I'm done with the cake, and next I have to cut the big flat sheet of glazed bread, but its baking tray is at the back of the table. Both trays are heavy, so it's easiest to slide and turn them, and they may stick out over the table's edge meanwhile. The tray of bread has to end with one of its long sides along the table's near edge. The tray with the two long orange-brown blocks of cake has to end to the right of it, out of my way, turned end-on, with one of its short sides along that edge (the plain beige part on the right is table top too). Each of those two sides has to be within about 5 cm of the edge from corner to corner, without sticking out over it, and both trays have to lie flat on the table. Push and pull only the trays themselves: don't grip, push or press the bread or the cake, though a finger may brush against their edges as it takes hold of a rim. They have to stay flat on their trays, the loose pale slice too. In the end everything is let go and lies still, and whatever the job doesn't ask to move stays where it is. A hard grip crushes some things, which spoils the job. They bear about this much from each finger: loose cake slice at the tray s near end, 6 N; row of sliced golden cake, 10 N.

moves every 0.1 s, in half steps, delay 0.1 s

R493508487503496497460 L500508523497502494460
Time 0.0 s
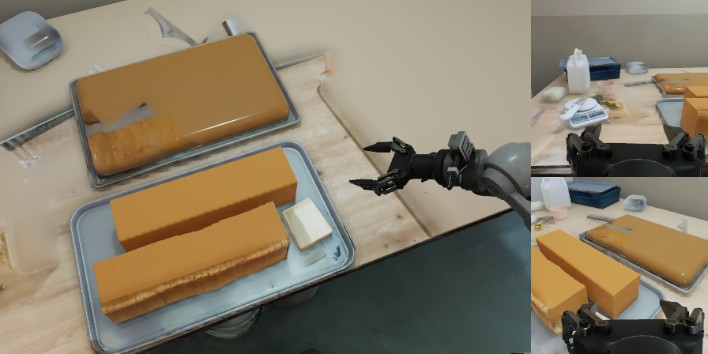C560 R548710377425555536543500590090e662674275 L384711232472526592595499530089e477724130

R486518474506492494460 L498514544493502490460
R482528462507488490460 L500518562492504489460
R482530459507488490461e506460492 L501520569492504486463e441460486
R480530457507488490473e506454492 L500524571490504484474e432450483
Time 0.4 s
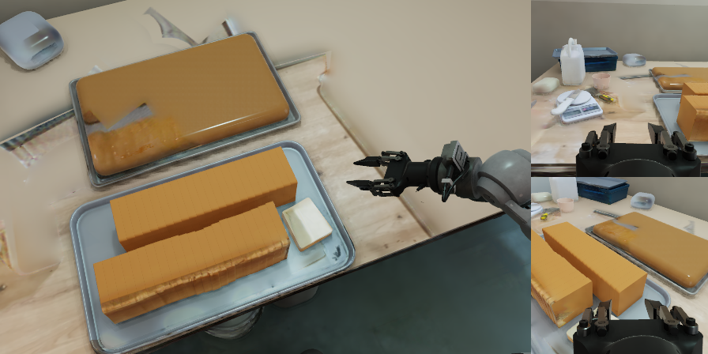C560 R545713371425556534537492593037e662672274 L383713243475532592596492528035e469721130

R485536456507488487485 L501532566487504484486
R480534455509486489500 L500528568490504484500
R479532453510486490500 L500526568490504484500e418424491
R487522470504492493500 L500520540492502491500e445434487
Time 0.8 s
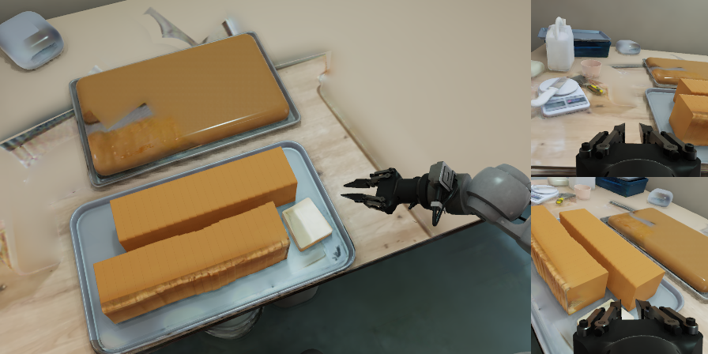C560 R541719363427560532527483595023e663666273 L384718257482541590595483527022e455710129

R489522469504492493500e500476500 L498522538492502491500
R483526463509488492500e500472503 L498526555492502486500
R478534452509486489500 L497526568489504486500e418428528
R486522469504492493500 L497518540492502491500e442430510
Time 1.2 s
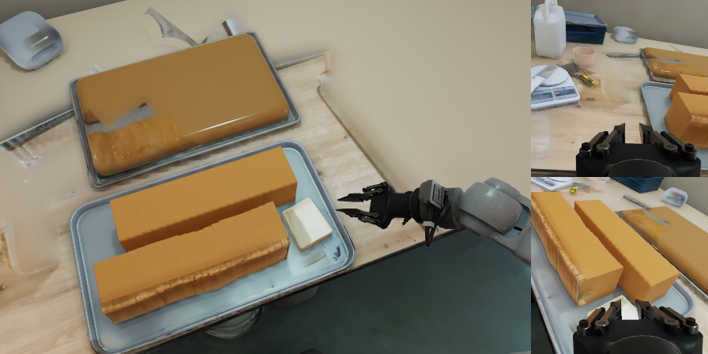C560 R538723357428562530520476595023e663663273 L384722268488547588594477526022e442700131

R483522466504490493500 L494520537492502491500
R482528462507488490500 L498524555492502486500
R475534452509486489500 L495524566490502487500e437472559
R483522469506490494500 L496512544494502491500e459466535
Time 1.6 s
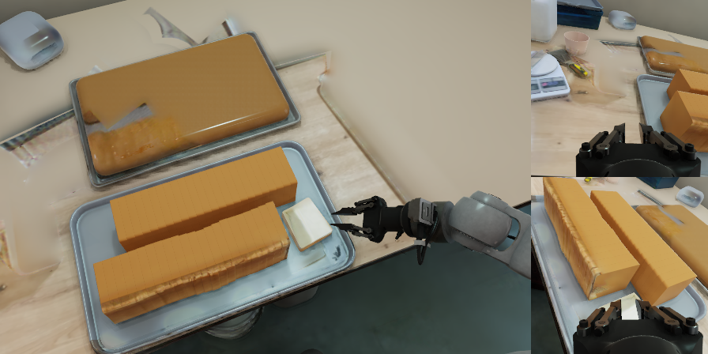C560 R535728350430565529511470595023e662662275 L385726279493552585592470525022e431691138

R483520466504490493500 L493516538493502493500
R482528462507488490500 L493520555492502489500
R475532449507484490500 L498524569490504484500e443456573
R485522465504490493500 L491514540493502493500e463458545
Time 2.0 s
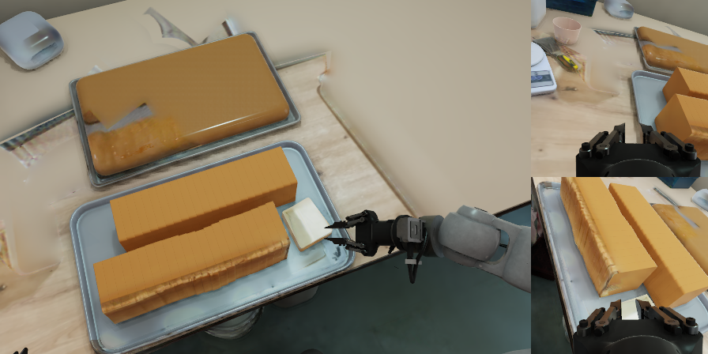C560 R531733343431568527502465594023e662660277 L385729289500557582590464525022e422686148

R483522466506492494500 L490516541493500493500
R480528463509488492500 L493522555490500487500
R475536449507484490500e488482540 L498524569489504486500e457452587
R482522467504490493500e490484530 L489516537492502494500
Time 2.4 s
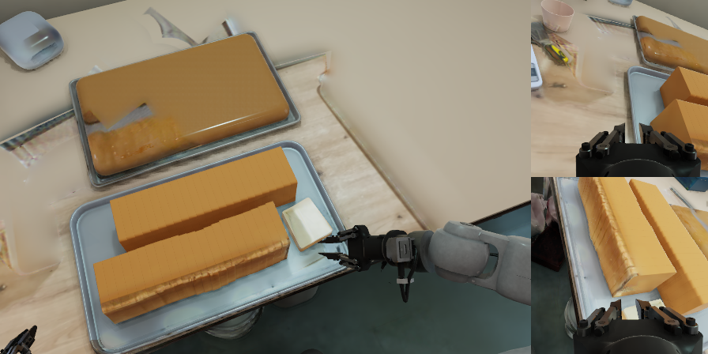C560 R528737337433570526494459591023e661659281 L385733300507561579587458525022e415679161

R483524466503490492500 L487520535493500493500
R479528467509488492500 L496532549490500487500
R471536456510484490500 L503536565489504486500
R480526466504490493500 L493522535493502493500
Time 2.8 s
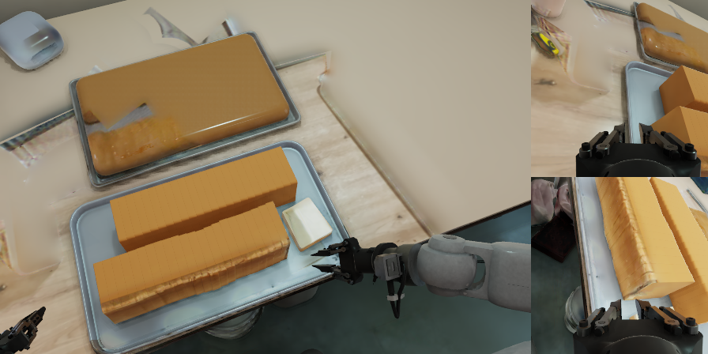C560 R525743332436572526484455588023e658657289 L386738310514565575584453526022e410673175

R479526467503490494500 L489528528493500493500
R478532469506490492500 L498542541490500487500e494476579
R471540459506486492500 L507548555489502486500
R478524469501490496500 L493530530494500494500
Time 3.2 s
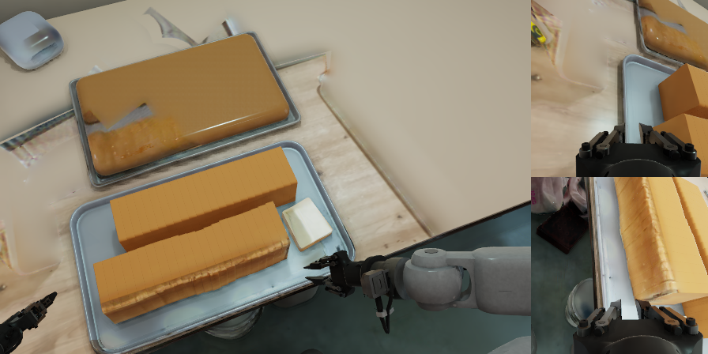C560 R520748327438574525477452584023e654658298 L387745319520567571580447527022e409669189

R485522476501494496500 L490530518494498497500
R485522482503494497500 L497534523496500496500e504492552
R482524476501492496500 L510536527496502496500e505492557
R489520483501496496500 L497530517496500499500
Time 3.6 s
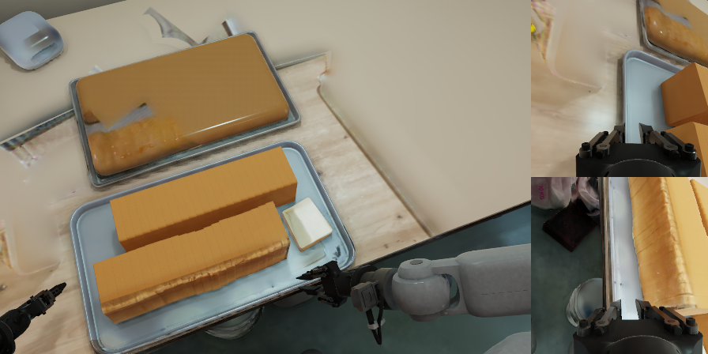C560 R517752323439576524472451583023e650660305 L388751324523569569579445528022e409668200

R489516486 L496522516
R493514487501496499500 L499520513499500499500
R494512489 L500516508e506488528
R496510493 L499514507e504480527
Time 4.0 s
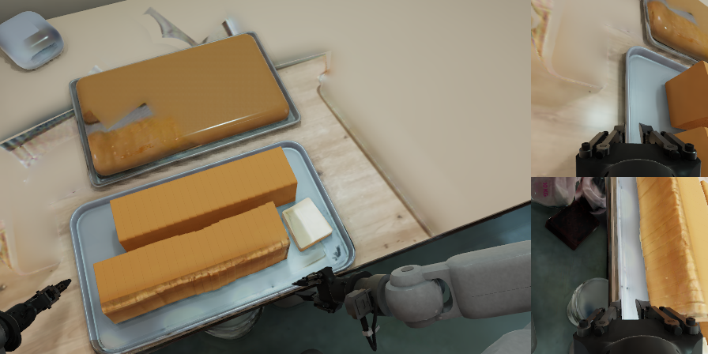C560 R516754321439576524470450582023e647661309 L388754327524568569578444529022e410668206

R494510494 L499514504
R496512493 L499512504
R496512493 L500510508
R497510494 L501512507e506490520
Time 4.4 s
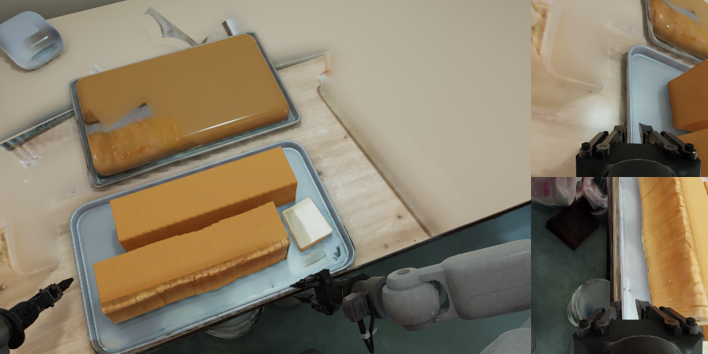C560 R515756321439576524470450581023e646662311 L388756328523569568578445529022e411666210

R499506496 L500506503e504488516
R500504497 L497504497
R501504499 L496498499
R501504499
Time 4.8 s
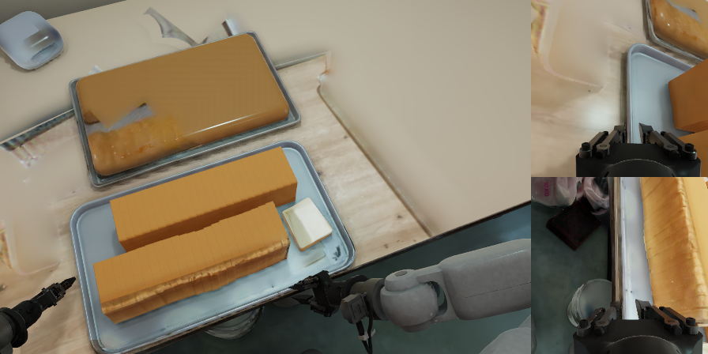C560 R514756320439576524470450581023e645662312 L389757329524569568578445529022e411666211

hold
hold
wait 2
R490512504 L504512513
R482524507 L507522524
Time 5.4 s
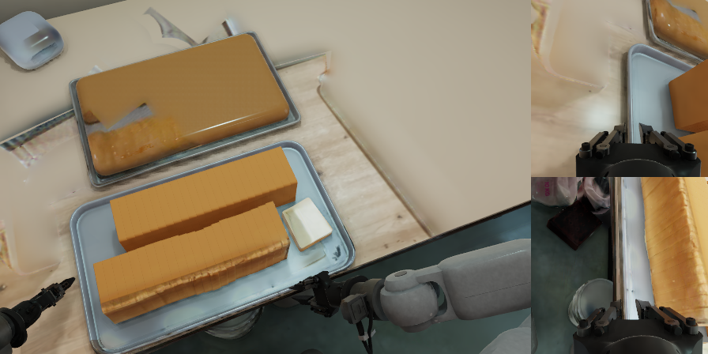C560 R514757321439576524470450582023e644663314 L388758329523569568578445529022e412666212

R486520503 L510520518
R487518501 L504514516
R486518503 L500514517e510500530
R486518503 L507516518e511500534
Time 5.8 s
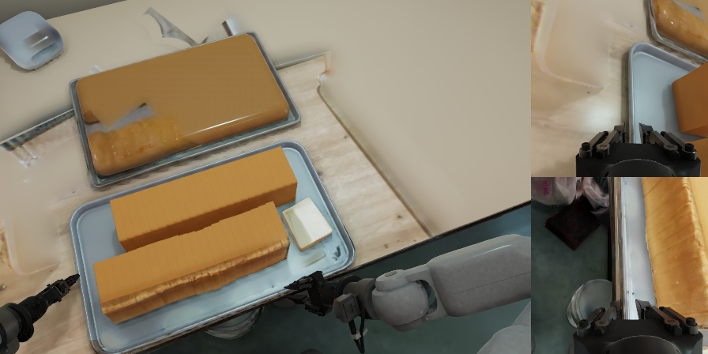C560 R511761322439576524470450582023e640665318 L390761333524568569578444529022e413668216

R487514501 L501516510
R492512503 L497508508
R493510501 L504510510
R493510501 L504512510
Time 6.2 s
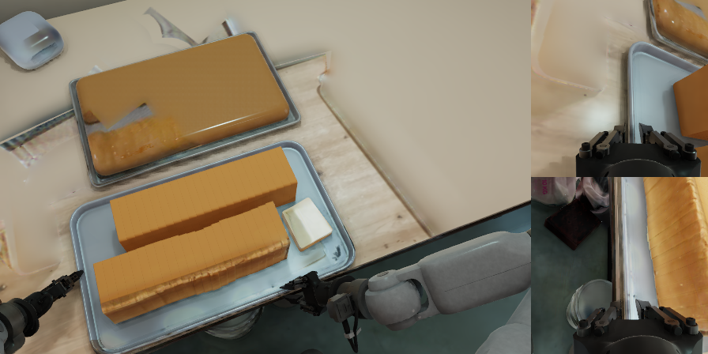C560 R509764322439576524470450582023e637666321 L390763335523569568578445529022e415669221

R490510501 L504512510
R493510501 L504508510e508498523
R494506500499500499492 L503504506500500500493e507494518
R499502499499500499492 L499502501499502501493
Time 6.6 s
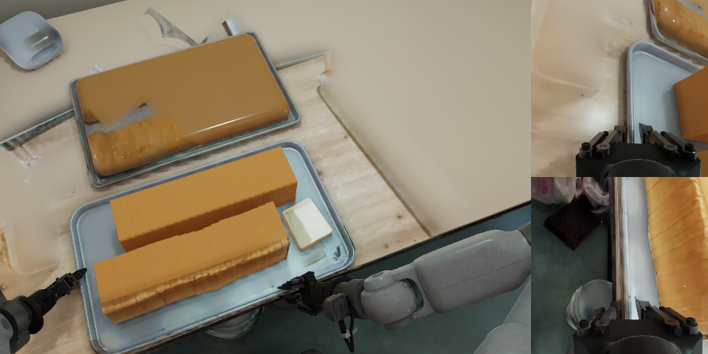C560 R508766323440576523470451582021e635667323 L391765337524569568578445529020e416669223

R497498500500500500494 L497500500500500500495
R499496501
L503502500
hold
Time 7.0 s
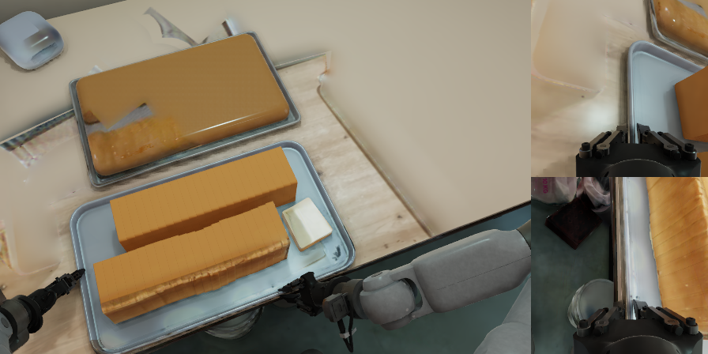C560 R508766323440577523470451582015e635667323 L391765337523569568578445529015e416669224

hold
R499498501501500501485 L503502500500500500485
R499500501501500501485 L501502501500500500485
R501502499499500501490 L500500500500500500490
R501502499499500501490 L500500500500500500490
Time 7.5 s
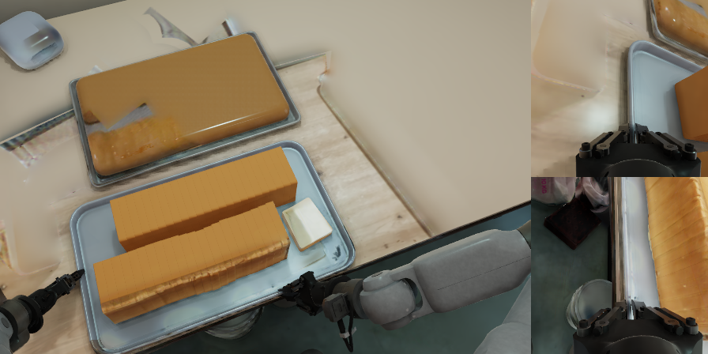C560 R508765323439576524470451582011e635667323 L391765337523569568578445529011e416669224

R501502499500500500490 L500500500500500500490
R500502500
hold
R501500499
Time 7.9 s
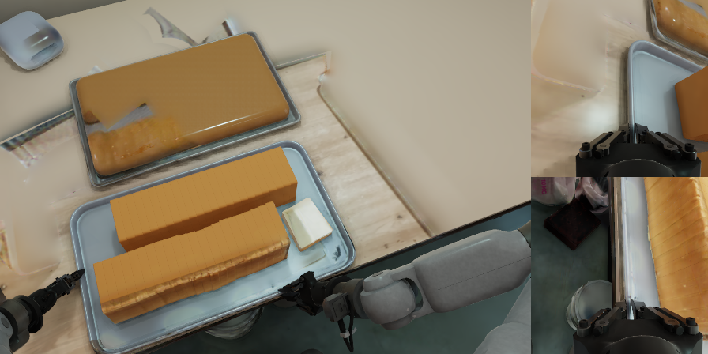C560 R508765323439576524471451582011e635667323 L391765337523569568578445529011e416669224

R500500497
R500496500 L500494500
R500492500 L500488500
R499488499 L501484501
R499486499 L500480503
R508486503 L510480507
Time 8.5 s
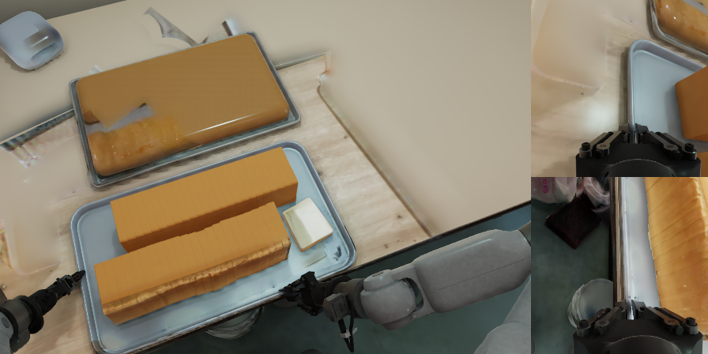C560 R508765323440577523470452582011e636667322 L391765336524570567578445530011e416667224

R518486507 L518480513e501474504
R532488513503502500490 L534480517501500499490e501472507
R542490517 L542482520
R547490519501502499490 L548482520
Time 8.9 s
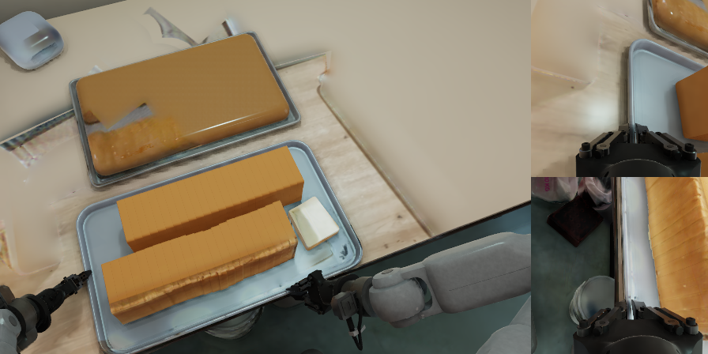C560 R514765324441577523469452582011e641664316 L397765336523571566578446531011e415664223

R549490519 L552482521503502497490
R549490521503502500490 L551480520
R548490523504502499490 L549480521
R548490526 L551480520503498497490
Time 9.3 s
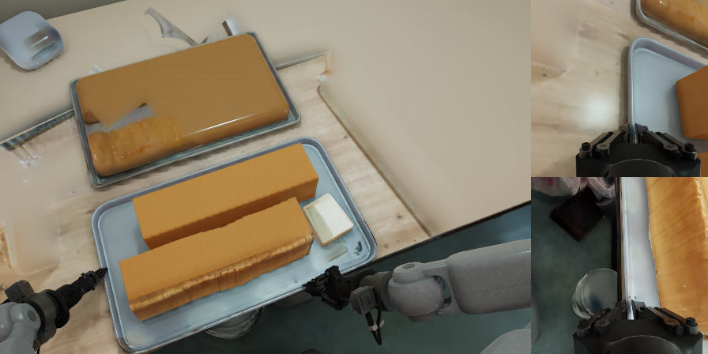C560 R524765326442578523468452582011e649660306 L407765338524572565578446531011e415661223

R547490527504502499490 L549480519
R549490530504500499490 L551480517
R549490530 L551480517503498497490e503478503
R549490533504500499490 L551480517e503478506
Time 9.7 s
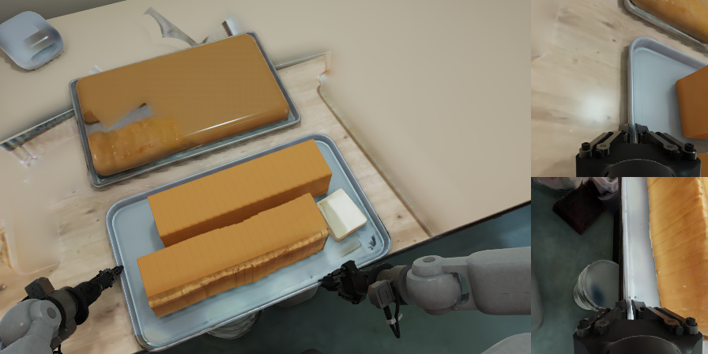C560 R534764329443579523467452581011e654655297 L416765339524572565577445533011e415659222

R549492533 L551480517
R549490533504500499490 L552480516503498497490
R551490534504500499490 L552478516
R551492537504500496490 L554478517503498497490
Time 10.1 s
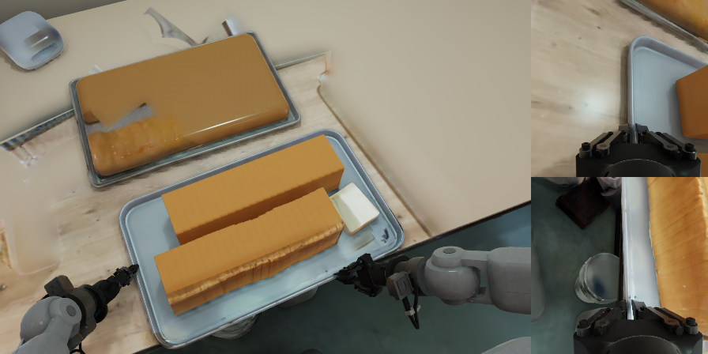C560 R544764333444580522465452581011e658651288 L426765339523573564576445535011e415657222

R551492540506500494490 L552478516503496497490
R551490540507500496490 L552478516501496496490
R551492540507500496490 L555478516
R552492541507500493490 L555478516503498497490e496510493
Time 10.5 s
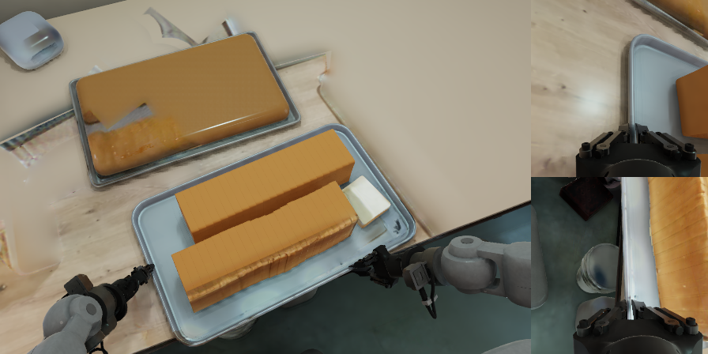C560 R553764338446581523462452579011e659648282 L435765340523574563574445538011e415656222

R551492543507500493490 L554478514501498496490e496514490
R551492543507500493490 L556478514501496496490
R552492544507500493490 L555478516501496496490
R554492546507500493490 L558478513501496496490
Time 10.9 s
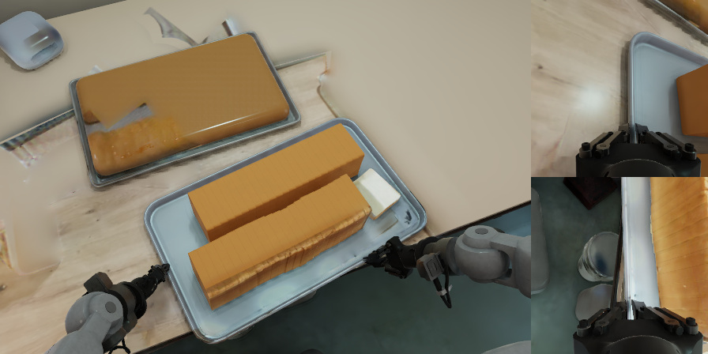C560 R562764343450583524458452577011e660646279 L444765340521575562573445542011e415658222

R551492546509500494490 L558476513501496496490e496522493
R552492547509498494490 L558476513503496494490e494530489
R553492548506498494490 L561476513504496493490
R553490551507498493490 L561478513503494494490
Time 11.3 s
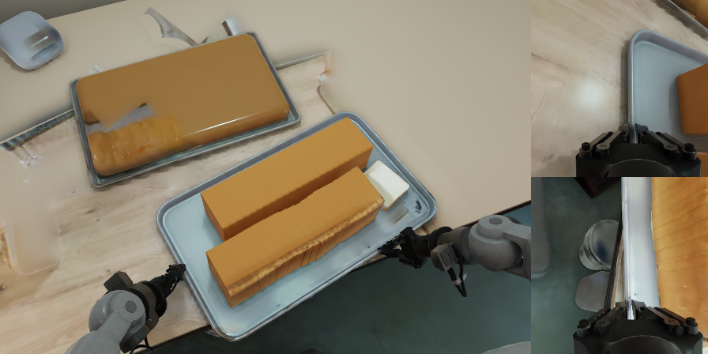C560 R572764349452584525454452575011e660644277 L454765339520576561570445545011e415662222

R552490553509498494490 L559478514503494494490
R552492553509498494490 L562476514503496494490e500536497
R552492553507498493490 L561478513504496496490e499544493
R552492555507496493490 L564476513504494493490
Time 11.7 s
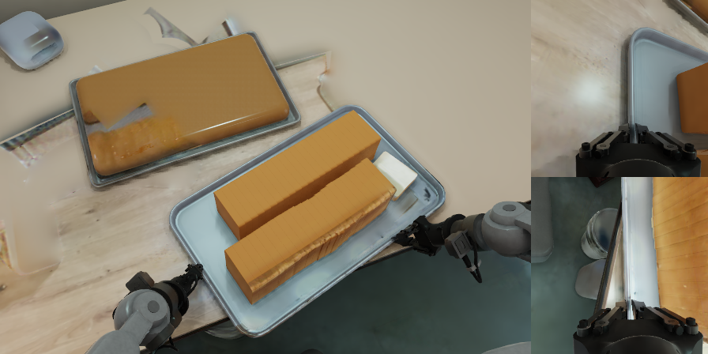C560 R582764357455586526450452572011e660644277 L464765339519577561567445549011e415666223

R551490557509496494490 L562476512503492494490
R549492558509496494490 L564478510503492494490e507536507
R549492558509496494490 L565478512503494494490e507546504
R549492561510496493490 L566476513503494492490
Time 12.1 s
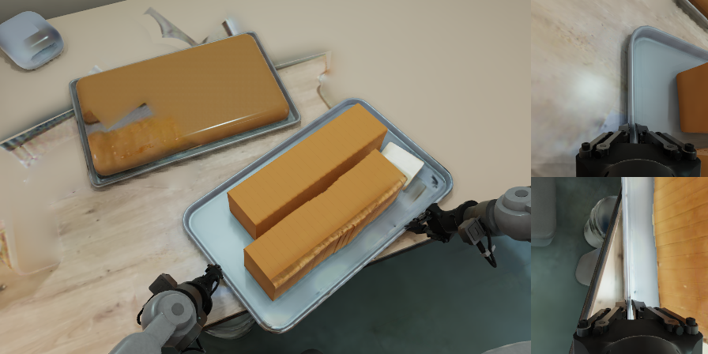C560 R591764365457586527445452568011e660644278 L475765339517578561563444554011e417673224

R549492561510496493490 L568476512503494494490
R548492562510496493490 L568478512503494494490e514540514
R546492564510496493490 L568478512504494493490e517552511
R545492565509496494490 L569476513503492492490
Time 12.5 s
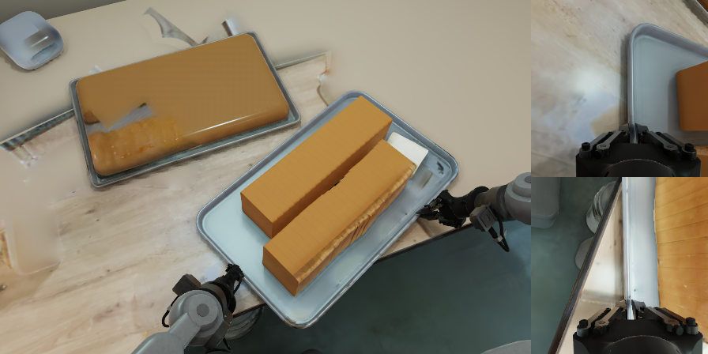C560 R600764374461587529440452563011e659646281 L486765339516578560558443558011e420680228

R545492565509494494490 L571476512501492493490
R545492568510494493490e497520523 L572476513503492494490e527544524
R543492570511494494490 L572478513504492493490e531554520
R500500500500500500490 L500500500500500500490
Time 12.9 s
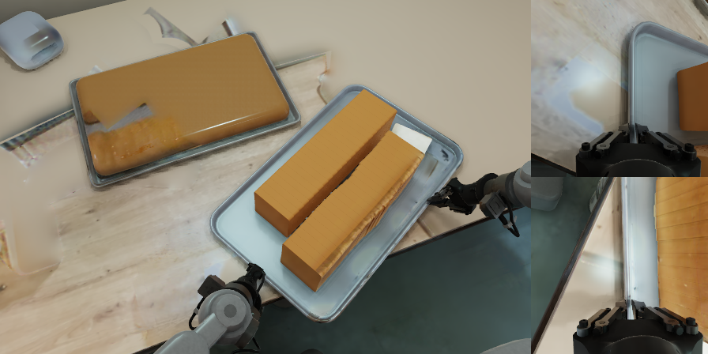C560 R608764382462588530435452558011e659647284 L497765339512579560552443564011e423687231

R500500500500500500490 L500500500500500500490
R482502482 L486498506501494501490
R489500489 L496500504
R489500489 L496500504
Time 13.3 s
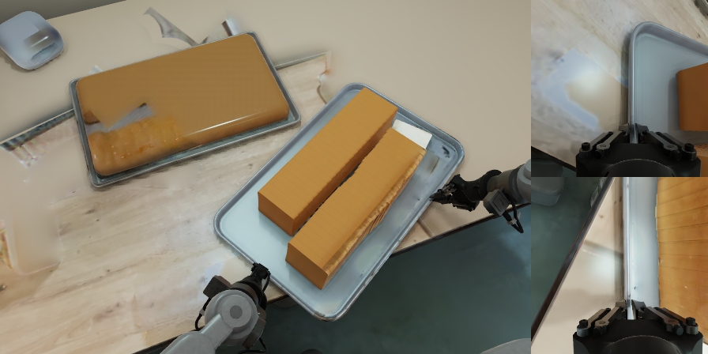C560 R609764383463588531435452559011e658647284 L498765339513579560553443563011e424689231

R489500489 L496500504
R489500491 L496500504
R489500491 L496500504
R489500491 L496500504
R489500491 L496498504
R489500491 L496498504
R489500491 L496500504
R489496491 L496490504
R489492491500500503490 L496480504504502499490
R489490491 L496474504506502497490
R492488497 L500468508507504496490e494510483
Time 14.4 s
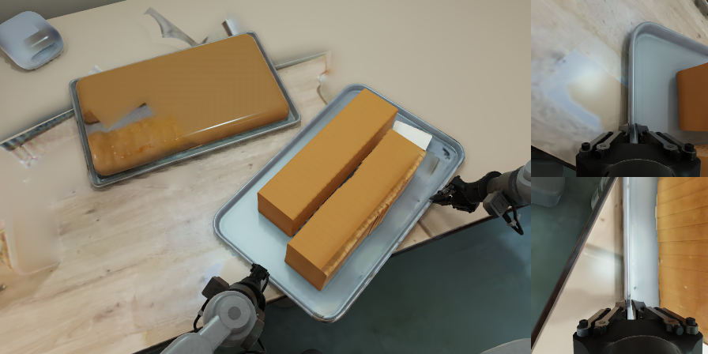C560 R608764381463588531435452559011e659647284 L497764338514579560553443563011e424690230

R500488511 L511468514506502497490e503518492
R506490520504498501490 L520472514506498497490
R511490531506496500490 L532476516506496497490
R515490538506496500490 L537474517507496496490
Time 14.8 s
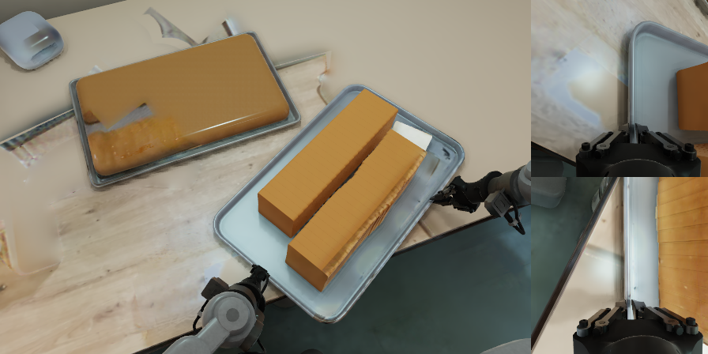C560 R609764382462588530434452558011e658647284 L499764337514579560552443564011e425693229

R517490545507496499490 L541474519507496496490
R515490547507496499490 L541474519506494494490
R515490547507496499490 L541474519504494496490e524524519
R512490547507496499490 L540474517506496497490e523524517
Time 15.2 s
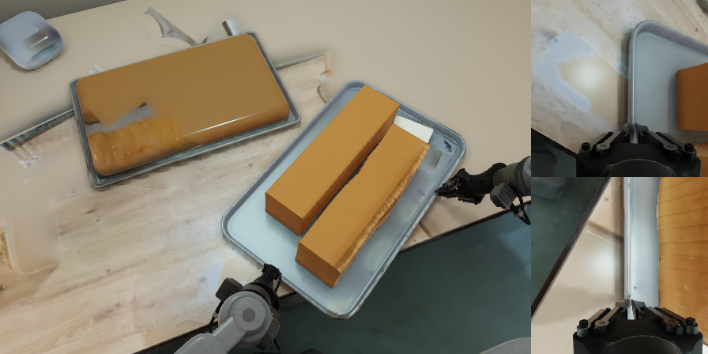C560 R614764389463588531431452554011e658649288 L505764338512579560548443566011e428695233

R512492547507496499490 L541474519507496496490
R512492547507496499490 L539474520506494494490
R511492548507496499490 L539474520506494494490
R510492547506496500490 L539476520506494497490
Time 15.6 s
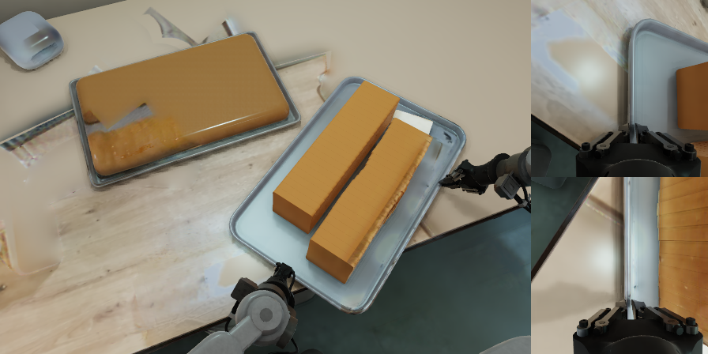C560 R617764396464588532428452550011e656651292 L512763339511579560544442568011e433699237

R508492545506496500490e487504530 L539476520506494497490
R510492547507496499490e486502531 L539476520506496497490
R500500500500500500490 L500500500500500500490
R500500500500500500490 L500500500500500500490
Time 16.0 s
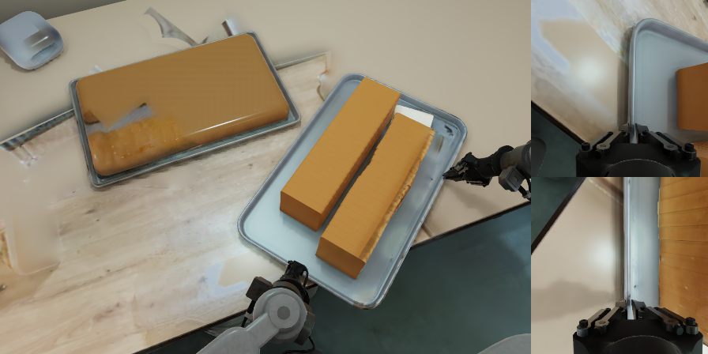C560 R620764401465587534427452549011e655651295 L518763340511579560542442570011e436700240

R497498494 L486498500
R506496506 L499492504
R504496504 L499492504
R504496504 L499492504
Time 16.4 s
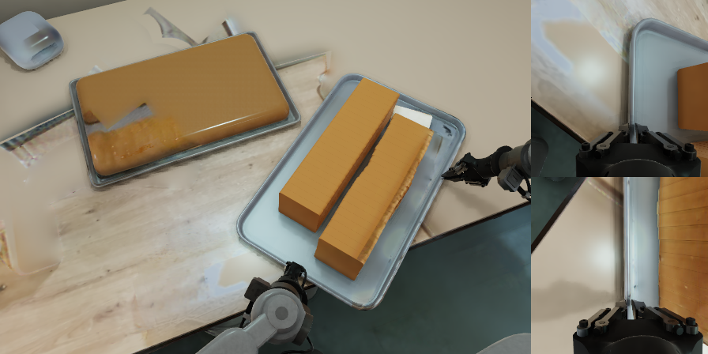C560 R619764399464587532427452548011e655651295 L516764339510580559542443571011e436700239

R504496504 L499492504
R504496504 L499492504
R504498504 L499492504
R503498503 L499492504
R503498503 L499492504
R503500503 L499496504
R503502503 L497498506
R503502503500500500514 L497498506503500500514
R503502503500500500508 L497498506503500500507
R500502500500500500506 L497498503500500500505
R487504493 L500504497
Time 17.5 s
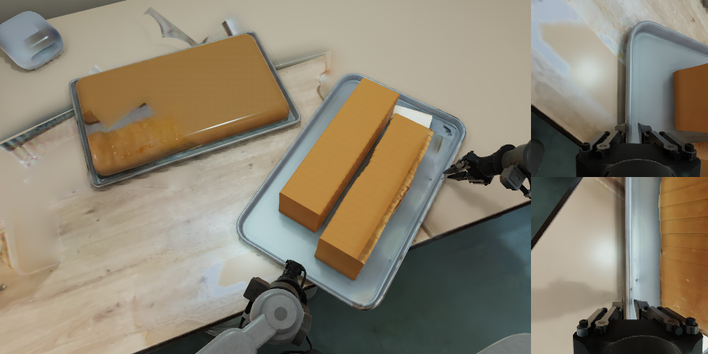C560 R622763401465587534427452549019e655651295 L516763340510579560541442570018e435700239

R486506491 L499504499
R490504493 L499504499
R497494492 L500496492
R501484490 L499486484
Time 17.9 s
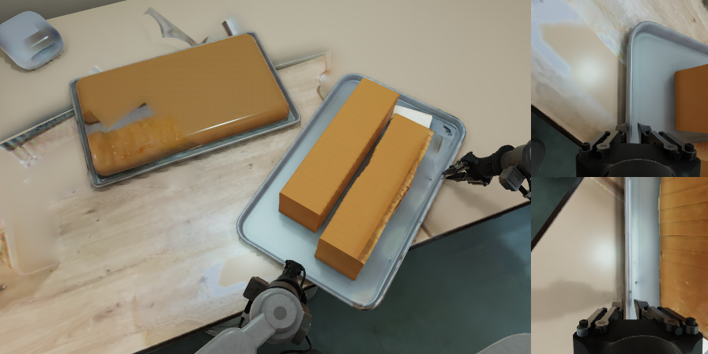C560 R620764399464587532427452548019e655650294 L516763339510579560542442570018e435700239

R516462487 L496468473
R523448483 L496456465e483500480
R499426476494510508500 L473442462504504501500e468494459
R469414469487518515500e504454462 L454438462504510501500
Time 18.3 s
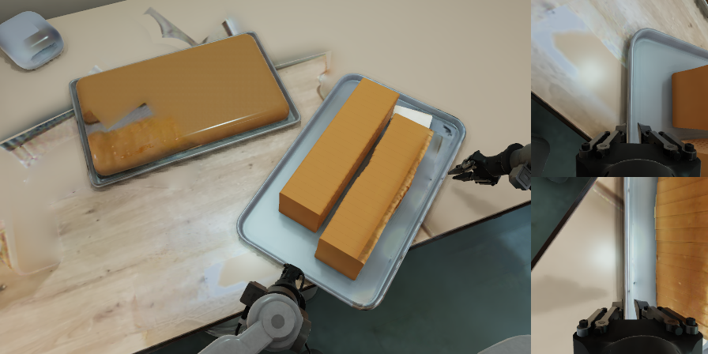C560 R622755395463587531430451552019e656646289 L513755333510579560543442569018e430697234

R446406463484520518500e502450465 L432432460506512503500
R445408459483520517500 L432428460508512503500
R430416457484520518500 L431430456508512503500
R417426459484522518500 L430432454507514504500e458482409
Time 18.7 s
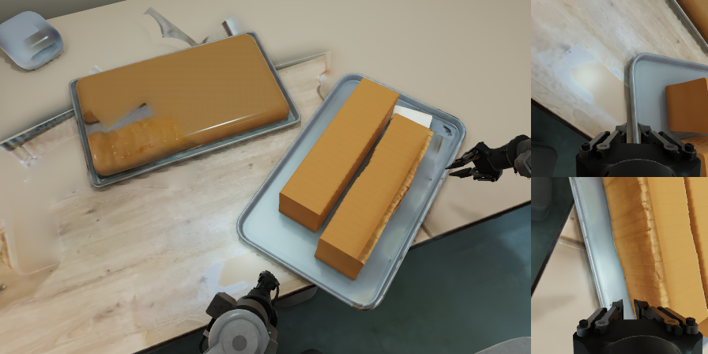C560 R609736388455585528446449568019e657639282 L499742325514577563550440563018e420692219

R418452463490518516500 L438442463507510504500e472492418
R427470471494516511500e509502469 L451456467506508503500
R432480474496516510500e510508473 L459464467504508501500
R446482483499510510500 L468474479
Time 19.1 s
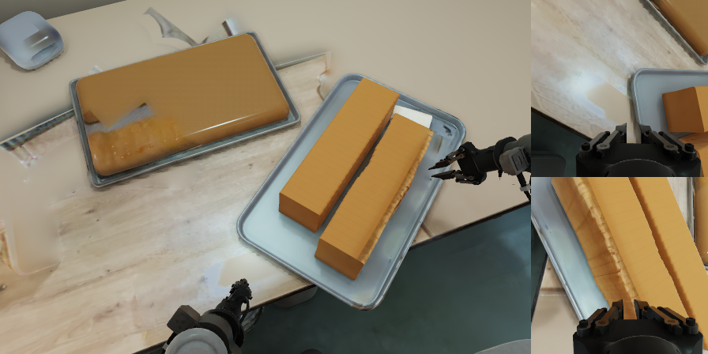C560 R594729382451582529461450577019e658636277 L487732318516574565555439556018e414689205

R448492484500510508500 L468474479501506501500e493502456
R439496484499514510500 L463470472503508503500e495504443
R422500476497514511500 L449466469504506501500
R446500483497510508500 L470478476
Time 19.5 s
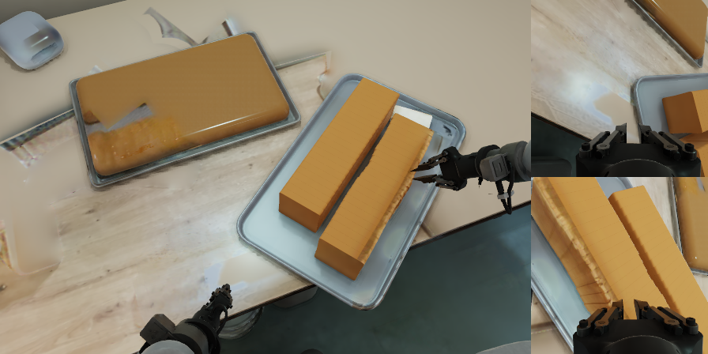C560 R582728380449579534473448581019e658637275 L479726313519573566559438552018e412687194

R446502480497508508500 L465478479503504503500
R439502484497514508500 L461472472503508503500
R422504476494514511500 L446468469504506501500e502496434
R439502481497508508500 L465478479e504508456
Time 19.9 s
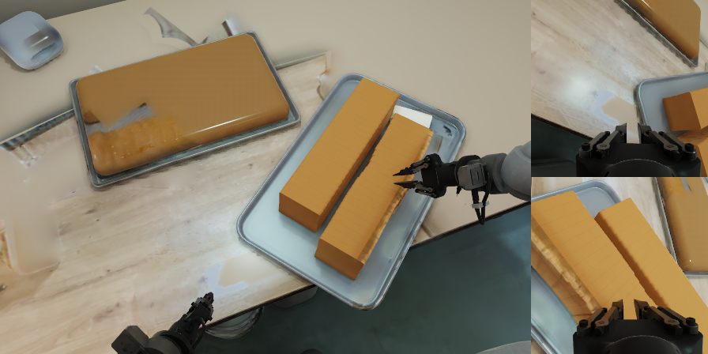C560 R571729377447577537484449584019e659638275 L471720308520572567562438548018e411684183

R441500483499510510500 L468482476503504500500
R434502484497514511500 L461478469503508503500
R421504474494514511500 L445474464503506503500
R441502480497508508500 L461480477
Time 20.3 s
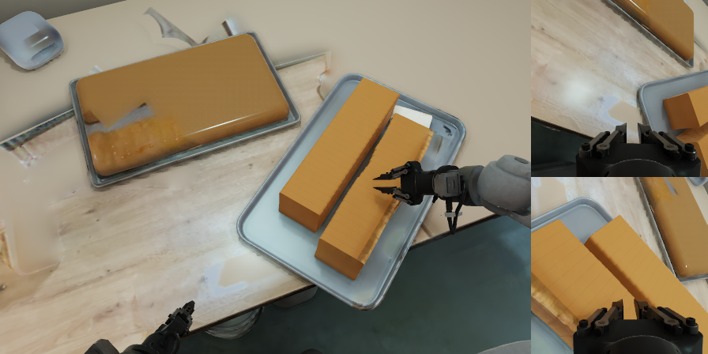C560 R559729375446574541497450586019e659641278 L463716302523570567565437544018e412682173

R439502481497508508500 L459482479503502503500
R435504483497514508500 L456480470504506501500
R418504471497512511500 L444476466504506501500
R439504476497508508500 L459484476
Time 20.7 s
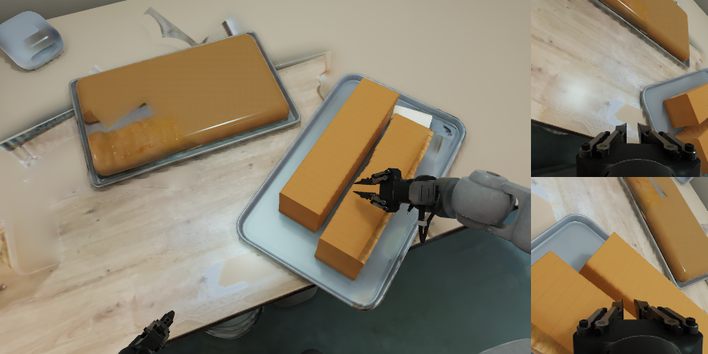C560 R547729372446571546508450586019e658645283 L455712297525569568567437539018e414678163

R442506473497508508500 L461484477501502501500
R436508473497514508500 L456482470503506503500
R421512460496514510500 L444478466503504503500
R438508469496506507500 L461486477
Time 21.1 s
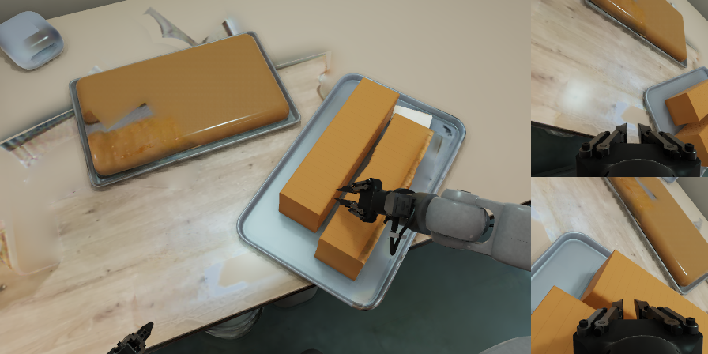C560 R537730368448568551521452585019e656650292 L447707291527567569569437535018e416672155

R442512462496506501500 L469494483500500503500
R445514462500514497500 L479498484501504501500e509416477
R425518442497510497500 L473496481e513408479
R441514452496504499500 L477500486e511432486
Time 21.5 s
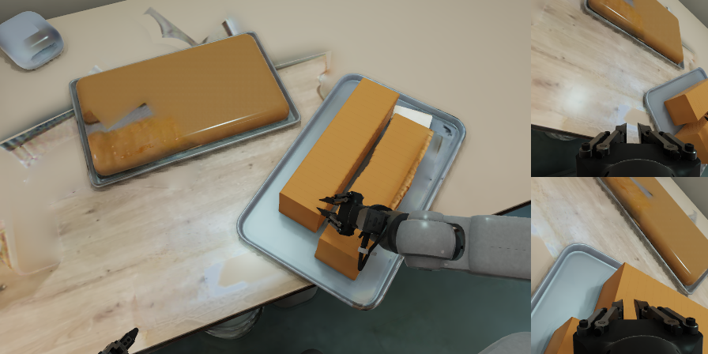C560 R527732363453569556529453583019e651656304 L443706289528566569570437533018e417659150

R456528447496504499500 L483502491
R479524465497506492500 L493502496
R475530449493504496500e453506555
R487522467496504496500e466504539
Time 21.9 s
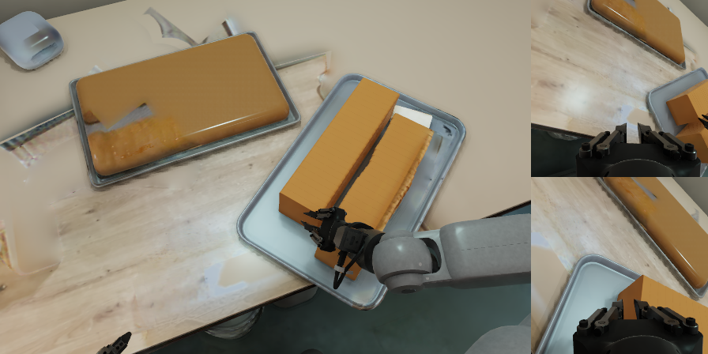C560 R521733357455569557531453582019e643657314 L441705288527567569570437533018e419653149

R492524469496502496500e473506530
R496522476496502496500e483506520
R500518483
R501514490
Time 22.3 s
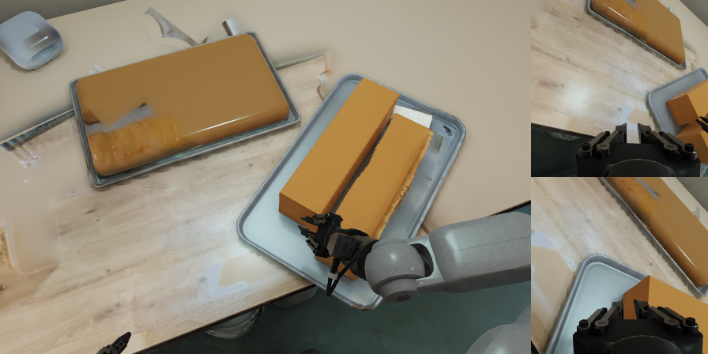C560 R519736354457570556532454583019e640657318 L441705288527567569570437534018e419653149

R501506496
hold
hold
hold
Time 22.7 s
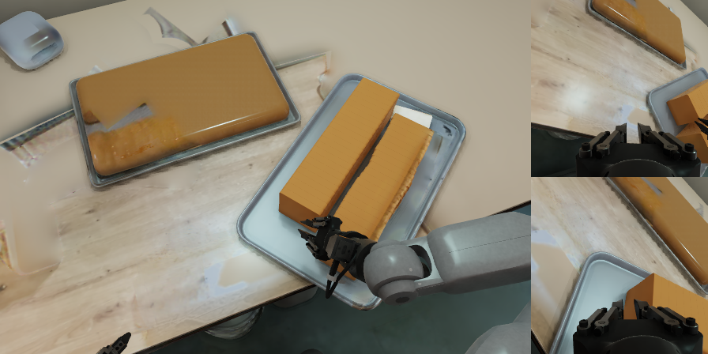C560 R520736353457571556532454583019e639657319 L441706288527567569570437534018e419653149

Re496480501
Re496480501
hold
hold
hold
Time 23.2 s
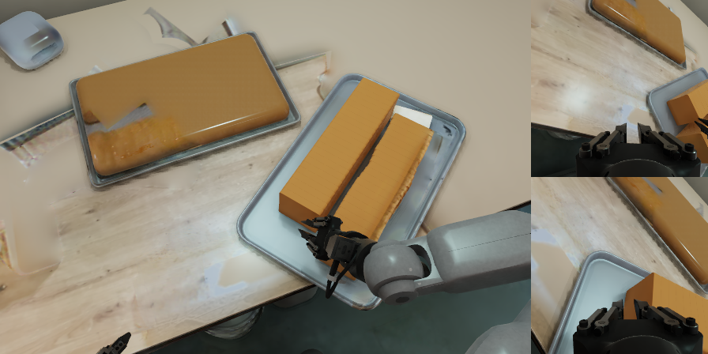C560 R520736353457571556531454583019e636652320 L441706288527567569570437534018e419653149

hold
R493506490497504497505e443420536
R487510482496510493505e391376563
R482522467496510479500
R475530457493512476500
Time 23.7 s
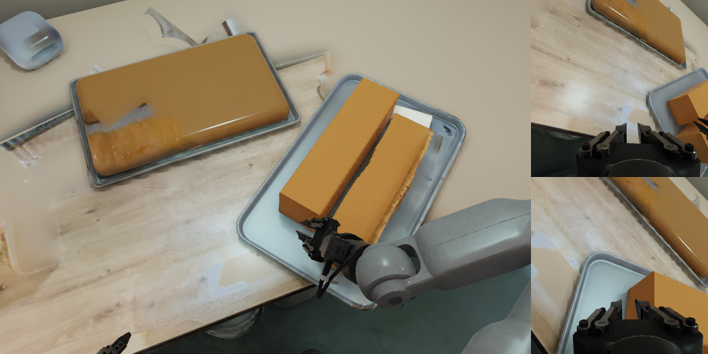C560 R519738351466575557538456581023e621639327 L441706288527567569570437534018e419653149

R468530456494512477500
R471530459494512480500e320444534
R475532460494514480500e334458518
R479532467496514479500
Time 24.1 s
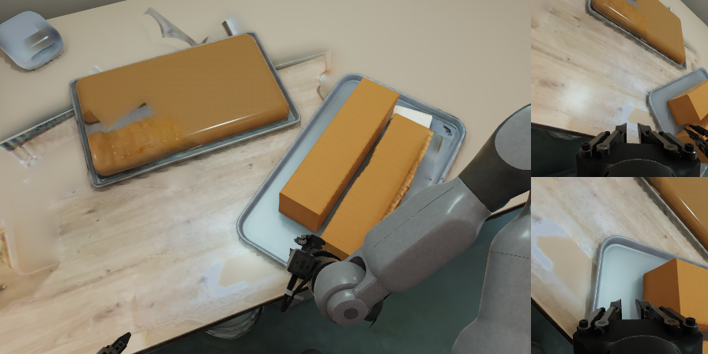C560 R516744343484582556543455578023e590628336 L441706288527567569570437534018e419653149

R482538467494514480500
R489538472494516483500
R493526482496510490500e421486488
R496522487497506492500e438484486
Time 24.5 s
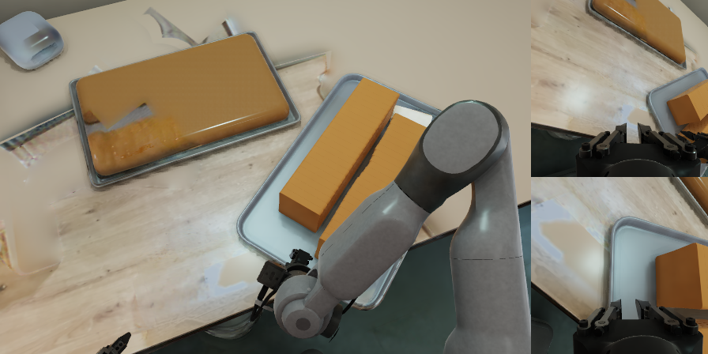C560 R514751337499585552546454576023e569627337 L441706288527567569570437534018e419653149

R504518493499508490500
R503520492497508492500
R500518492497506494500
R500514494499506496500
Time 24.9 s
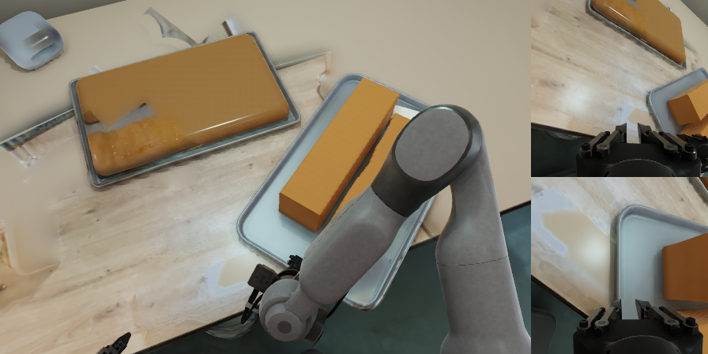C560 R515754336507586551547452574023e561626335 L441706288527567569570437534018e419653149

R499508496e477498494
R499510496500502497500e477498494
R503512497499504496500
R504514496497506494500
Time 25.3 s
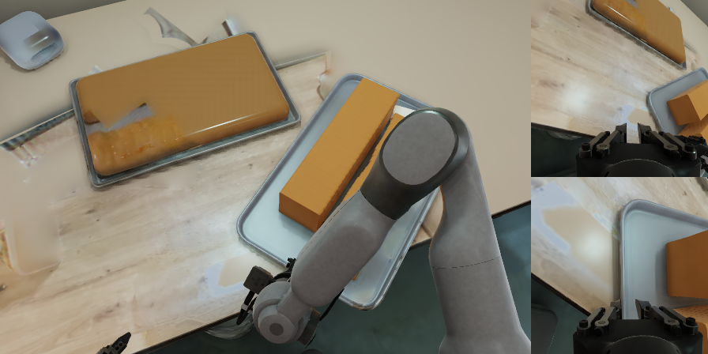C560 R515756335510586550548452573023e557627335 L441706288527567569570437534018e419653149

R503510497
R499504499
hold
hold
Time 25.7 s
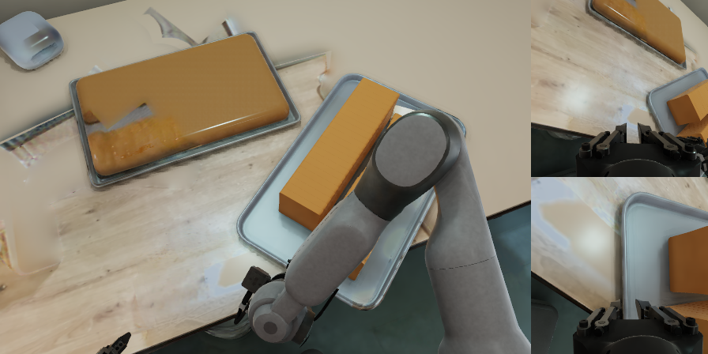C560 R516758334513586549548452573023e553628335 L441706288527567569570437534018e419653149

hold
R500512506506502492500
R500524511510504484500
R497522506507502490500
R500518506503500494500
R506516509503502494500
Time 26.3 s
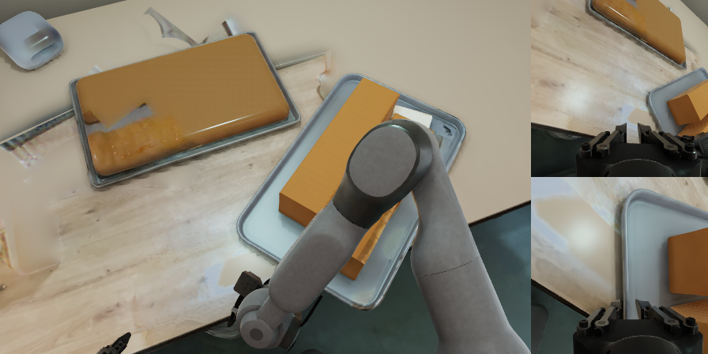C560 R516761336519583552546445570023e547631334 L441706288527567569570437534018e419653149

R506516511504502496500
R506516509503500497500
R506510506
R506510506
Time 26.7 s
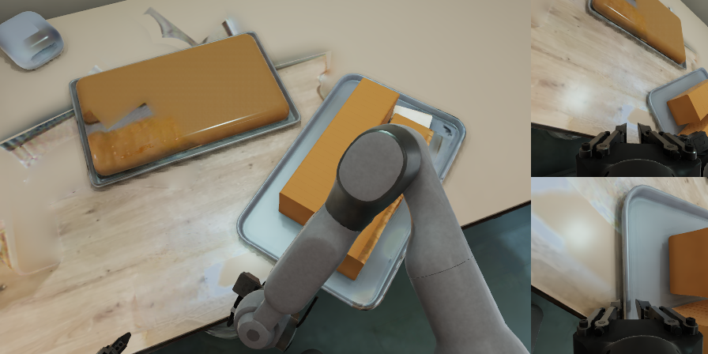C560 R516764337521582554546443568023e544634334 L441706288527567569570437534018e419653149

R503510508
R504514510
R504510507e506516509
R506506503500502497492e507512507
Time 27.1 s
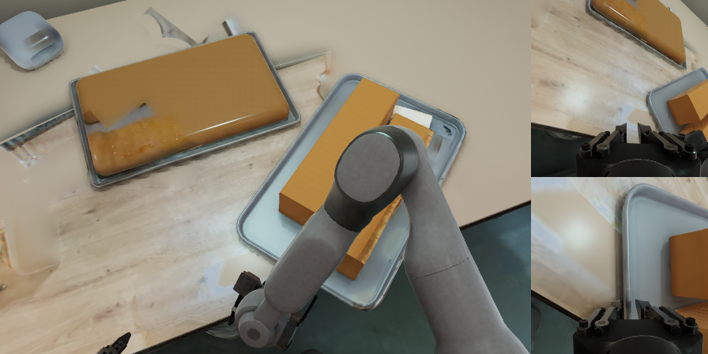C560 R517765339521581554545443568023e544635334 L441706288527567569570437534018e419653149

R503502500499502499492
R500502500500500500494
hold
hold
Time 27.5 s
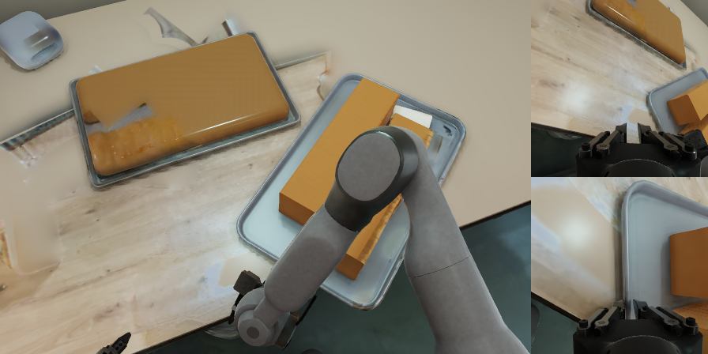C560 R517766339522581554545442568016e545636335 L441706288527567569570437534018e419653149

hold
hold
R500500500500500500484
R500500500500500500484
R501500501500500500490
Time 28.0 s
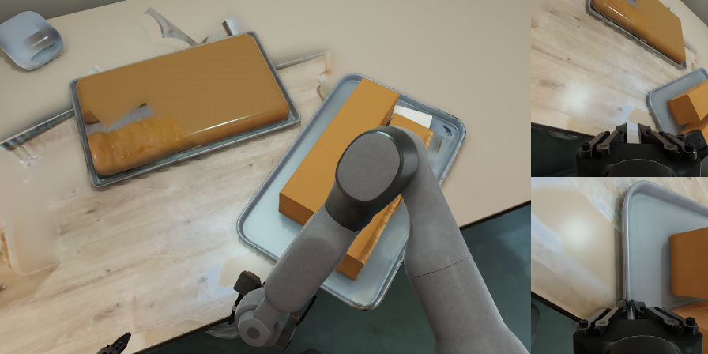C560 R517766339522581554545442568011e545636335 L441706288527567569570437534018e419653149

R501500501500500500490
R500500500500500500490
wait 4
R500492500
R501486501
R501480501
R497476506
R494480506
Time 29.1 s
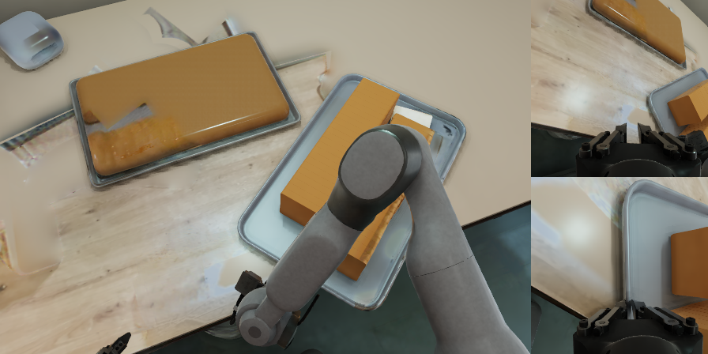C560 R518764338523582553545443569011e546635335 L441706288527567569570437534018e419653149

R493486507
R493488507
R493488507
R493488507
R493488507
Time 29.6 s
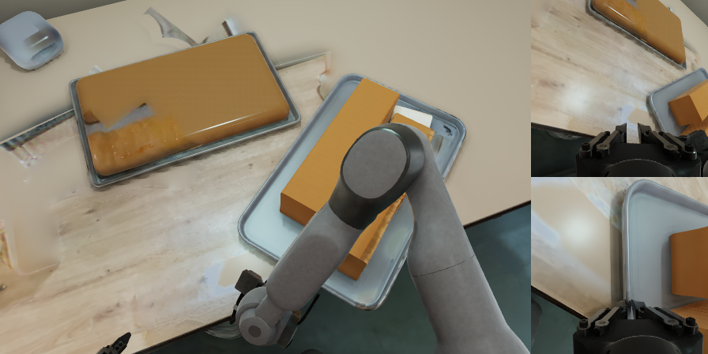C560 R518764338523582553545443569011e546634335 L441706288527567569570437534018e419653149

R494492506
R496494504
R496496504
R497498503
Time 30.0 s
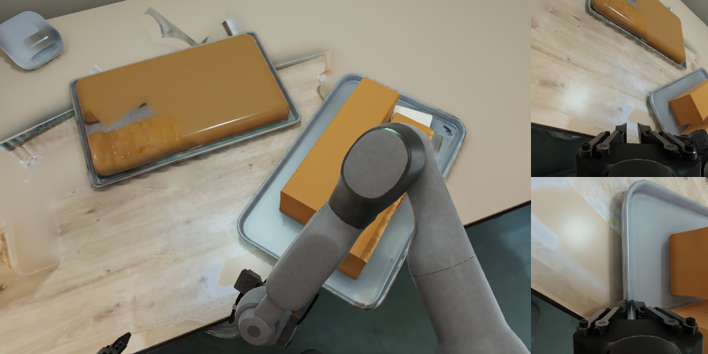C560 R517763338522581554545443568011e547634335 L441706288527567569570437534018e419653149

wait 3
R510504501
R520508500500498500490
R540508497499496496490
R557508497499496493490
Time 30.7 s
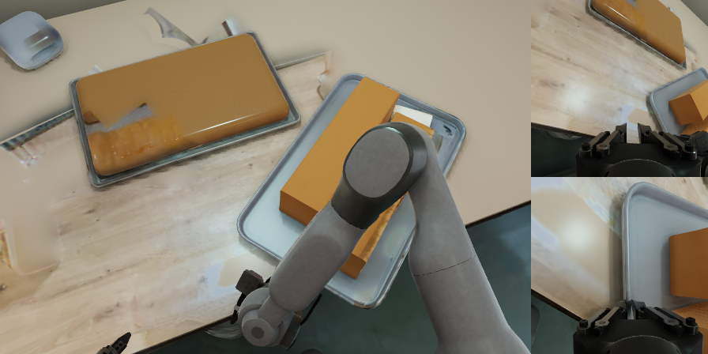C560 R519763338520581554544443569011e548633335 L441706288527567569570437534018e419653149

R564504499500496494490
R565502500499496496490e516474496
R565502500497496494490e511470492
R565498503501496493490
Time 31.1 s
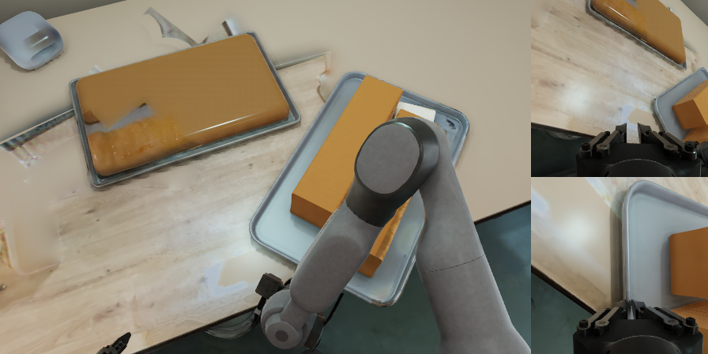C560 R529764338520581554540443571011e552631335 L441706288527567569570437534018e419653149

R564500505501496493490
R566502502499496493490
R568502503499498493490
R566502502499498493490e513478493
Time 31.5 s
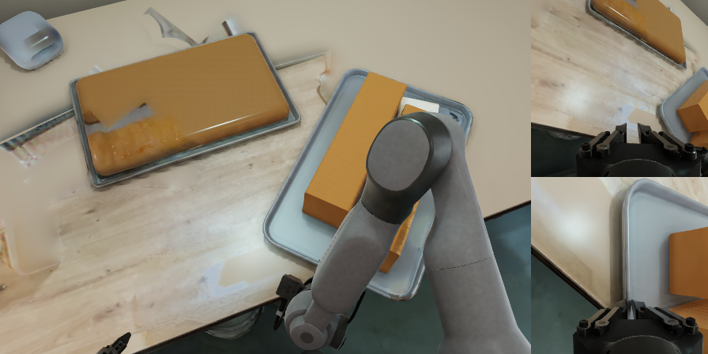C560 R539763339520580556536441572011e555628335 L441706288527567569570437534018e419653149

R566502502499498496490e506474489
R566500505500496494490
R568498506500496492490
R569500505499498493490
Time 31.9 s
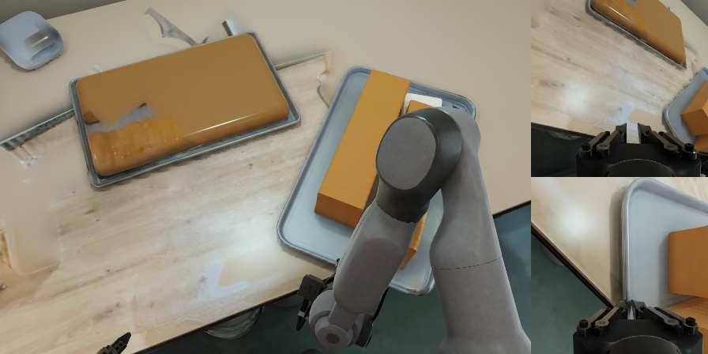C560 R549764340519580557532440574011e558625334 L441706288527567569570437534018e419653149

R568502503500498494490
R571502503500498494490e507488496
R572502505499496493490e507486493
R574498506500496492490
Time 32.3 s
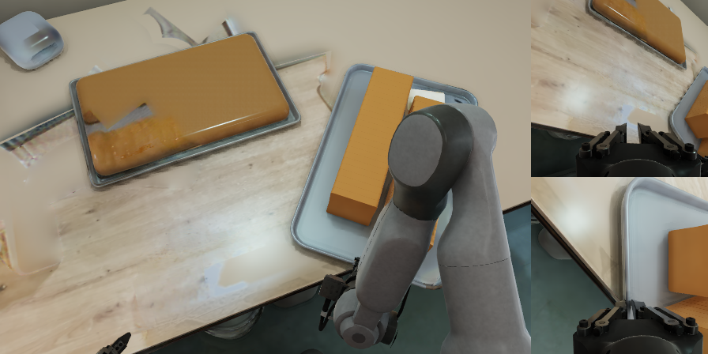C560 R559764341517580557528440575011e562623334 L441706288527567569570437534018e419653149

R572498507500498492490
R572500505499498493490
R572500507499498493490
R575500507499498493490
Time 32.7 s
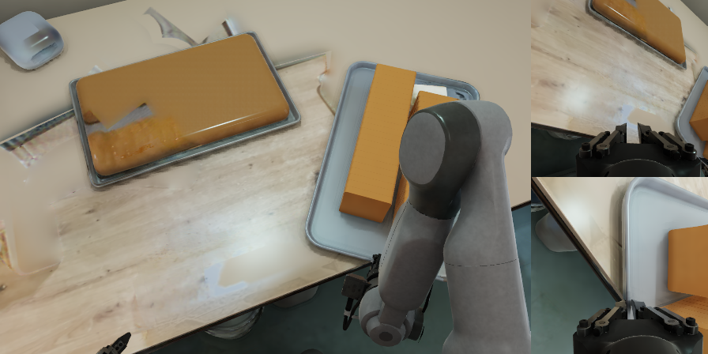C560 R569764343517580558523440576011e565621334 L441706288527567569570437534018e419653149

R575500507499498493490
R576498509499498493490
R576498509499498493490
R578498510500498492490
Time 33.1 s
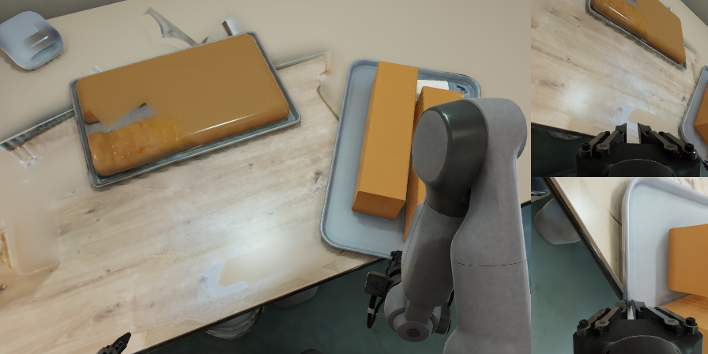C560 R580764345515580558518440578011e569619333 L441706288527567569570437534018e419653149

R579498509500498492490
R581498510500498492490
R581498513500498492490
R581498516500498492490e520502503
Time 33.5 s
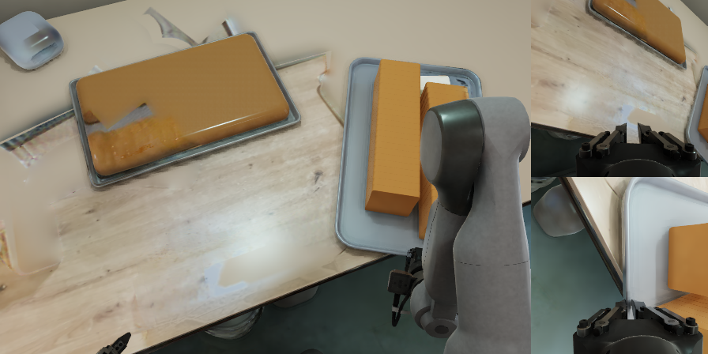C560 R590764347513580558514440579011e570619333 L441706288527567569570437534018e419653149

R583496519500498492490e523504503
R583496519500500492490
R585496520501498490490
R583496522503498492490
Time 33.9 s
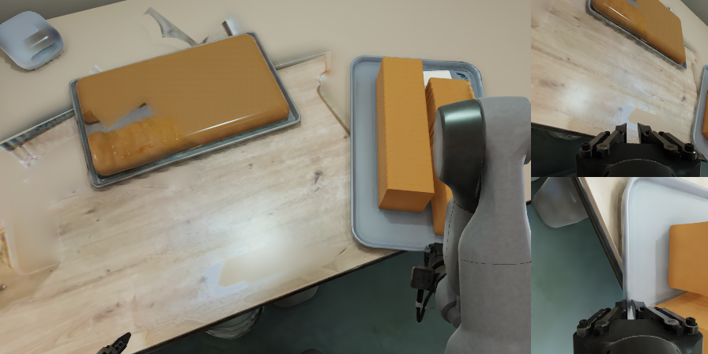C560 R602765350513580558509441580011e573620334 L441706288527567569570437534018e419653149

R588494520501498490490
R589494522501498490490
R588494523501496490490e530512507
R588494523501496490490e537512506
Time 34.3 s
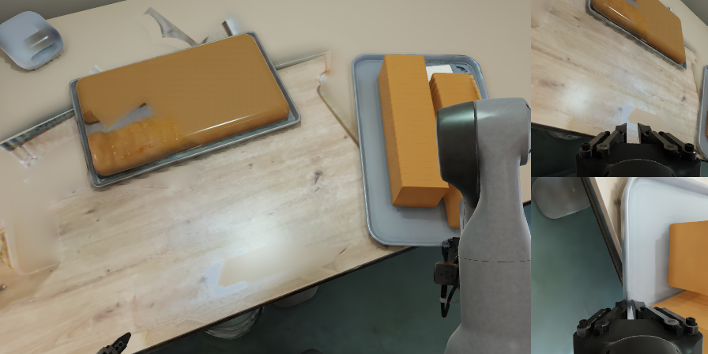C560 R613765353511580559503441580011e576623336 L441706288527567569570437534018e419653149

R588492526503498492490
R586492527503498492490
R588492529504496490490
R589492527503496489490
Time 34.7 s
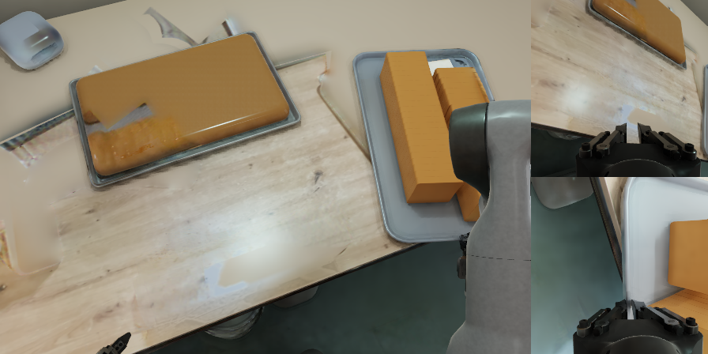C560 R625765357510580560498440580011e582625337 L441706288527567569570437534018e419653149

R588492529501496490490e535512502
R588492532503496492490e540510500
R585492532503496492490
R585492532503496492490
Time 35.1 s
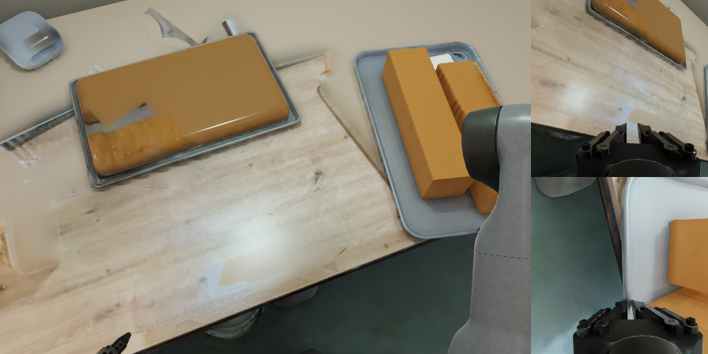C560 R637765363509579561492440579011e588628337 L441706288527567569570437534018e419653149

R585492532501496490490
R583492533501496490490e538512499
R580492533503496492490e541508496
R576492534503496492490
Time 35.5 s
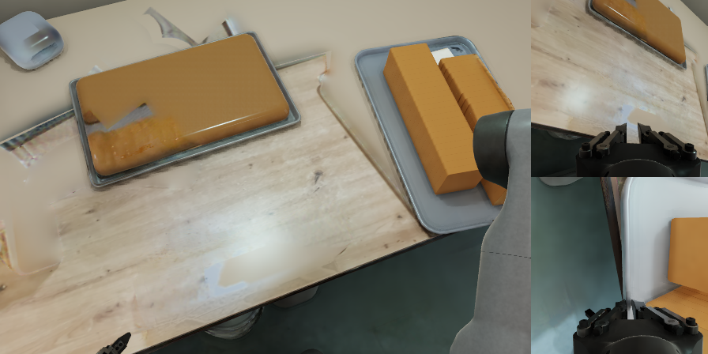C560 R649765369508578562486440578011e594631337 L441706288527567569570437534018e419653149

R572492536503496492490
R571492537503496492490
R568492537503496492490
R565492537503496492490e534504492
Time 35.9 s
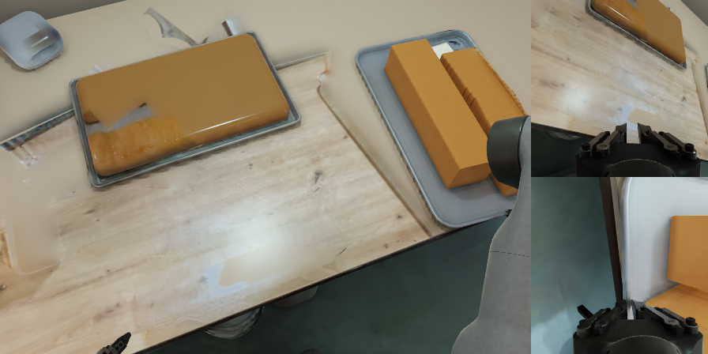C560 R658765376506577563481439577011e600634337 L441706288527567569570437534018e419653149

R559492537501496493490e534500489
R554492540501498493490
R546492541501498493490
R542492543503498494490
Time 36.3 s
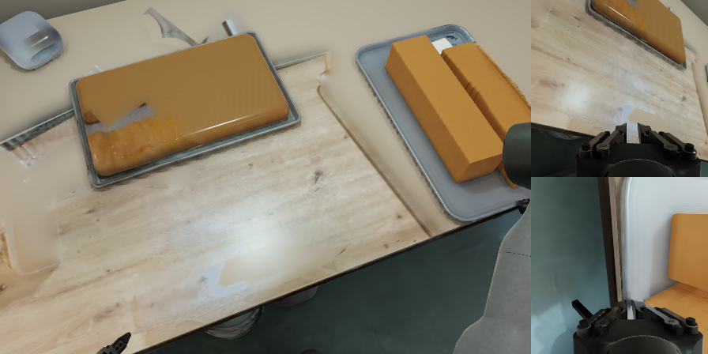C560 R666765382506577563477440576011e605635336 L441706288527567569570437534018e419653149

R531492528e518500493
R524492527e517494492
R521492530501500496490
R522492531
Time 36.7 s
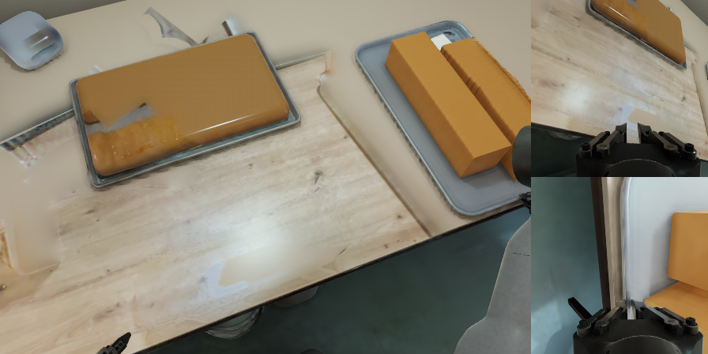C560 R669765387506577564475440576011e608635335 L441706288527567569570437534018e419653149

R518494527
R514494526
R513494524
R500500500500500500490
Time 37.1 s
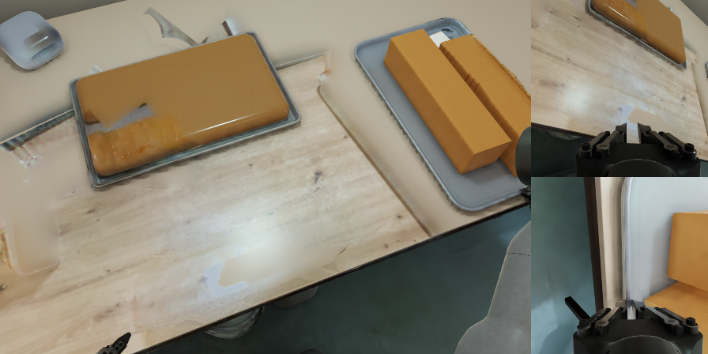C560 R670765390506577564474439575011e609636334 L441706288527567569570437534018e419653149

R500500500
R503500494
R508500497
R508500497
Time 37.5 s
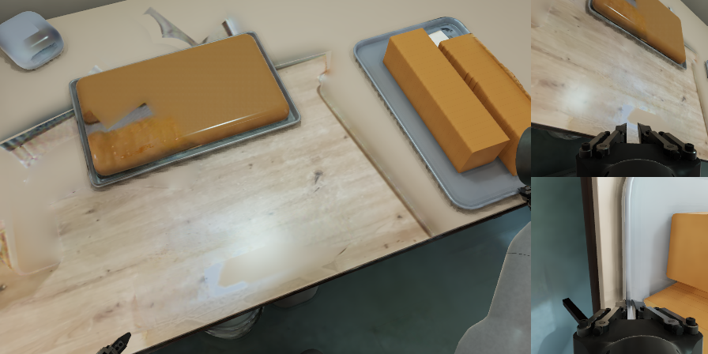C560 R669765390505576565474439574011e609636334 L441706288527567569570437534018e419653149

R508500497
R508500497
R508500497
R508500497
R508500497
R508500497
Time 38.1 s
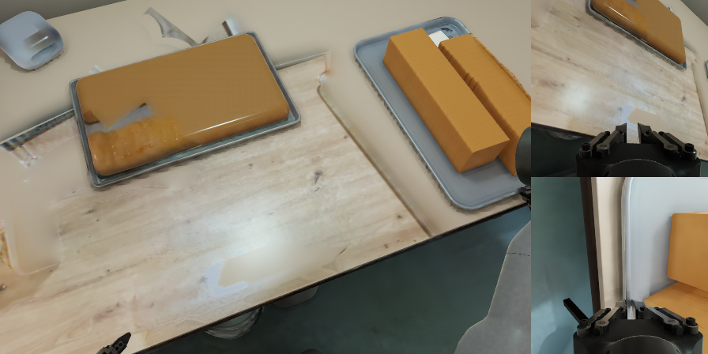C560 R669765390505577564474439575011e609636334 L441706288527567569570437534018e419653149

R507502499
R506502497
R506502497499502499514
R506502497499502499506
R504504496
R503506492
R500506492
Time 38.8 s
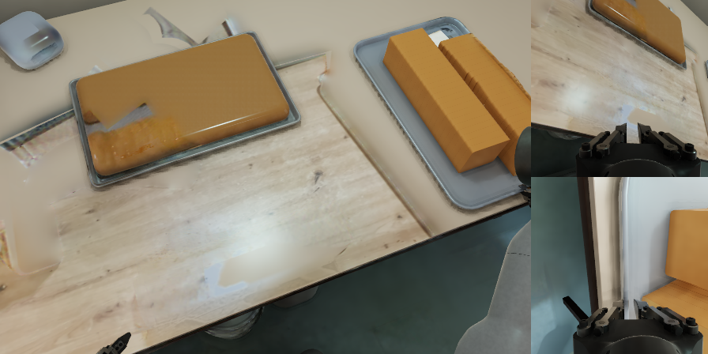C560 R669765391506576564474439575017e609635334 L441706288527567569570437534018e419653149

R501504493
R500494489500500500507
R500486483500500500507
R499468470500500500505
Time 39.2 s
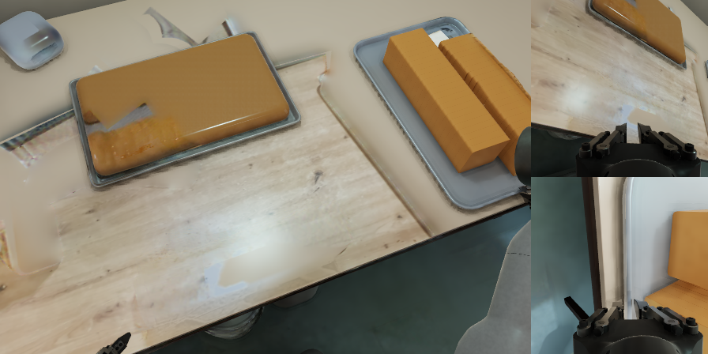C560 R670764388506577564474439575022e608634334 L441706288527567569570437534018e419653149

R497454466e489460489
R470464479e483450486
R441474500
R426482508
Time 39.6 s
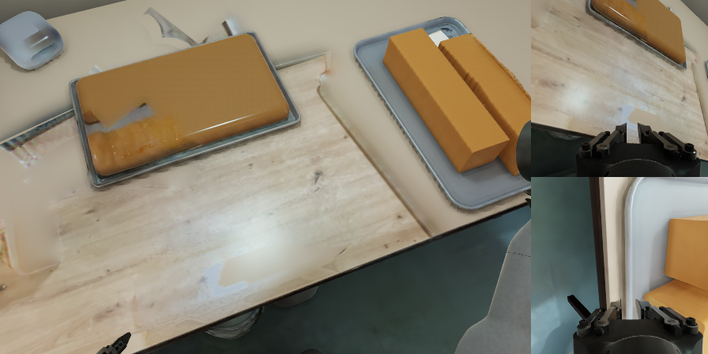C560 R665758383506577564474440575023e604628333 L441706288527567569570437534018e419653149

R426484508
R424486505499498501500
R419484507e469454483
R445486507e485464484
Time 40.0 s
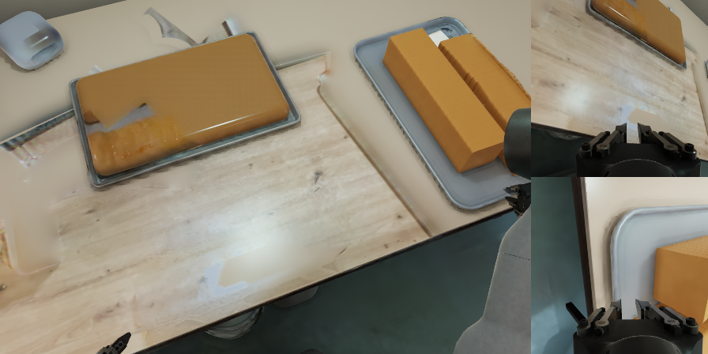C560 R651756384506578563473441576023e597621332 L441706288527567569570437534018e419653149

R442486510
R435488505
R419486507
R443488505
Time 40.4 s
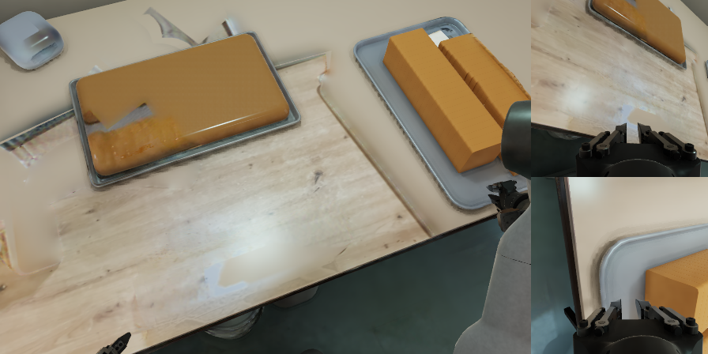C560 R639754384506577563474440576023e593615329 L441706288527567569570437534018e419653149

R443490505499498501500e487472482
R435490505e487466479
R417484509
R442488507
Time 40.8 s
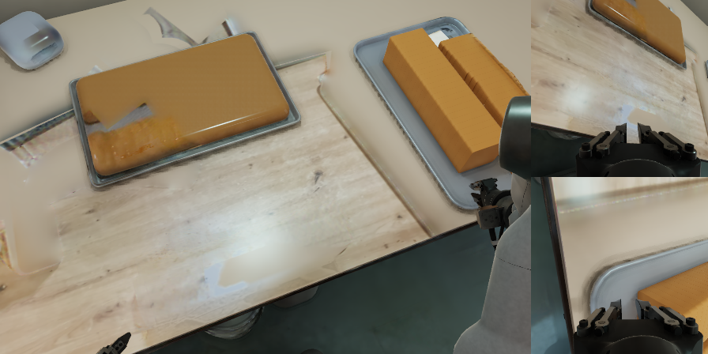C560 R627753385505578562474441576023e589610327 L441706288527567569570437534018e419653149

R443492505500496503500
R436492504
R421490505500496503500
R443492505e496480484
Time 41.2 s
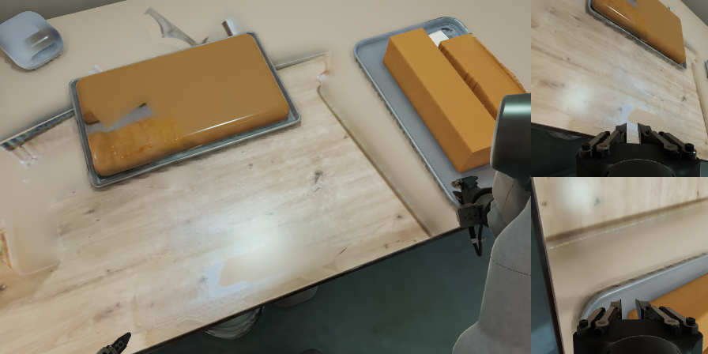C560 R615752385503578562473441576023e585607324 L441706288527567569570437534018e419653149

R445492507501494504500e507482484
R432494505501494507500
R419494504500492508500
R445494504500494506500
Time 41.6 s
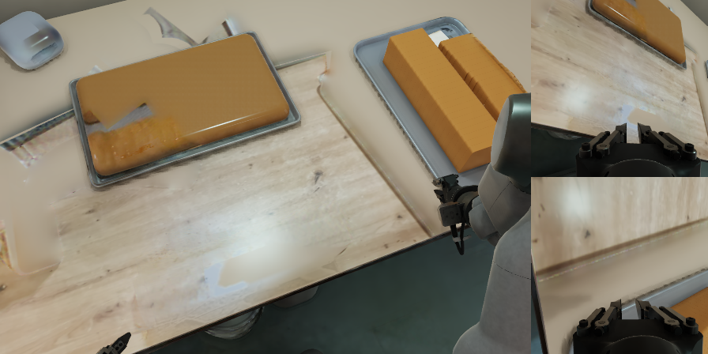C560 R603751386498578562472440575023e584604322 L441706288527567569570437534018e419653149

R446494505501494504500
R435496505500494506500
R421496505500492508500e511490489
R448494504501494504500e517492492
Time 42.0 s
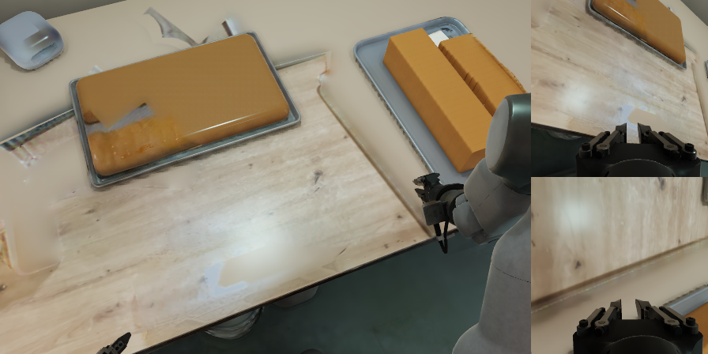C560 R591750387493578562470439574023e583602321 L441706288527567569570437534018e419653149

R445496504501494507500
R434500504500492508500
R421500505500490508500
R448500504500494506500
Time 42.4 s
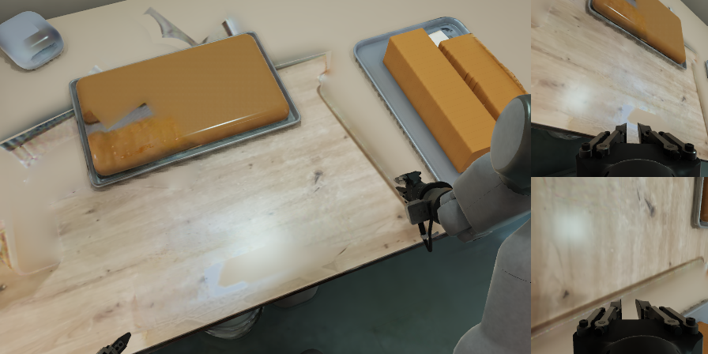C560 R579750388486578561470437572023e584602320 L441706288527567569570437534018e419653149

R449498505500494506500e508502500
R438498505501492507500
R421498508501490510500
R446498505500494506500
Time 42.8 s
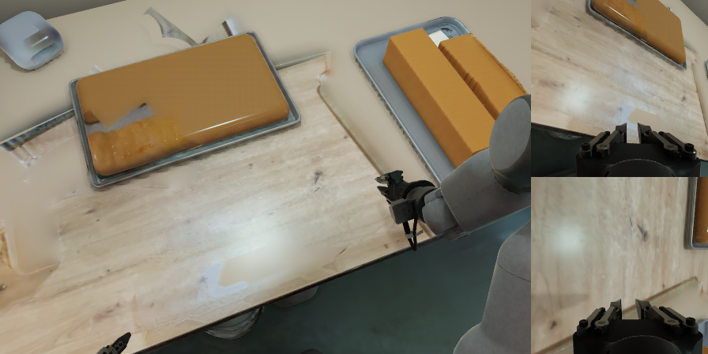C560 R567750388479577561469436570023e585602321 L441706288527567569570437534018e419653149

R449500505500494506500
R438500505500494506500
R425500507501492507500
R448500504500494506500e511508506
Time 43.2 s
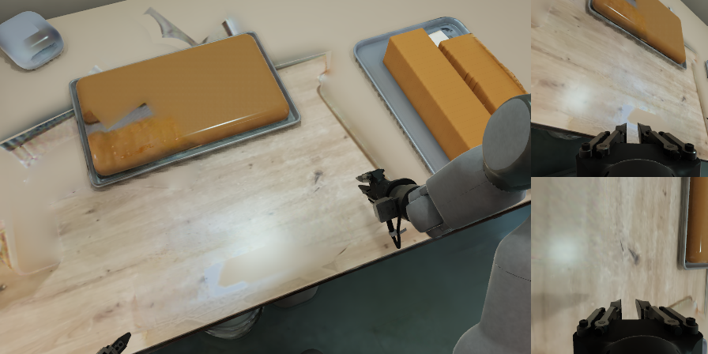C560 R555750389473576559468435569023e584604322 L441706288527567569570437534018e419653149

R449500505500494506500e516510507
R436498510501492507500
R421498511501490510500
R449500505500494506500
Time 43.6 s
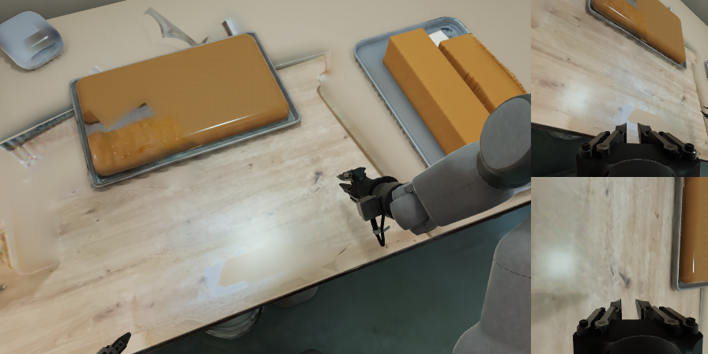C560 R543750391467574558468433567023e585606324 L441706288527567569570437534018e419653149

R450502507499494504500
R438502511500494506500
R424498517500492508500
R450500510500494506500e500514511
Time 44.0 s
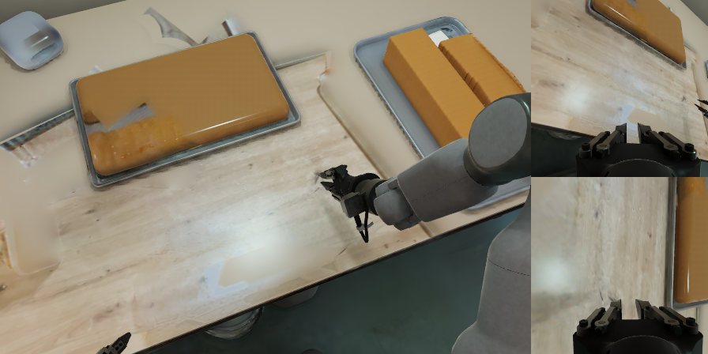C560 R531750392461573556467432566023e583608326 L441706288527567569570437534018e419653149

R452500514499496504500e500514511
R439502515496496504500
R424498522496494507500
R448498515499496504500
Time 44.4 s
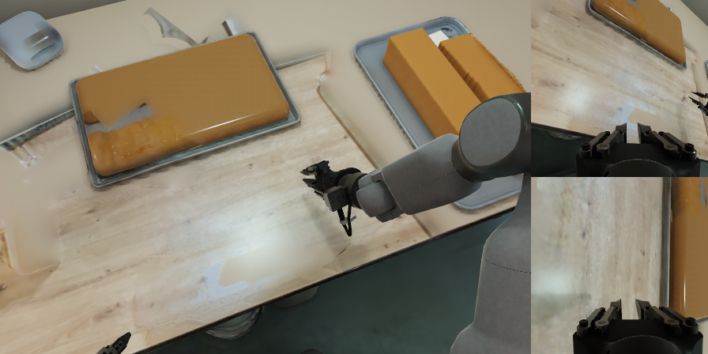C560 R520751395457573553467433566023e581611328 L441706288527567569570437534018e419653149

R452500517496498504500
R441502520492498503500
R426498528493496504500
R446498520496498504500
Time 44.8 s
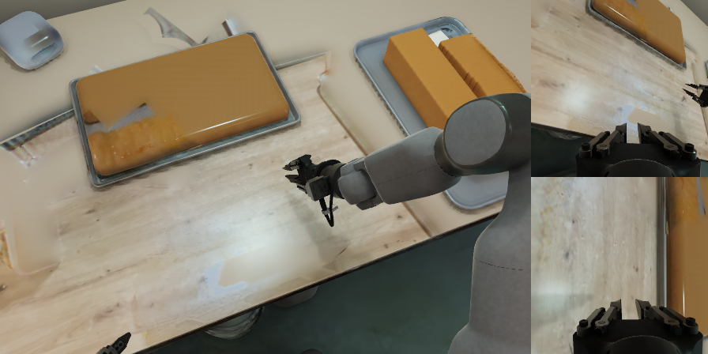C560 R509751398454574548468435569023e578614330 L441706288527567569570437534018e419653149

R452500520494498503500
R442502524490498504500
R426498534490498504500
R450500524494498503500
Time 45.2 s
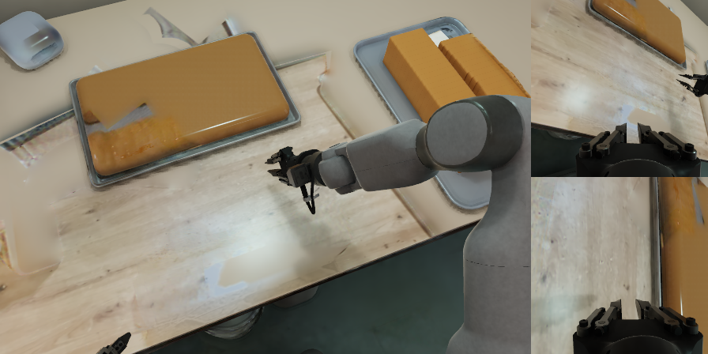C560 R498752403452577543469439573023e573617332 L441706288527567569570437534018e419653149

R450498524496498504500
R443504528492498503500
R428500535492498503500
R453500524
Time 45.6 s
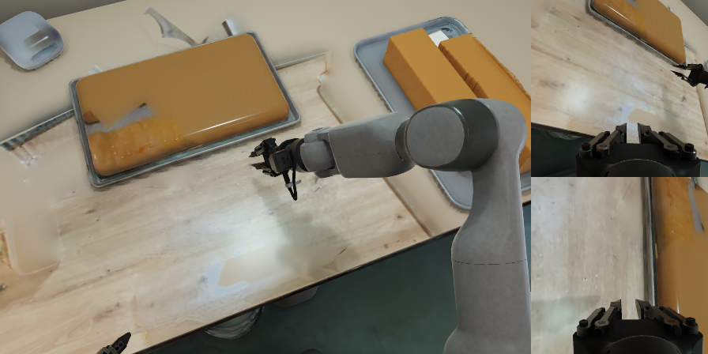C560 R487752408450578538469443576023e568622335 L441706288527567569570437534018e419653149

R455502522496498504500
R445508527490498504500
R429506536490498504500
R450504524
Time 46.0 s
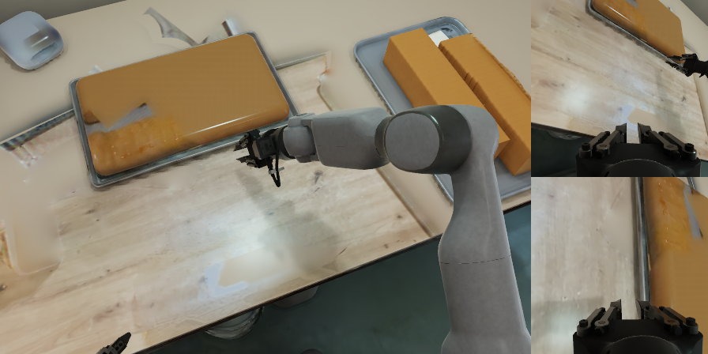C560 R477753413448579533469447579023e562628337 L441706288527567569570437534018e419653149

R457508520497498503500
R459512518494498503500
R457510520494500503500
R465510515
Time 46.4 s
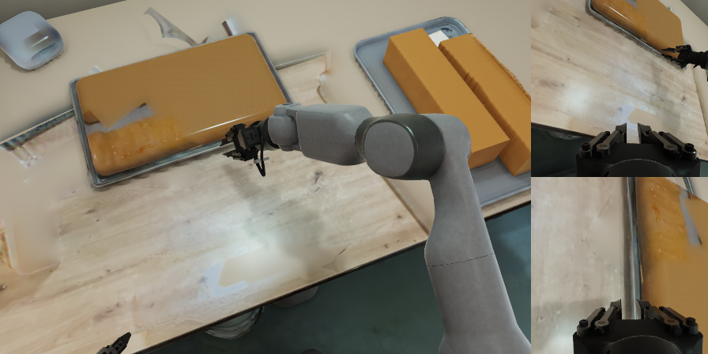C560 R470754417446579530470449581023e557635338 L441706288527567569570437534018e419653149

R470508513496498501500
R475506508
R486502508
R489504503
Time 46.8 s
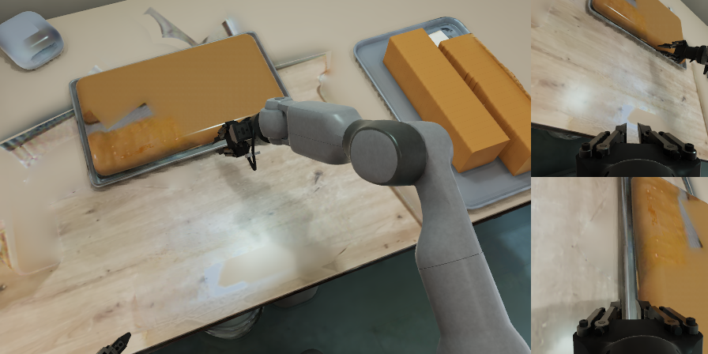C560 R465756419446579528469450581023e553640339 L441706288527567569570437534018e419653149

R489506503
R486508503499500501500
R486510503
R486510503497500503500
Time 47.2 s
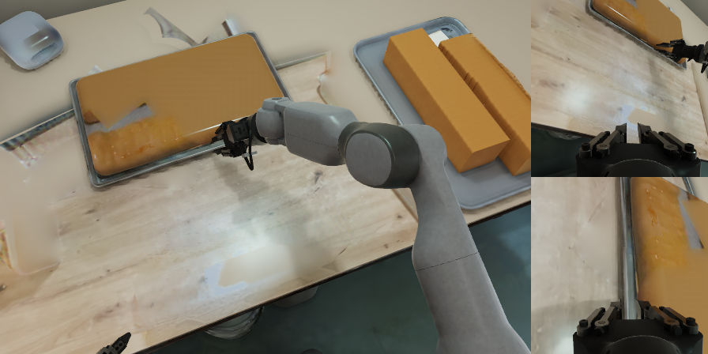C560 R464757420446579528470451582023e552642339 L441706288527567569570437534018e419653149

R487506501
R493502501
R496498499
R496498499
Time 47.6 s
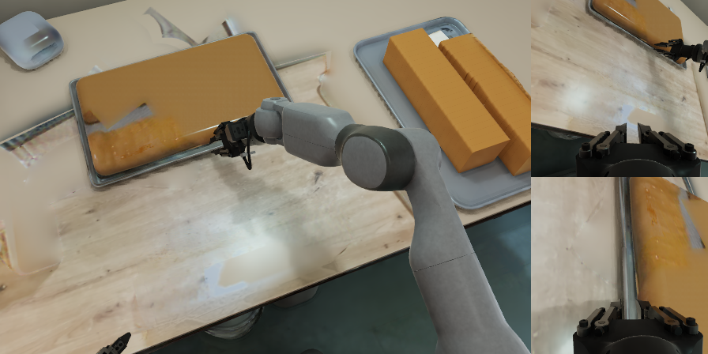C560 R463758420445579527470451582023e551644339 L441706288527567569570437534018e419653149

R496498499
R497498500
hold
hold
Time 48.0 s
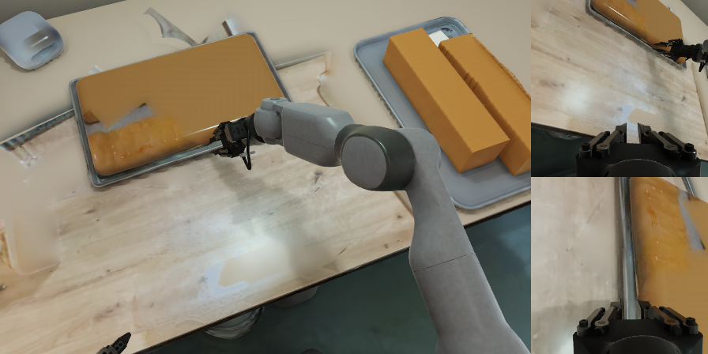C560 R462758420445579527470451582023e551645339 L441706288527567569570437534018e419653149

hold
R487508499
R476516496
R473528498499498499500
R479530504
R484526510
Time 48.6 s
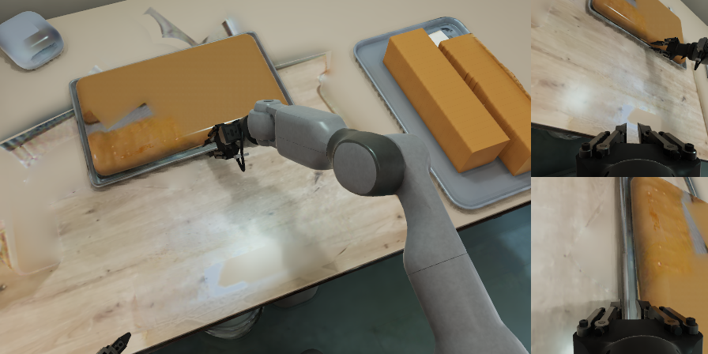C560 R458762420445579526470452582023e548649339 L441706288527567569570437534018e419653149

R492516503
R493514501501498501500
R493514504
R494516506
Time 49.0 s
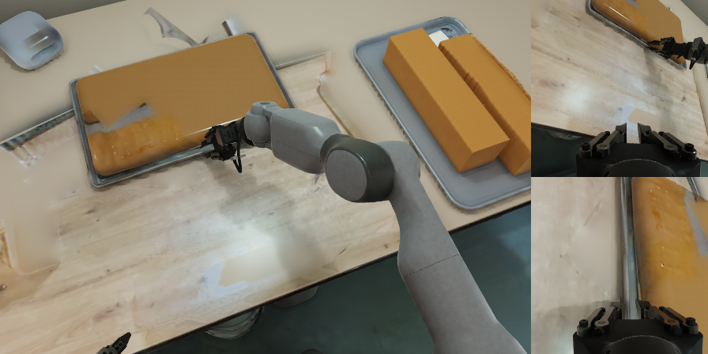C560 R456765421444579526469451582023e546653339 L441706288527567569570437534018e419653149

R496508501500500497492
R499504499501500499492
R500500500500500500494
hold
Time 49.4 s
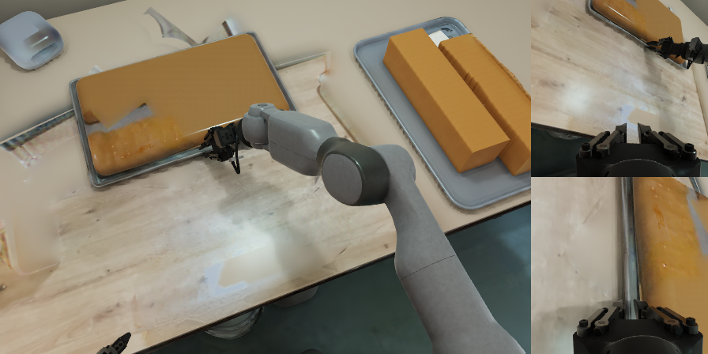C560 R455766421444579526469451582016e545655339 L441706288527567569570437534018e419653149

R503500503
hold
hold
R501500501500500500484
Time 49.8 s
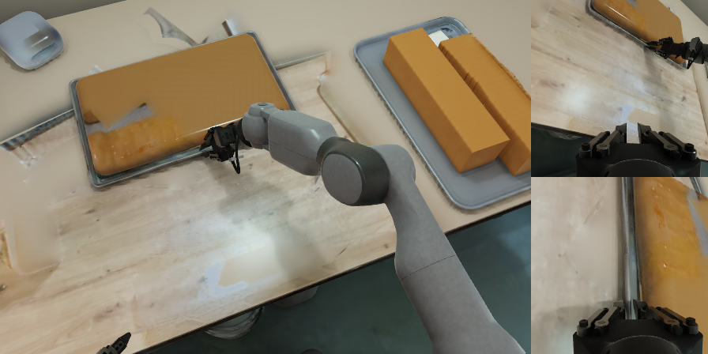C560 R455766421445579526469451582016e545655339 L441706288527567569570437534018e419653149

R501500501500500500484
R500500500500500500490
R500500500500500500490
R500500500500500500490
R500496500
R500490500
R500486500
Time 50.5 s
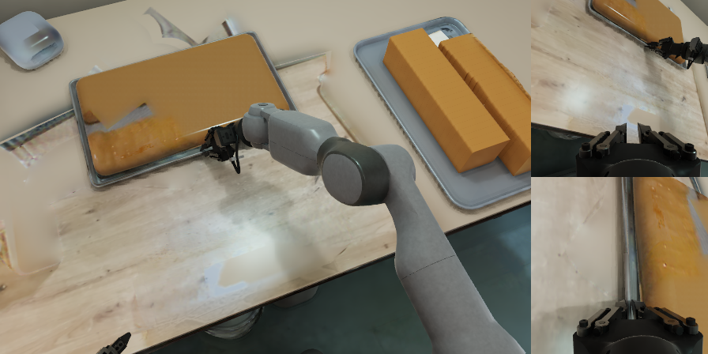C560 R456766421445579526469451582011e545654339 L441706288527567569570437534018e419653149

R500482500
R497482503
R494482503
R491484506
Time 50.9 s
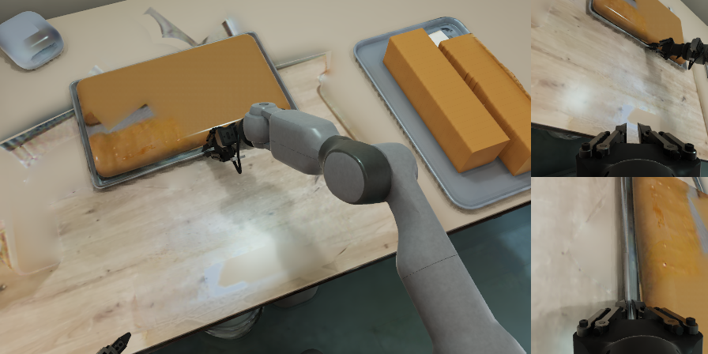C560 R457766420445580525468452582011e545653339 L441706288527567569570437534018e419653149

R491484506
R491482506
R491482506
R491484506
R491486506
R491488506
R493488504
R493488504
R493490504
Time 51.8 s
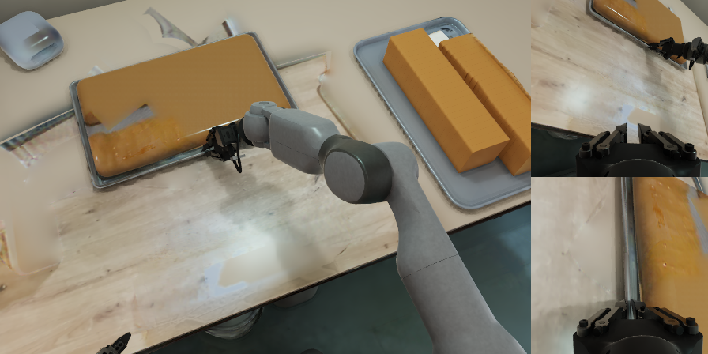C560 R457764420445580525468452582011e545653339 L441706288527567569570437534018e419653149

R494494503
R496496504
R496496504
R497496503
hold
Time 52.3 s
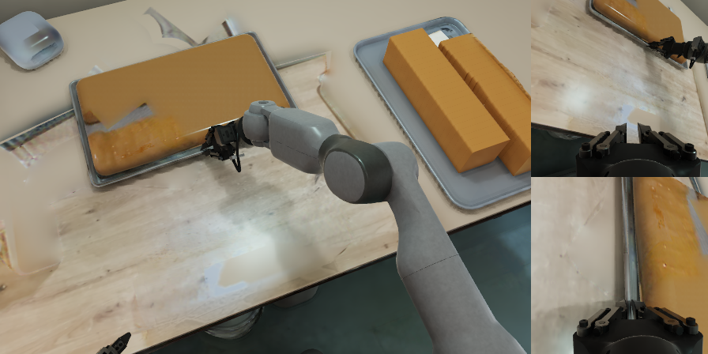C560 R456764421445580525468452582011e546652339 L441706288527567569570437534018e419653149

hold
R504500493
R509500483
R516502468
R521508453
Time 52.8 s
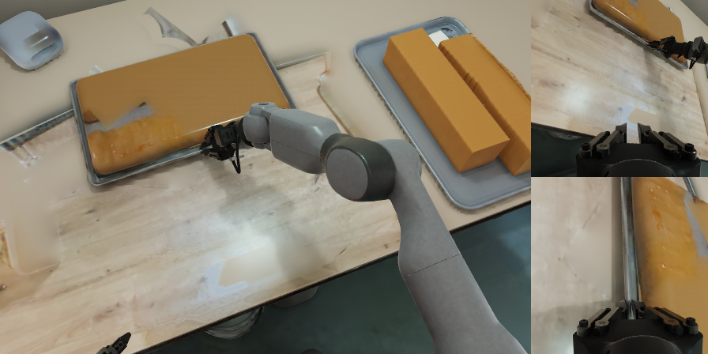C560 R455761420443578528470449581011e547649339 L441706288527567569570437534018e419653149

R527516445496498496490
R529518444496498496490
R529516444496498496490
R527516445496498496490
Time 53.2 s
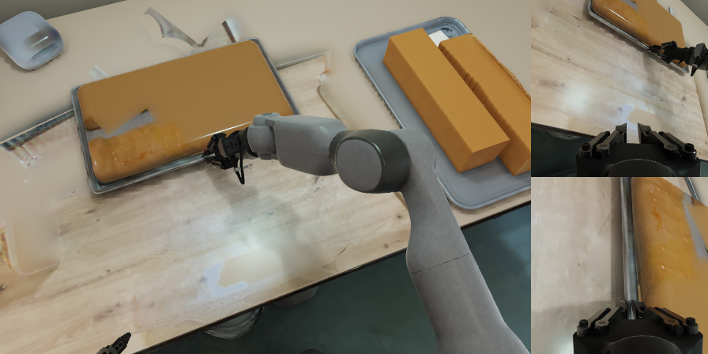C560 R458761411443578528470449581011e550642338 L441706288527567569570437534018e419653149

R527516445496500496490
R527516445496500496490
R529516444496498496490
R529516444496498496490
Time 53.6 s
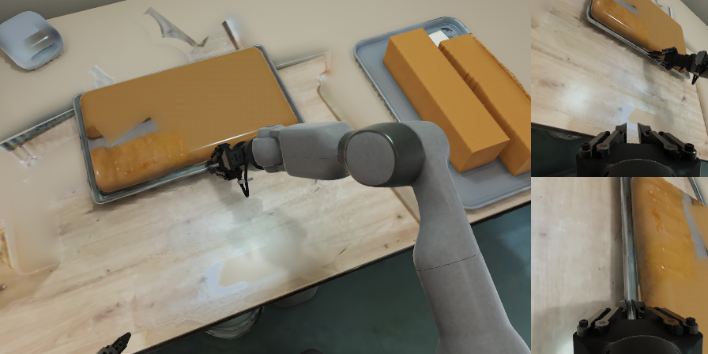C560 R461761404443577528471449581011e553636338 L441706288527567569570437534018e419653149

R529516444496498496490
R527516442496498496490
R529518441494498494490
R529518441494498494490
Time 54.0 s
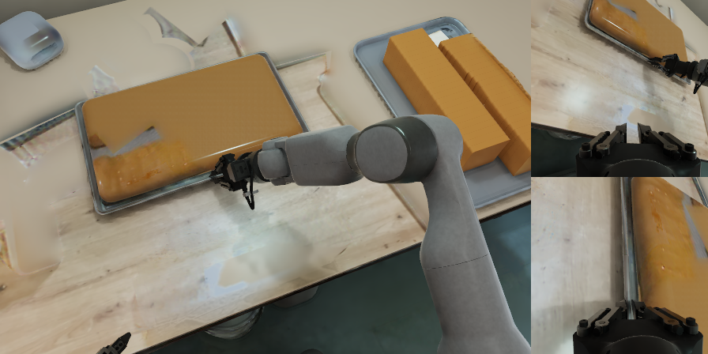C560 R464761396444578528471449581011e555632337 L441706288527567569570437534018e419653149

R529518441496498496490
R529518441496498496490
R529518441496498496490e503480492
R529516441496498496490e501480490
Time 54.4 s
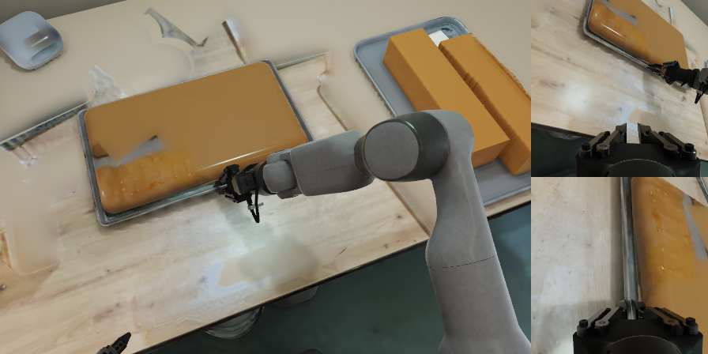C560 R467761388444578529471449581011e557628336 L441706288527567569570437534018e419653149

R529516438496496496490
R527516436496496496490
R527518436496498496490
R527518436494498494490
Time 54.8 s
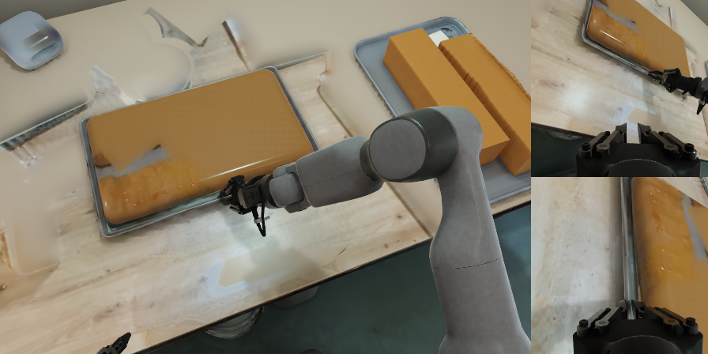C560 R470761380444577529471449581011e558624334 L441706288527567569570437534018e419653149

R529518438493498496490
R529518438494498497490
R529518438496496496490
R530518437496496496490
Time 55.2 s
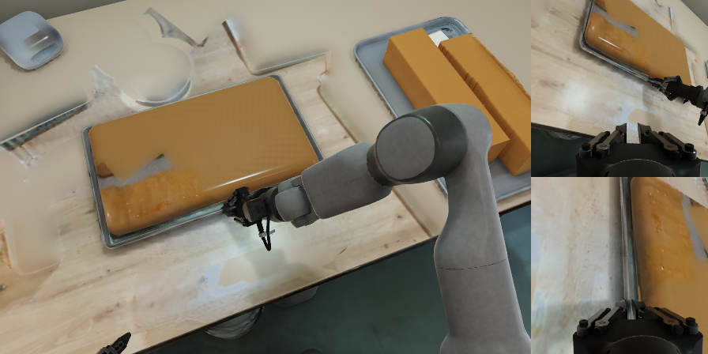C560 R473761372444577529471449581011e559622333 L441706288527567569570437534018e419653149

R530518437496498496490
R529518435494498494490
R529518435494496494490
R529518435496496496490
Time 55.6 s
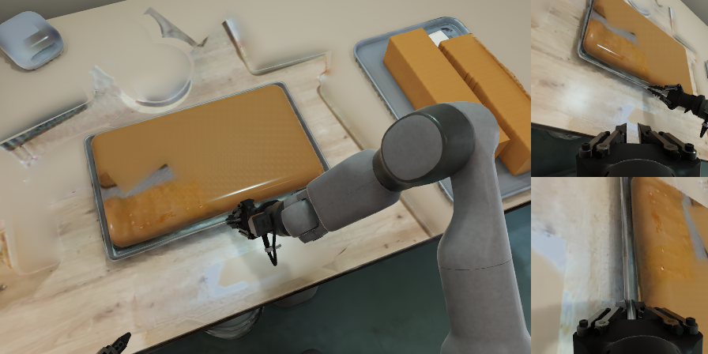C560 R476761365444578529471449581011e560620332 L441706288527567569570437534018e419653149

R529518435496496496490
R529518432494496494490
R529518432493496496490
R529518432493498496490
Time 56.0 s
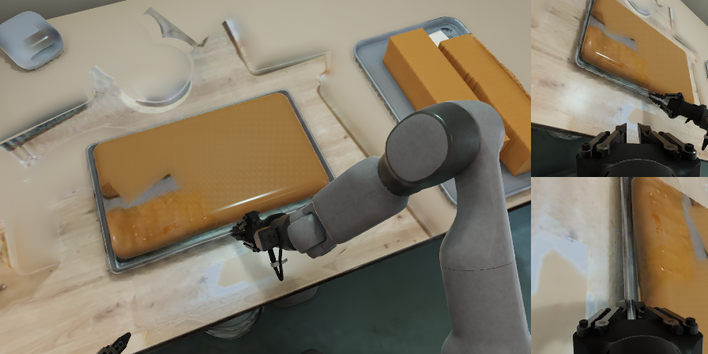C560 R479761357444577529471449581011e561618332 L441706288527567569570437534018e419653149

R529518432496498496490
R530518431496496496490
R526516429493496496490
R526516429493496496490
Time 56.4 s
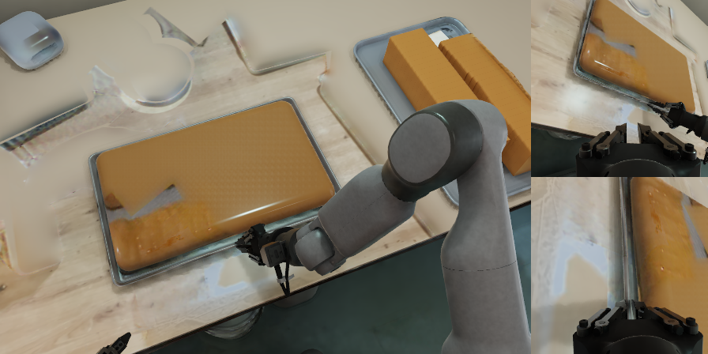C560 R483761349444577529472449581011e561618331 L441706288527567569570437534018e419653149

R527516431496496496490
R527516428496496496490
R526516427493496496490
R527518425493494496490
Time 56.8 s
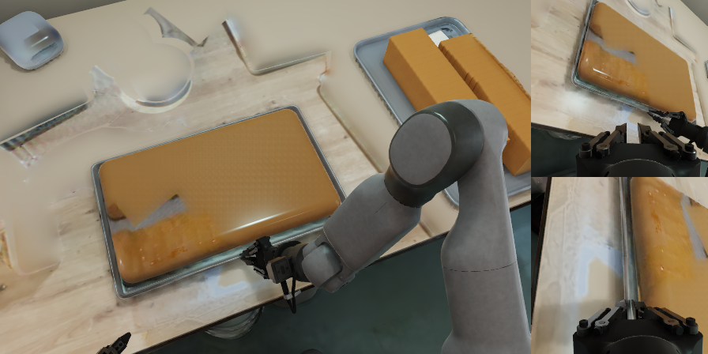C560 R485761342444577530472448581011e561617331 L441706288527567569570437534018e419653149

R529516427493494496490
R527516425493496496490
R527518428493496496490
R526518432493494496490
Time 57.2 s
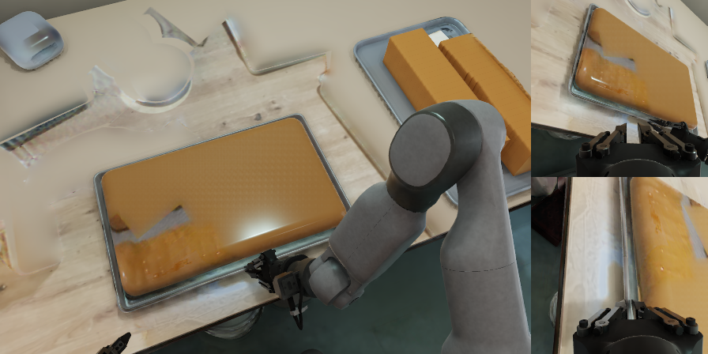C560 R488761334444577530473448581011e560618331 L441706288527567569570437534018e419653149

R524518439494494494490
R519516451494494494490
R516516453493496496490
R517516455493496496490
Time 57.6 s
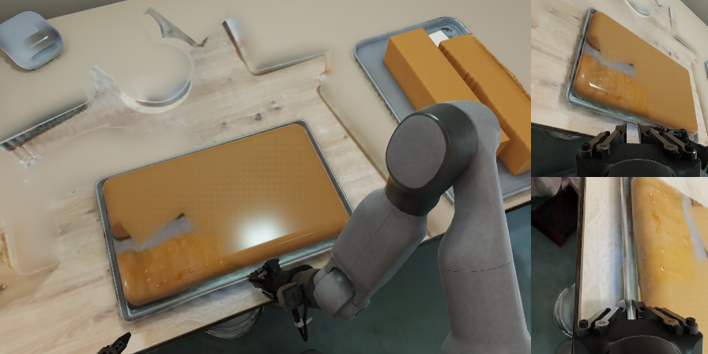C560 R490761330444577530472448581011e559618331 L441706288527567569570437534018e419653149

R520516452493496496490
R520518452493496496490
R517520458493494496490
R514522463494494494490
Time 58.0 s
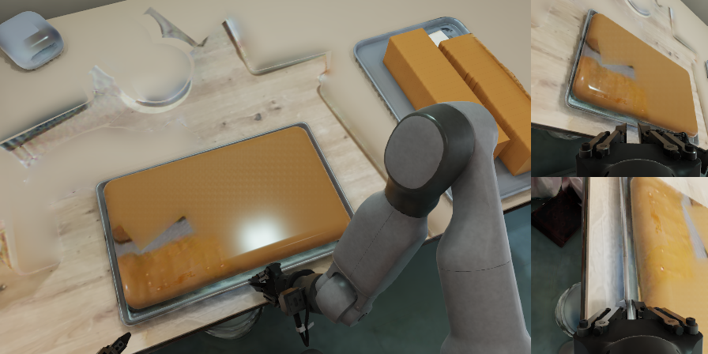C560 R490762328444577530472449581011e559619332 L441706288527567569570437534018e419653149

R514522466494494494490
R513522468494496497490
R513520468494496497490
R513518468493496496490
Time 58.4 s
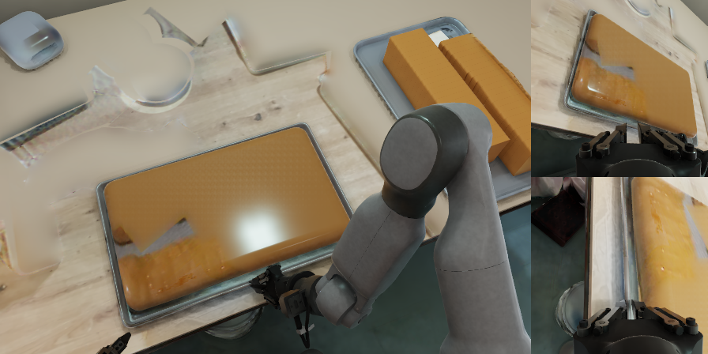C560 R491763328444577530472449581011e558620332 L441706288527567569570437534018e419653149

R513516468493496496490
R511514469493496496490
R511514469494496497490
R513514470494494497490
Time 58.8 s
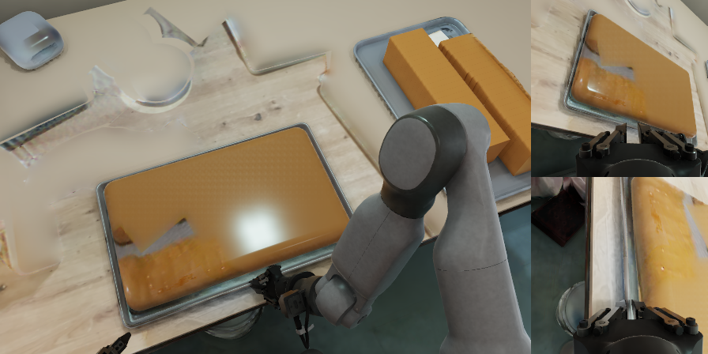C560 R491763327444578530472449581011e558621332 L441706288527567569570437534018e419653149

R511512472494496497490
R513512479496498496490
R513512479496498496490
R513510482496498496490
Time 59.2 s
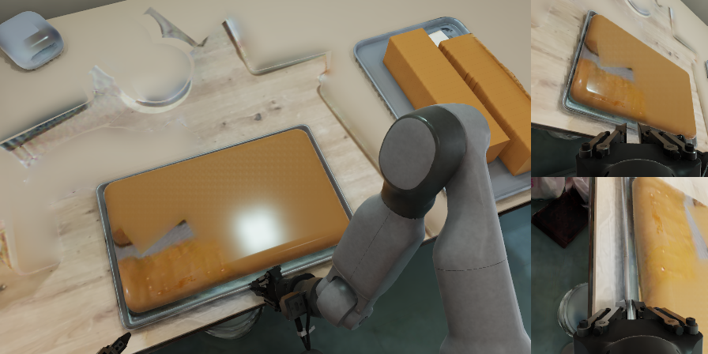C560 R490763326444577529472449581011e558621332 L441706288527567569570437534018e419653149

R511510483496498496490
R511512483496498496490
R513512485
R513510485
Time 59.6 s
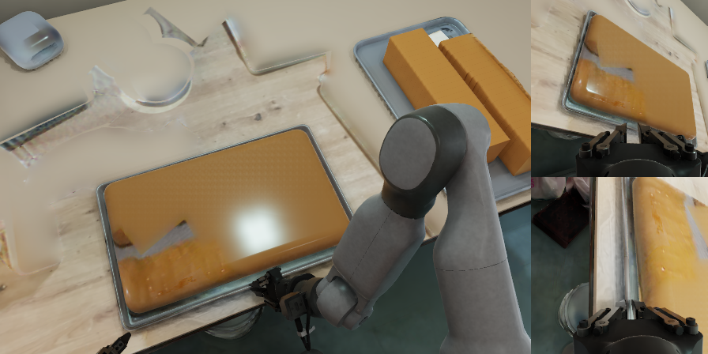C560 R491763326444578528471449581011e558621332 L441706288527567569570437534018e419653149

R511510483
R511512483
R511512486
R511510486
R511510486
R511512486
R514512480
R514512475
R517512469497496497490
R519512468496496496490
R516512473496496496490
R514514480496496496490
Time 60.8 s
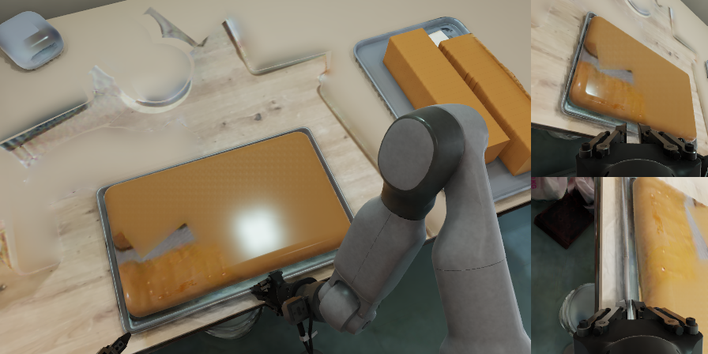C560 R491763323443577528471449581011e557622333 L441706288527567569570437534018e419653149

R513514482496498496490
R510514487
R509514492
R507516493
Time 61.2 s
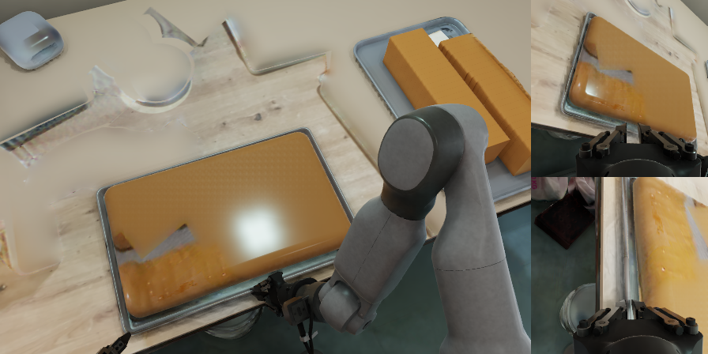C560 R491763323443578528471450581011e558622333 L441706288527567569570437534018e419653149

R506516497
R506516497
R507516496
R509516494
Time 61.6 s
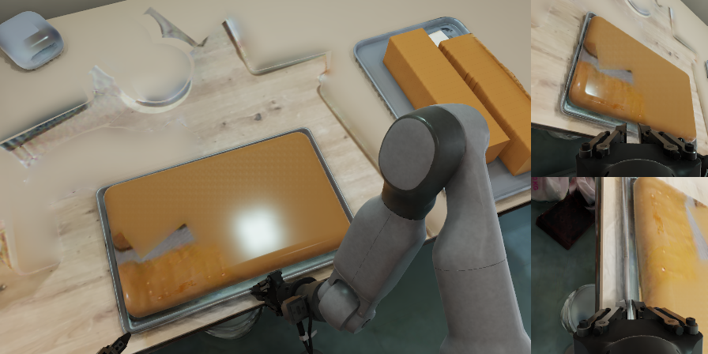C560 R491763323443578527471450581011e558621332 L441706288527567569570437534018e419653149

R510514496
R510514496
R509516494
R510514496
R510514496
R510514496
R510514496
R510516496
R509516494
R509514494
R506508497500500497490
R503500500500500500490
R503500500500500500514
R503502500499500499506
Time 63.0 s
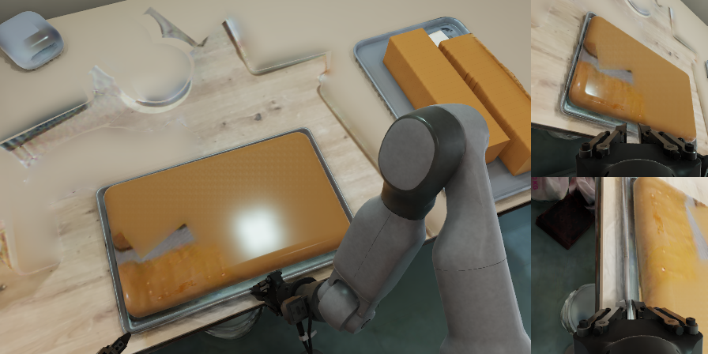C560 R491763323443578527471450582012e558621332 L441706288527567569570437534018e419653149

R504502501
R508506503
R510506504
R510508504
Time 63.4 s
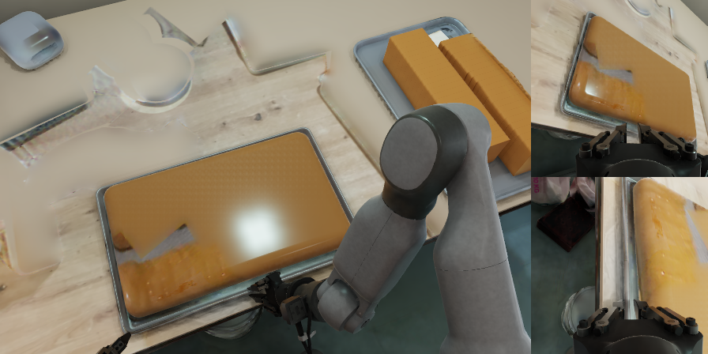C560 R490762323443578526471450582017e558621332 L441706288527567569570437534018e419653149

R514500500501500499505
R518490499501500499505
R528468489
R535452485
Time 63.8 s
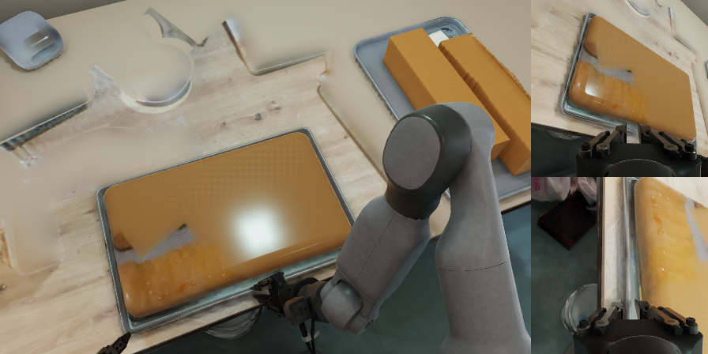C560 R493760322443578527470450581021e561617330 L441706288527567569570437534018e419653149

R531434492500500500519
R524422504500500500519
R507422521501502501528
R498430530501502501519
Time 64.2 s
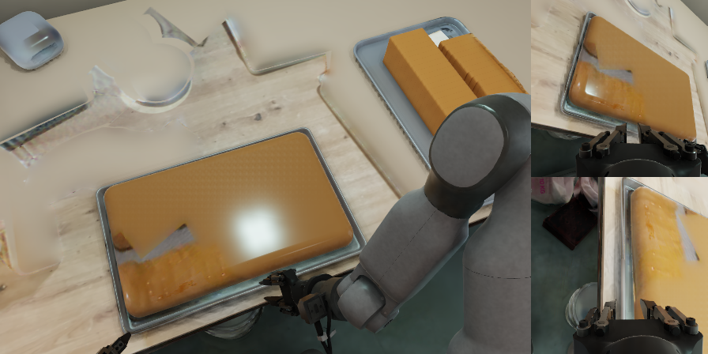C560 R498747321444579526470451582043e571606324 L441706288527567569570437534018e419653149

R494458523503500503512
R497482514
hold
hold
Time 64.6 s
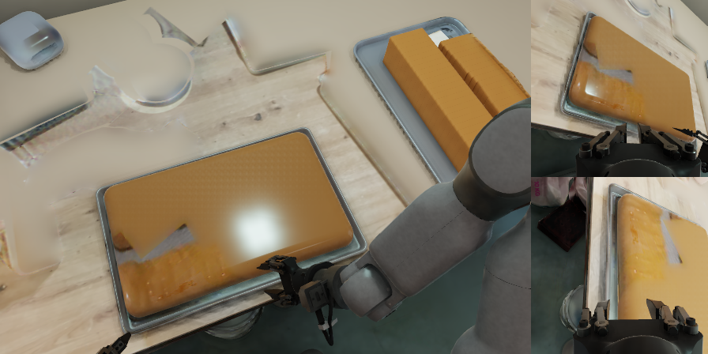C560 R498742324443578527470450581054e577600319 L441706288527567569570437534018e419653149

hold
hold
hold
hold
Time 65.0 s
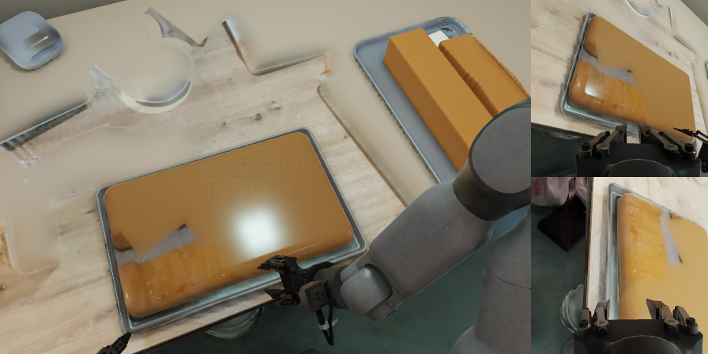C560 R498742324443578527470450581054e577600319 L441706288527567569570437534018e419653149

hold
hold
hold
hold
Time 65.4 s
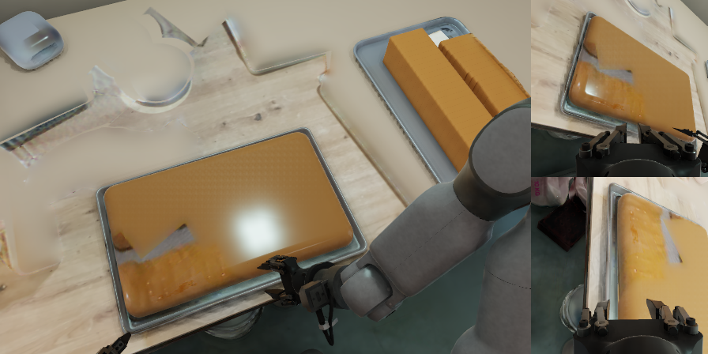C560 R498742324443578527470450581054e577600319 L441706288527567569570437534018e419653149

hold
hold
hold
hold
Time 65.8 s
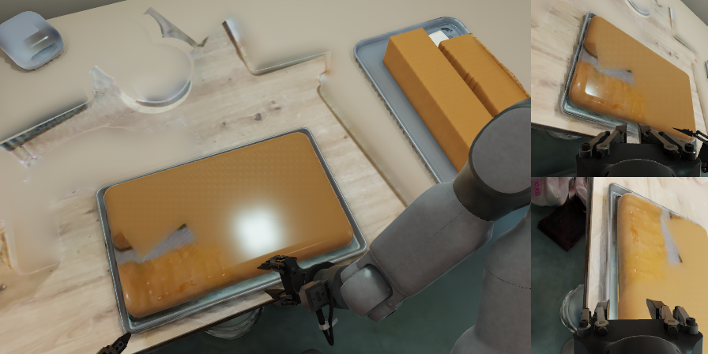C560 R498742324443578527470450581054e577600319 L441706288527567569570437534018e419653149

done
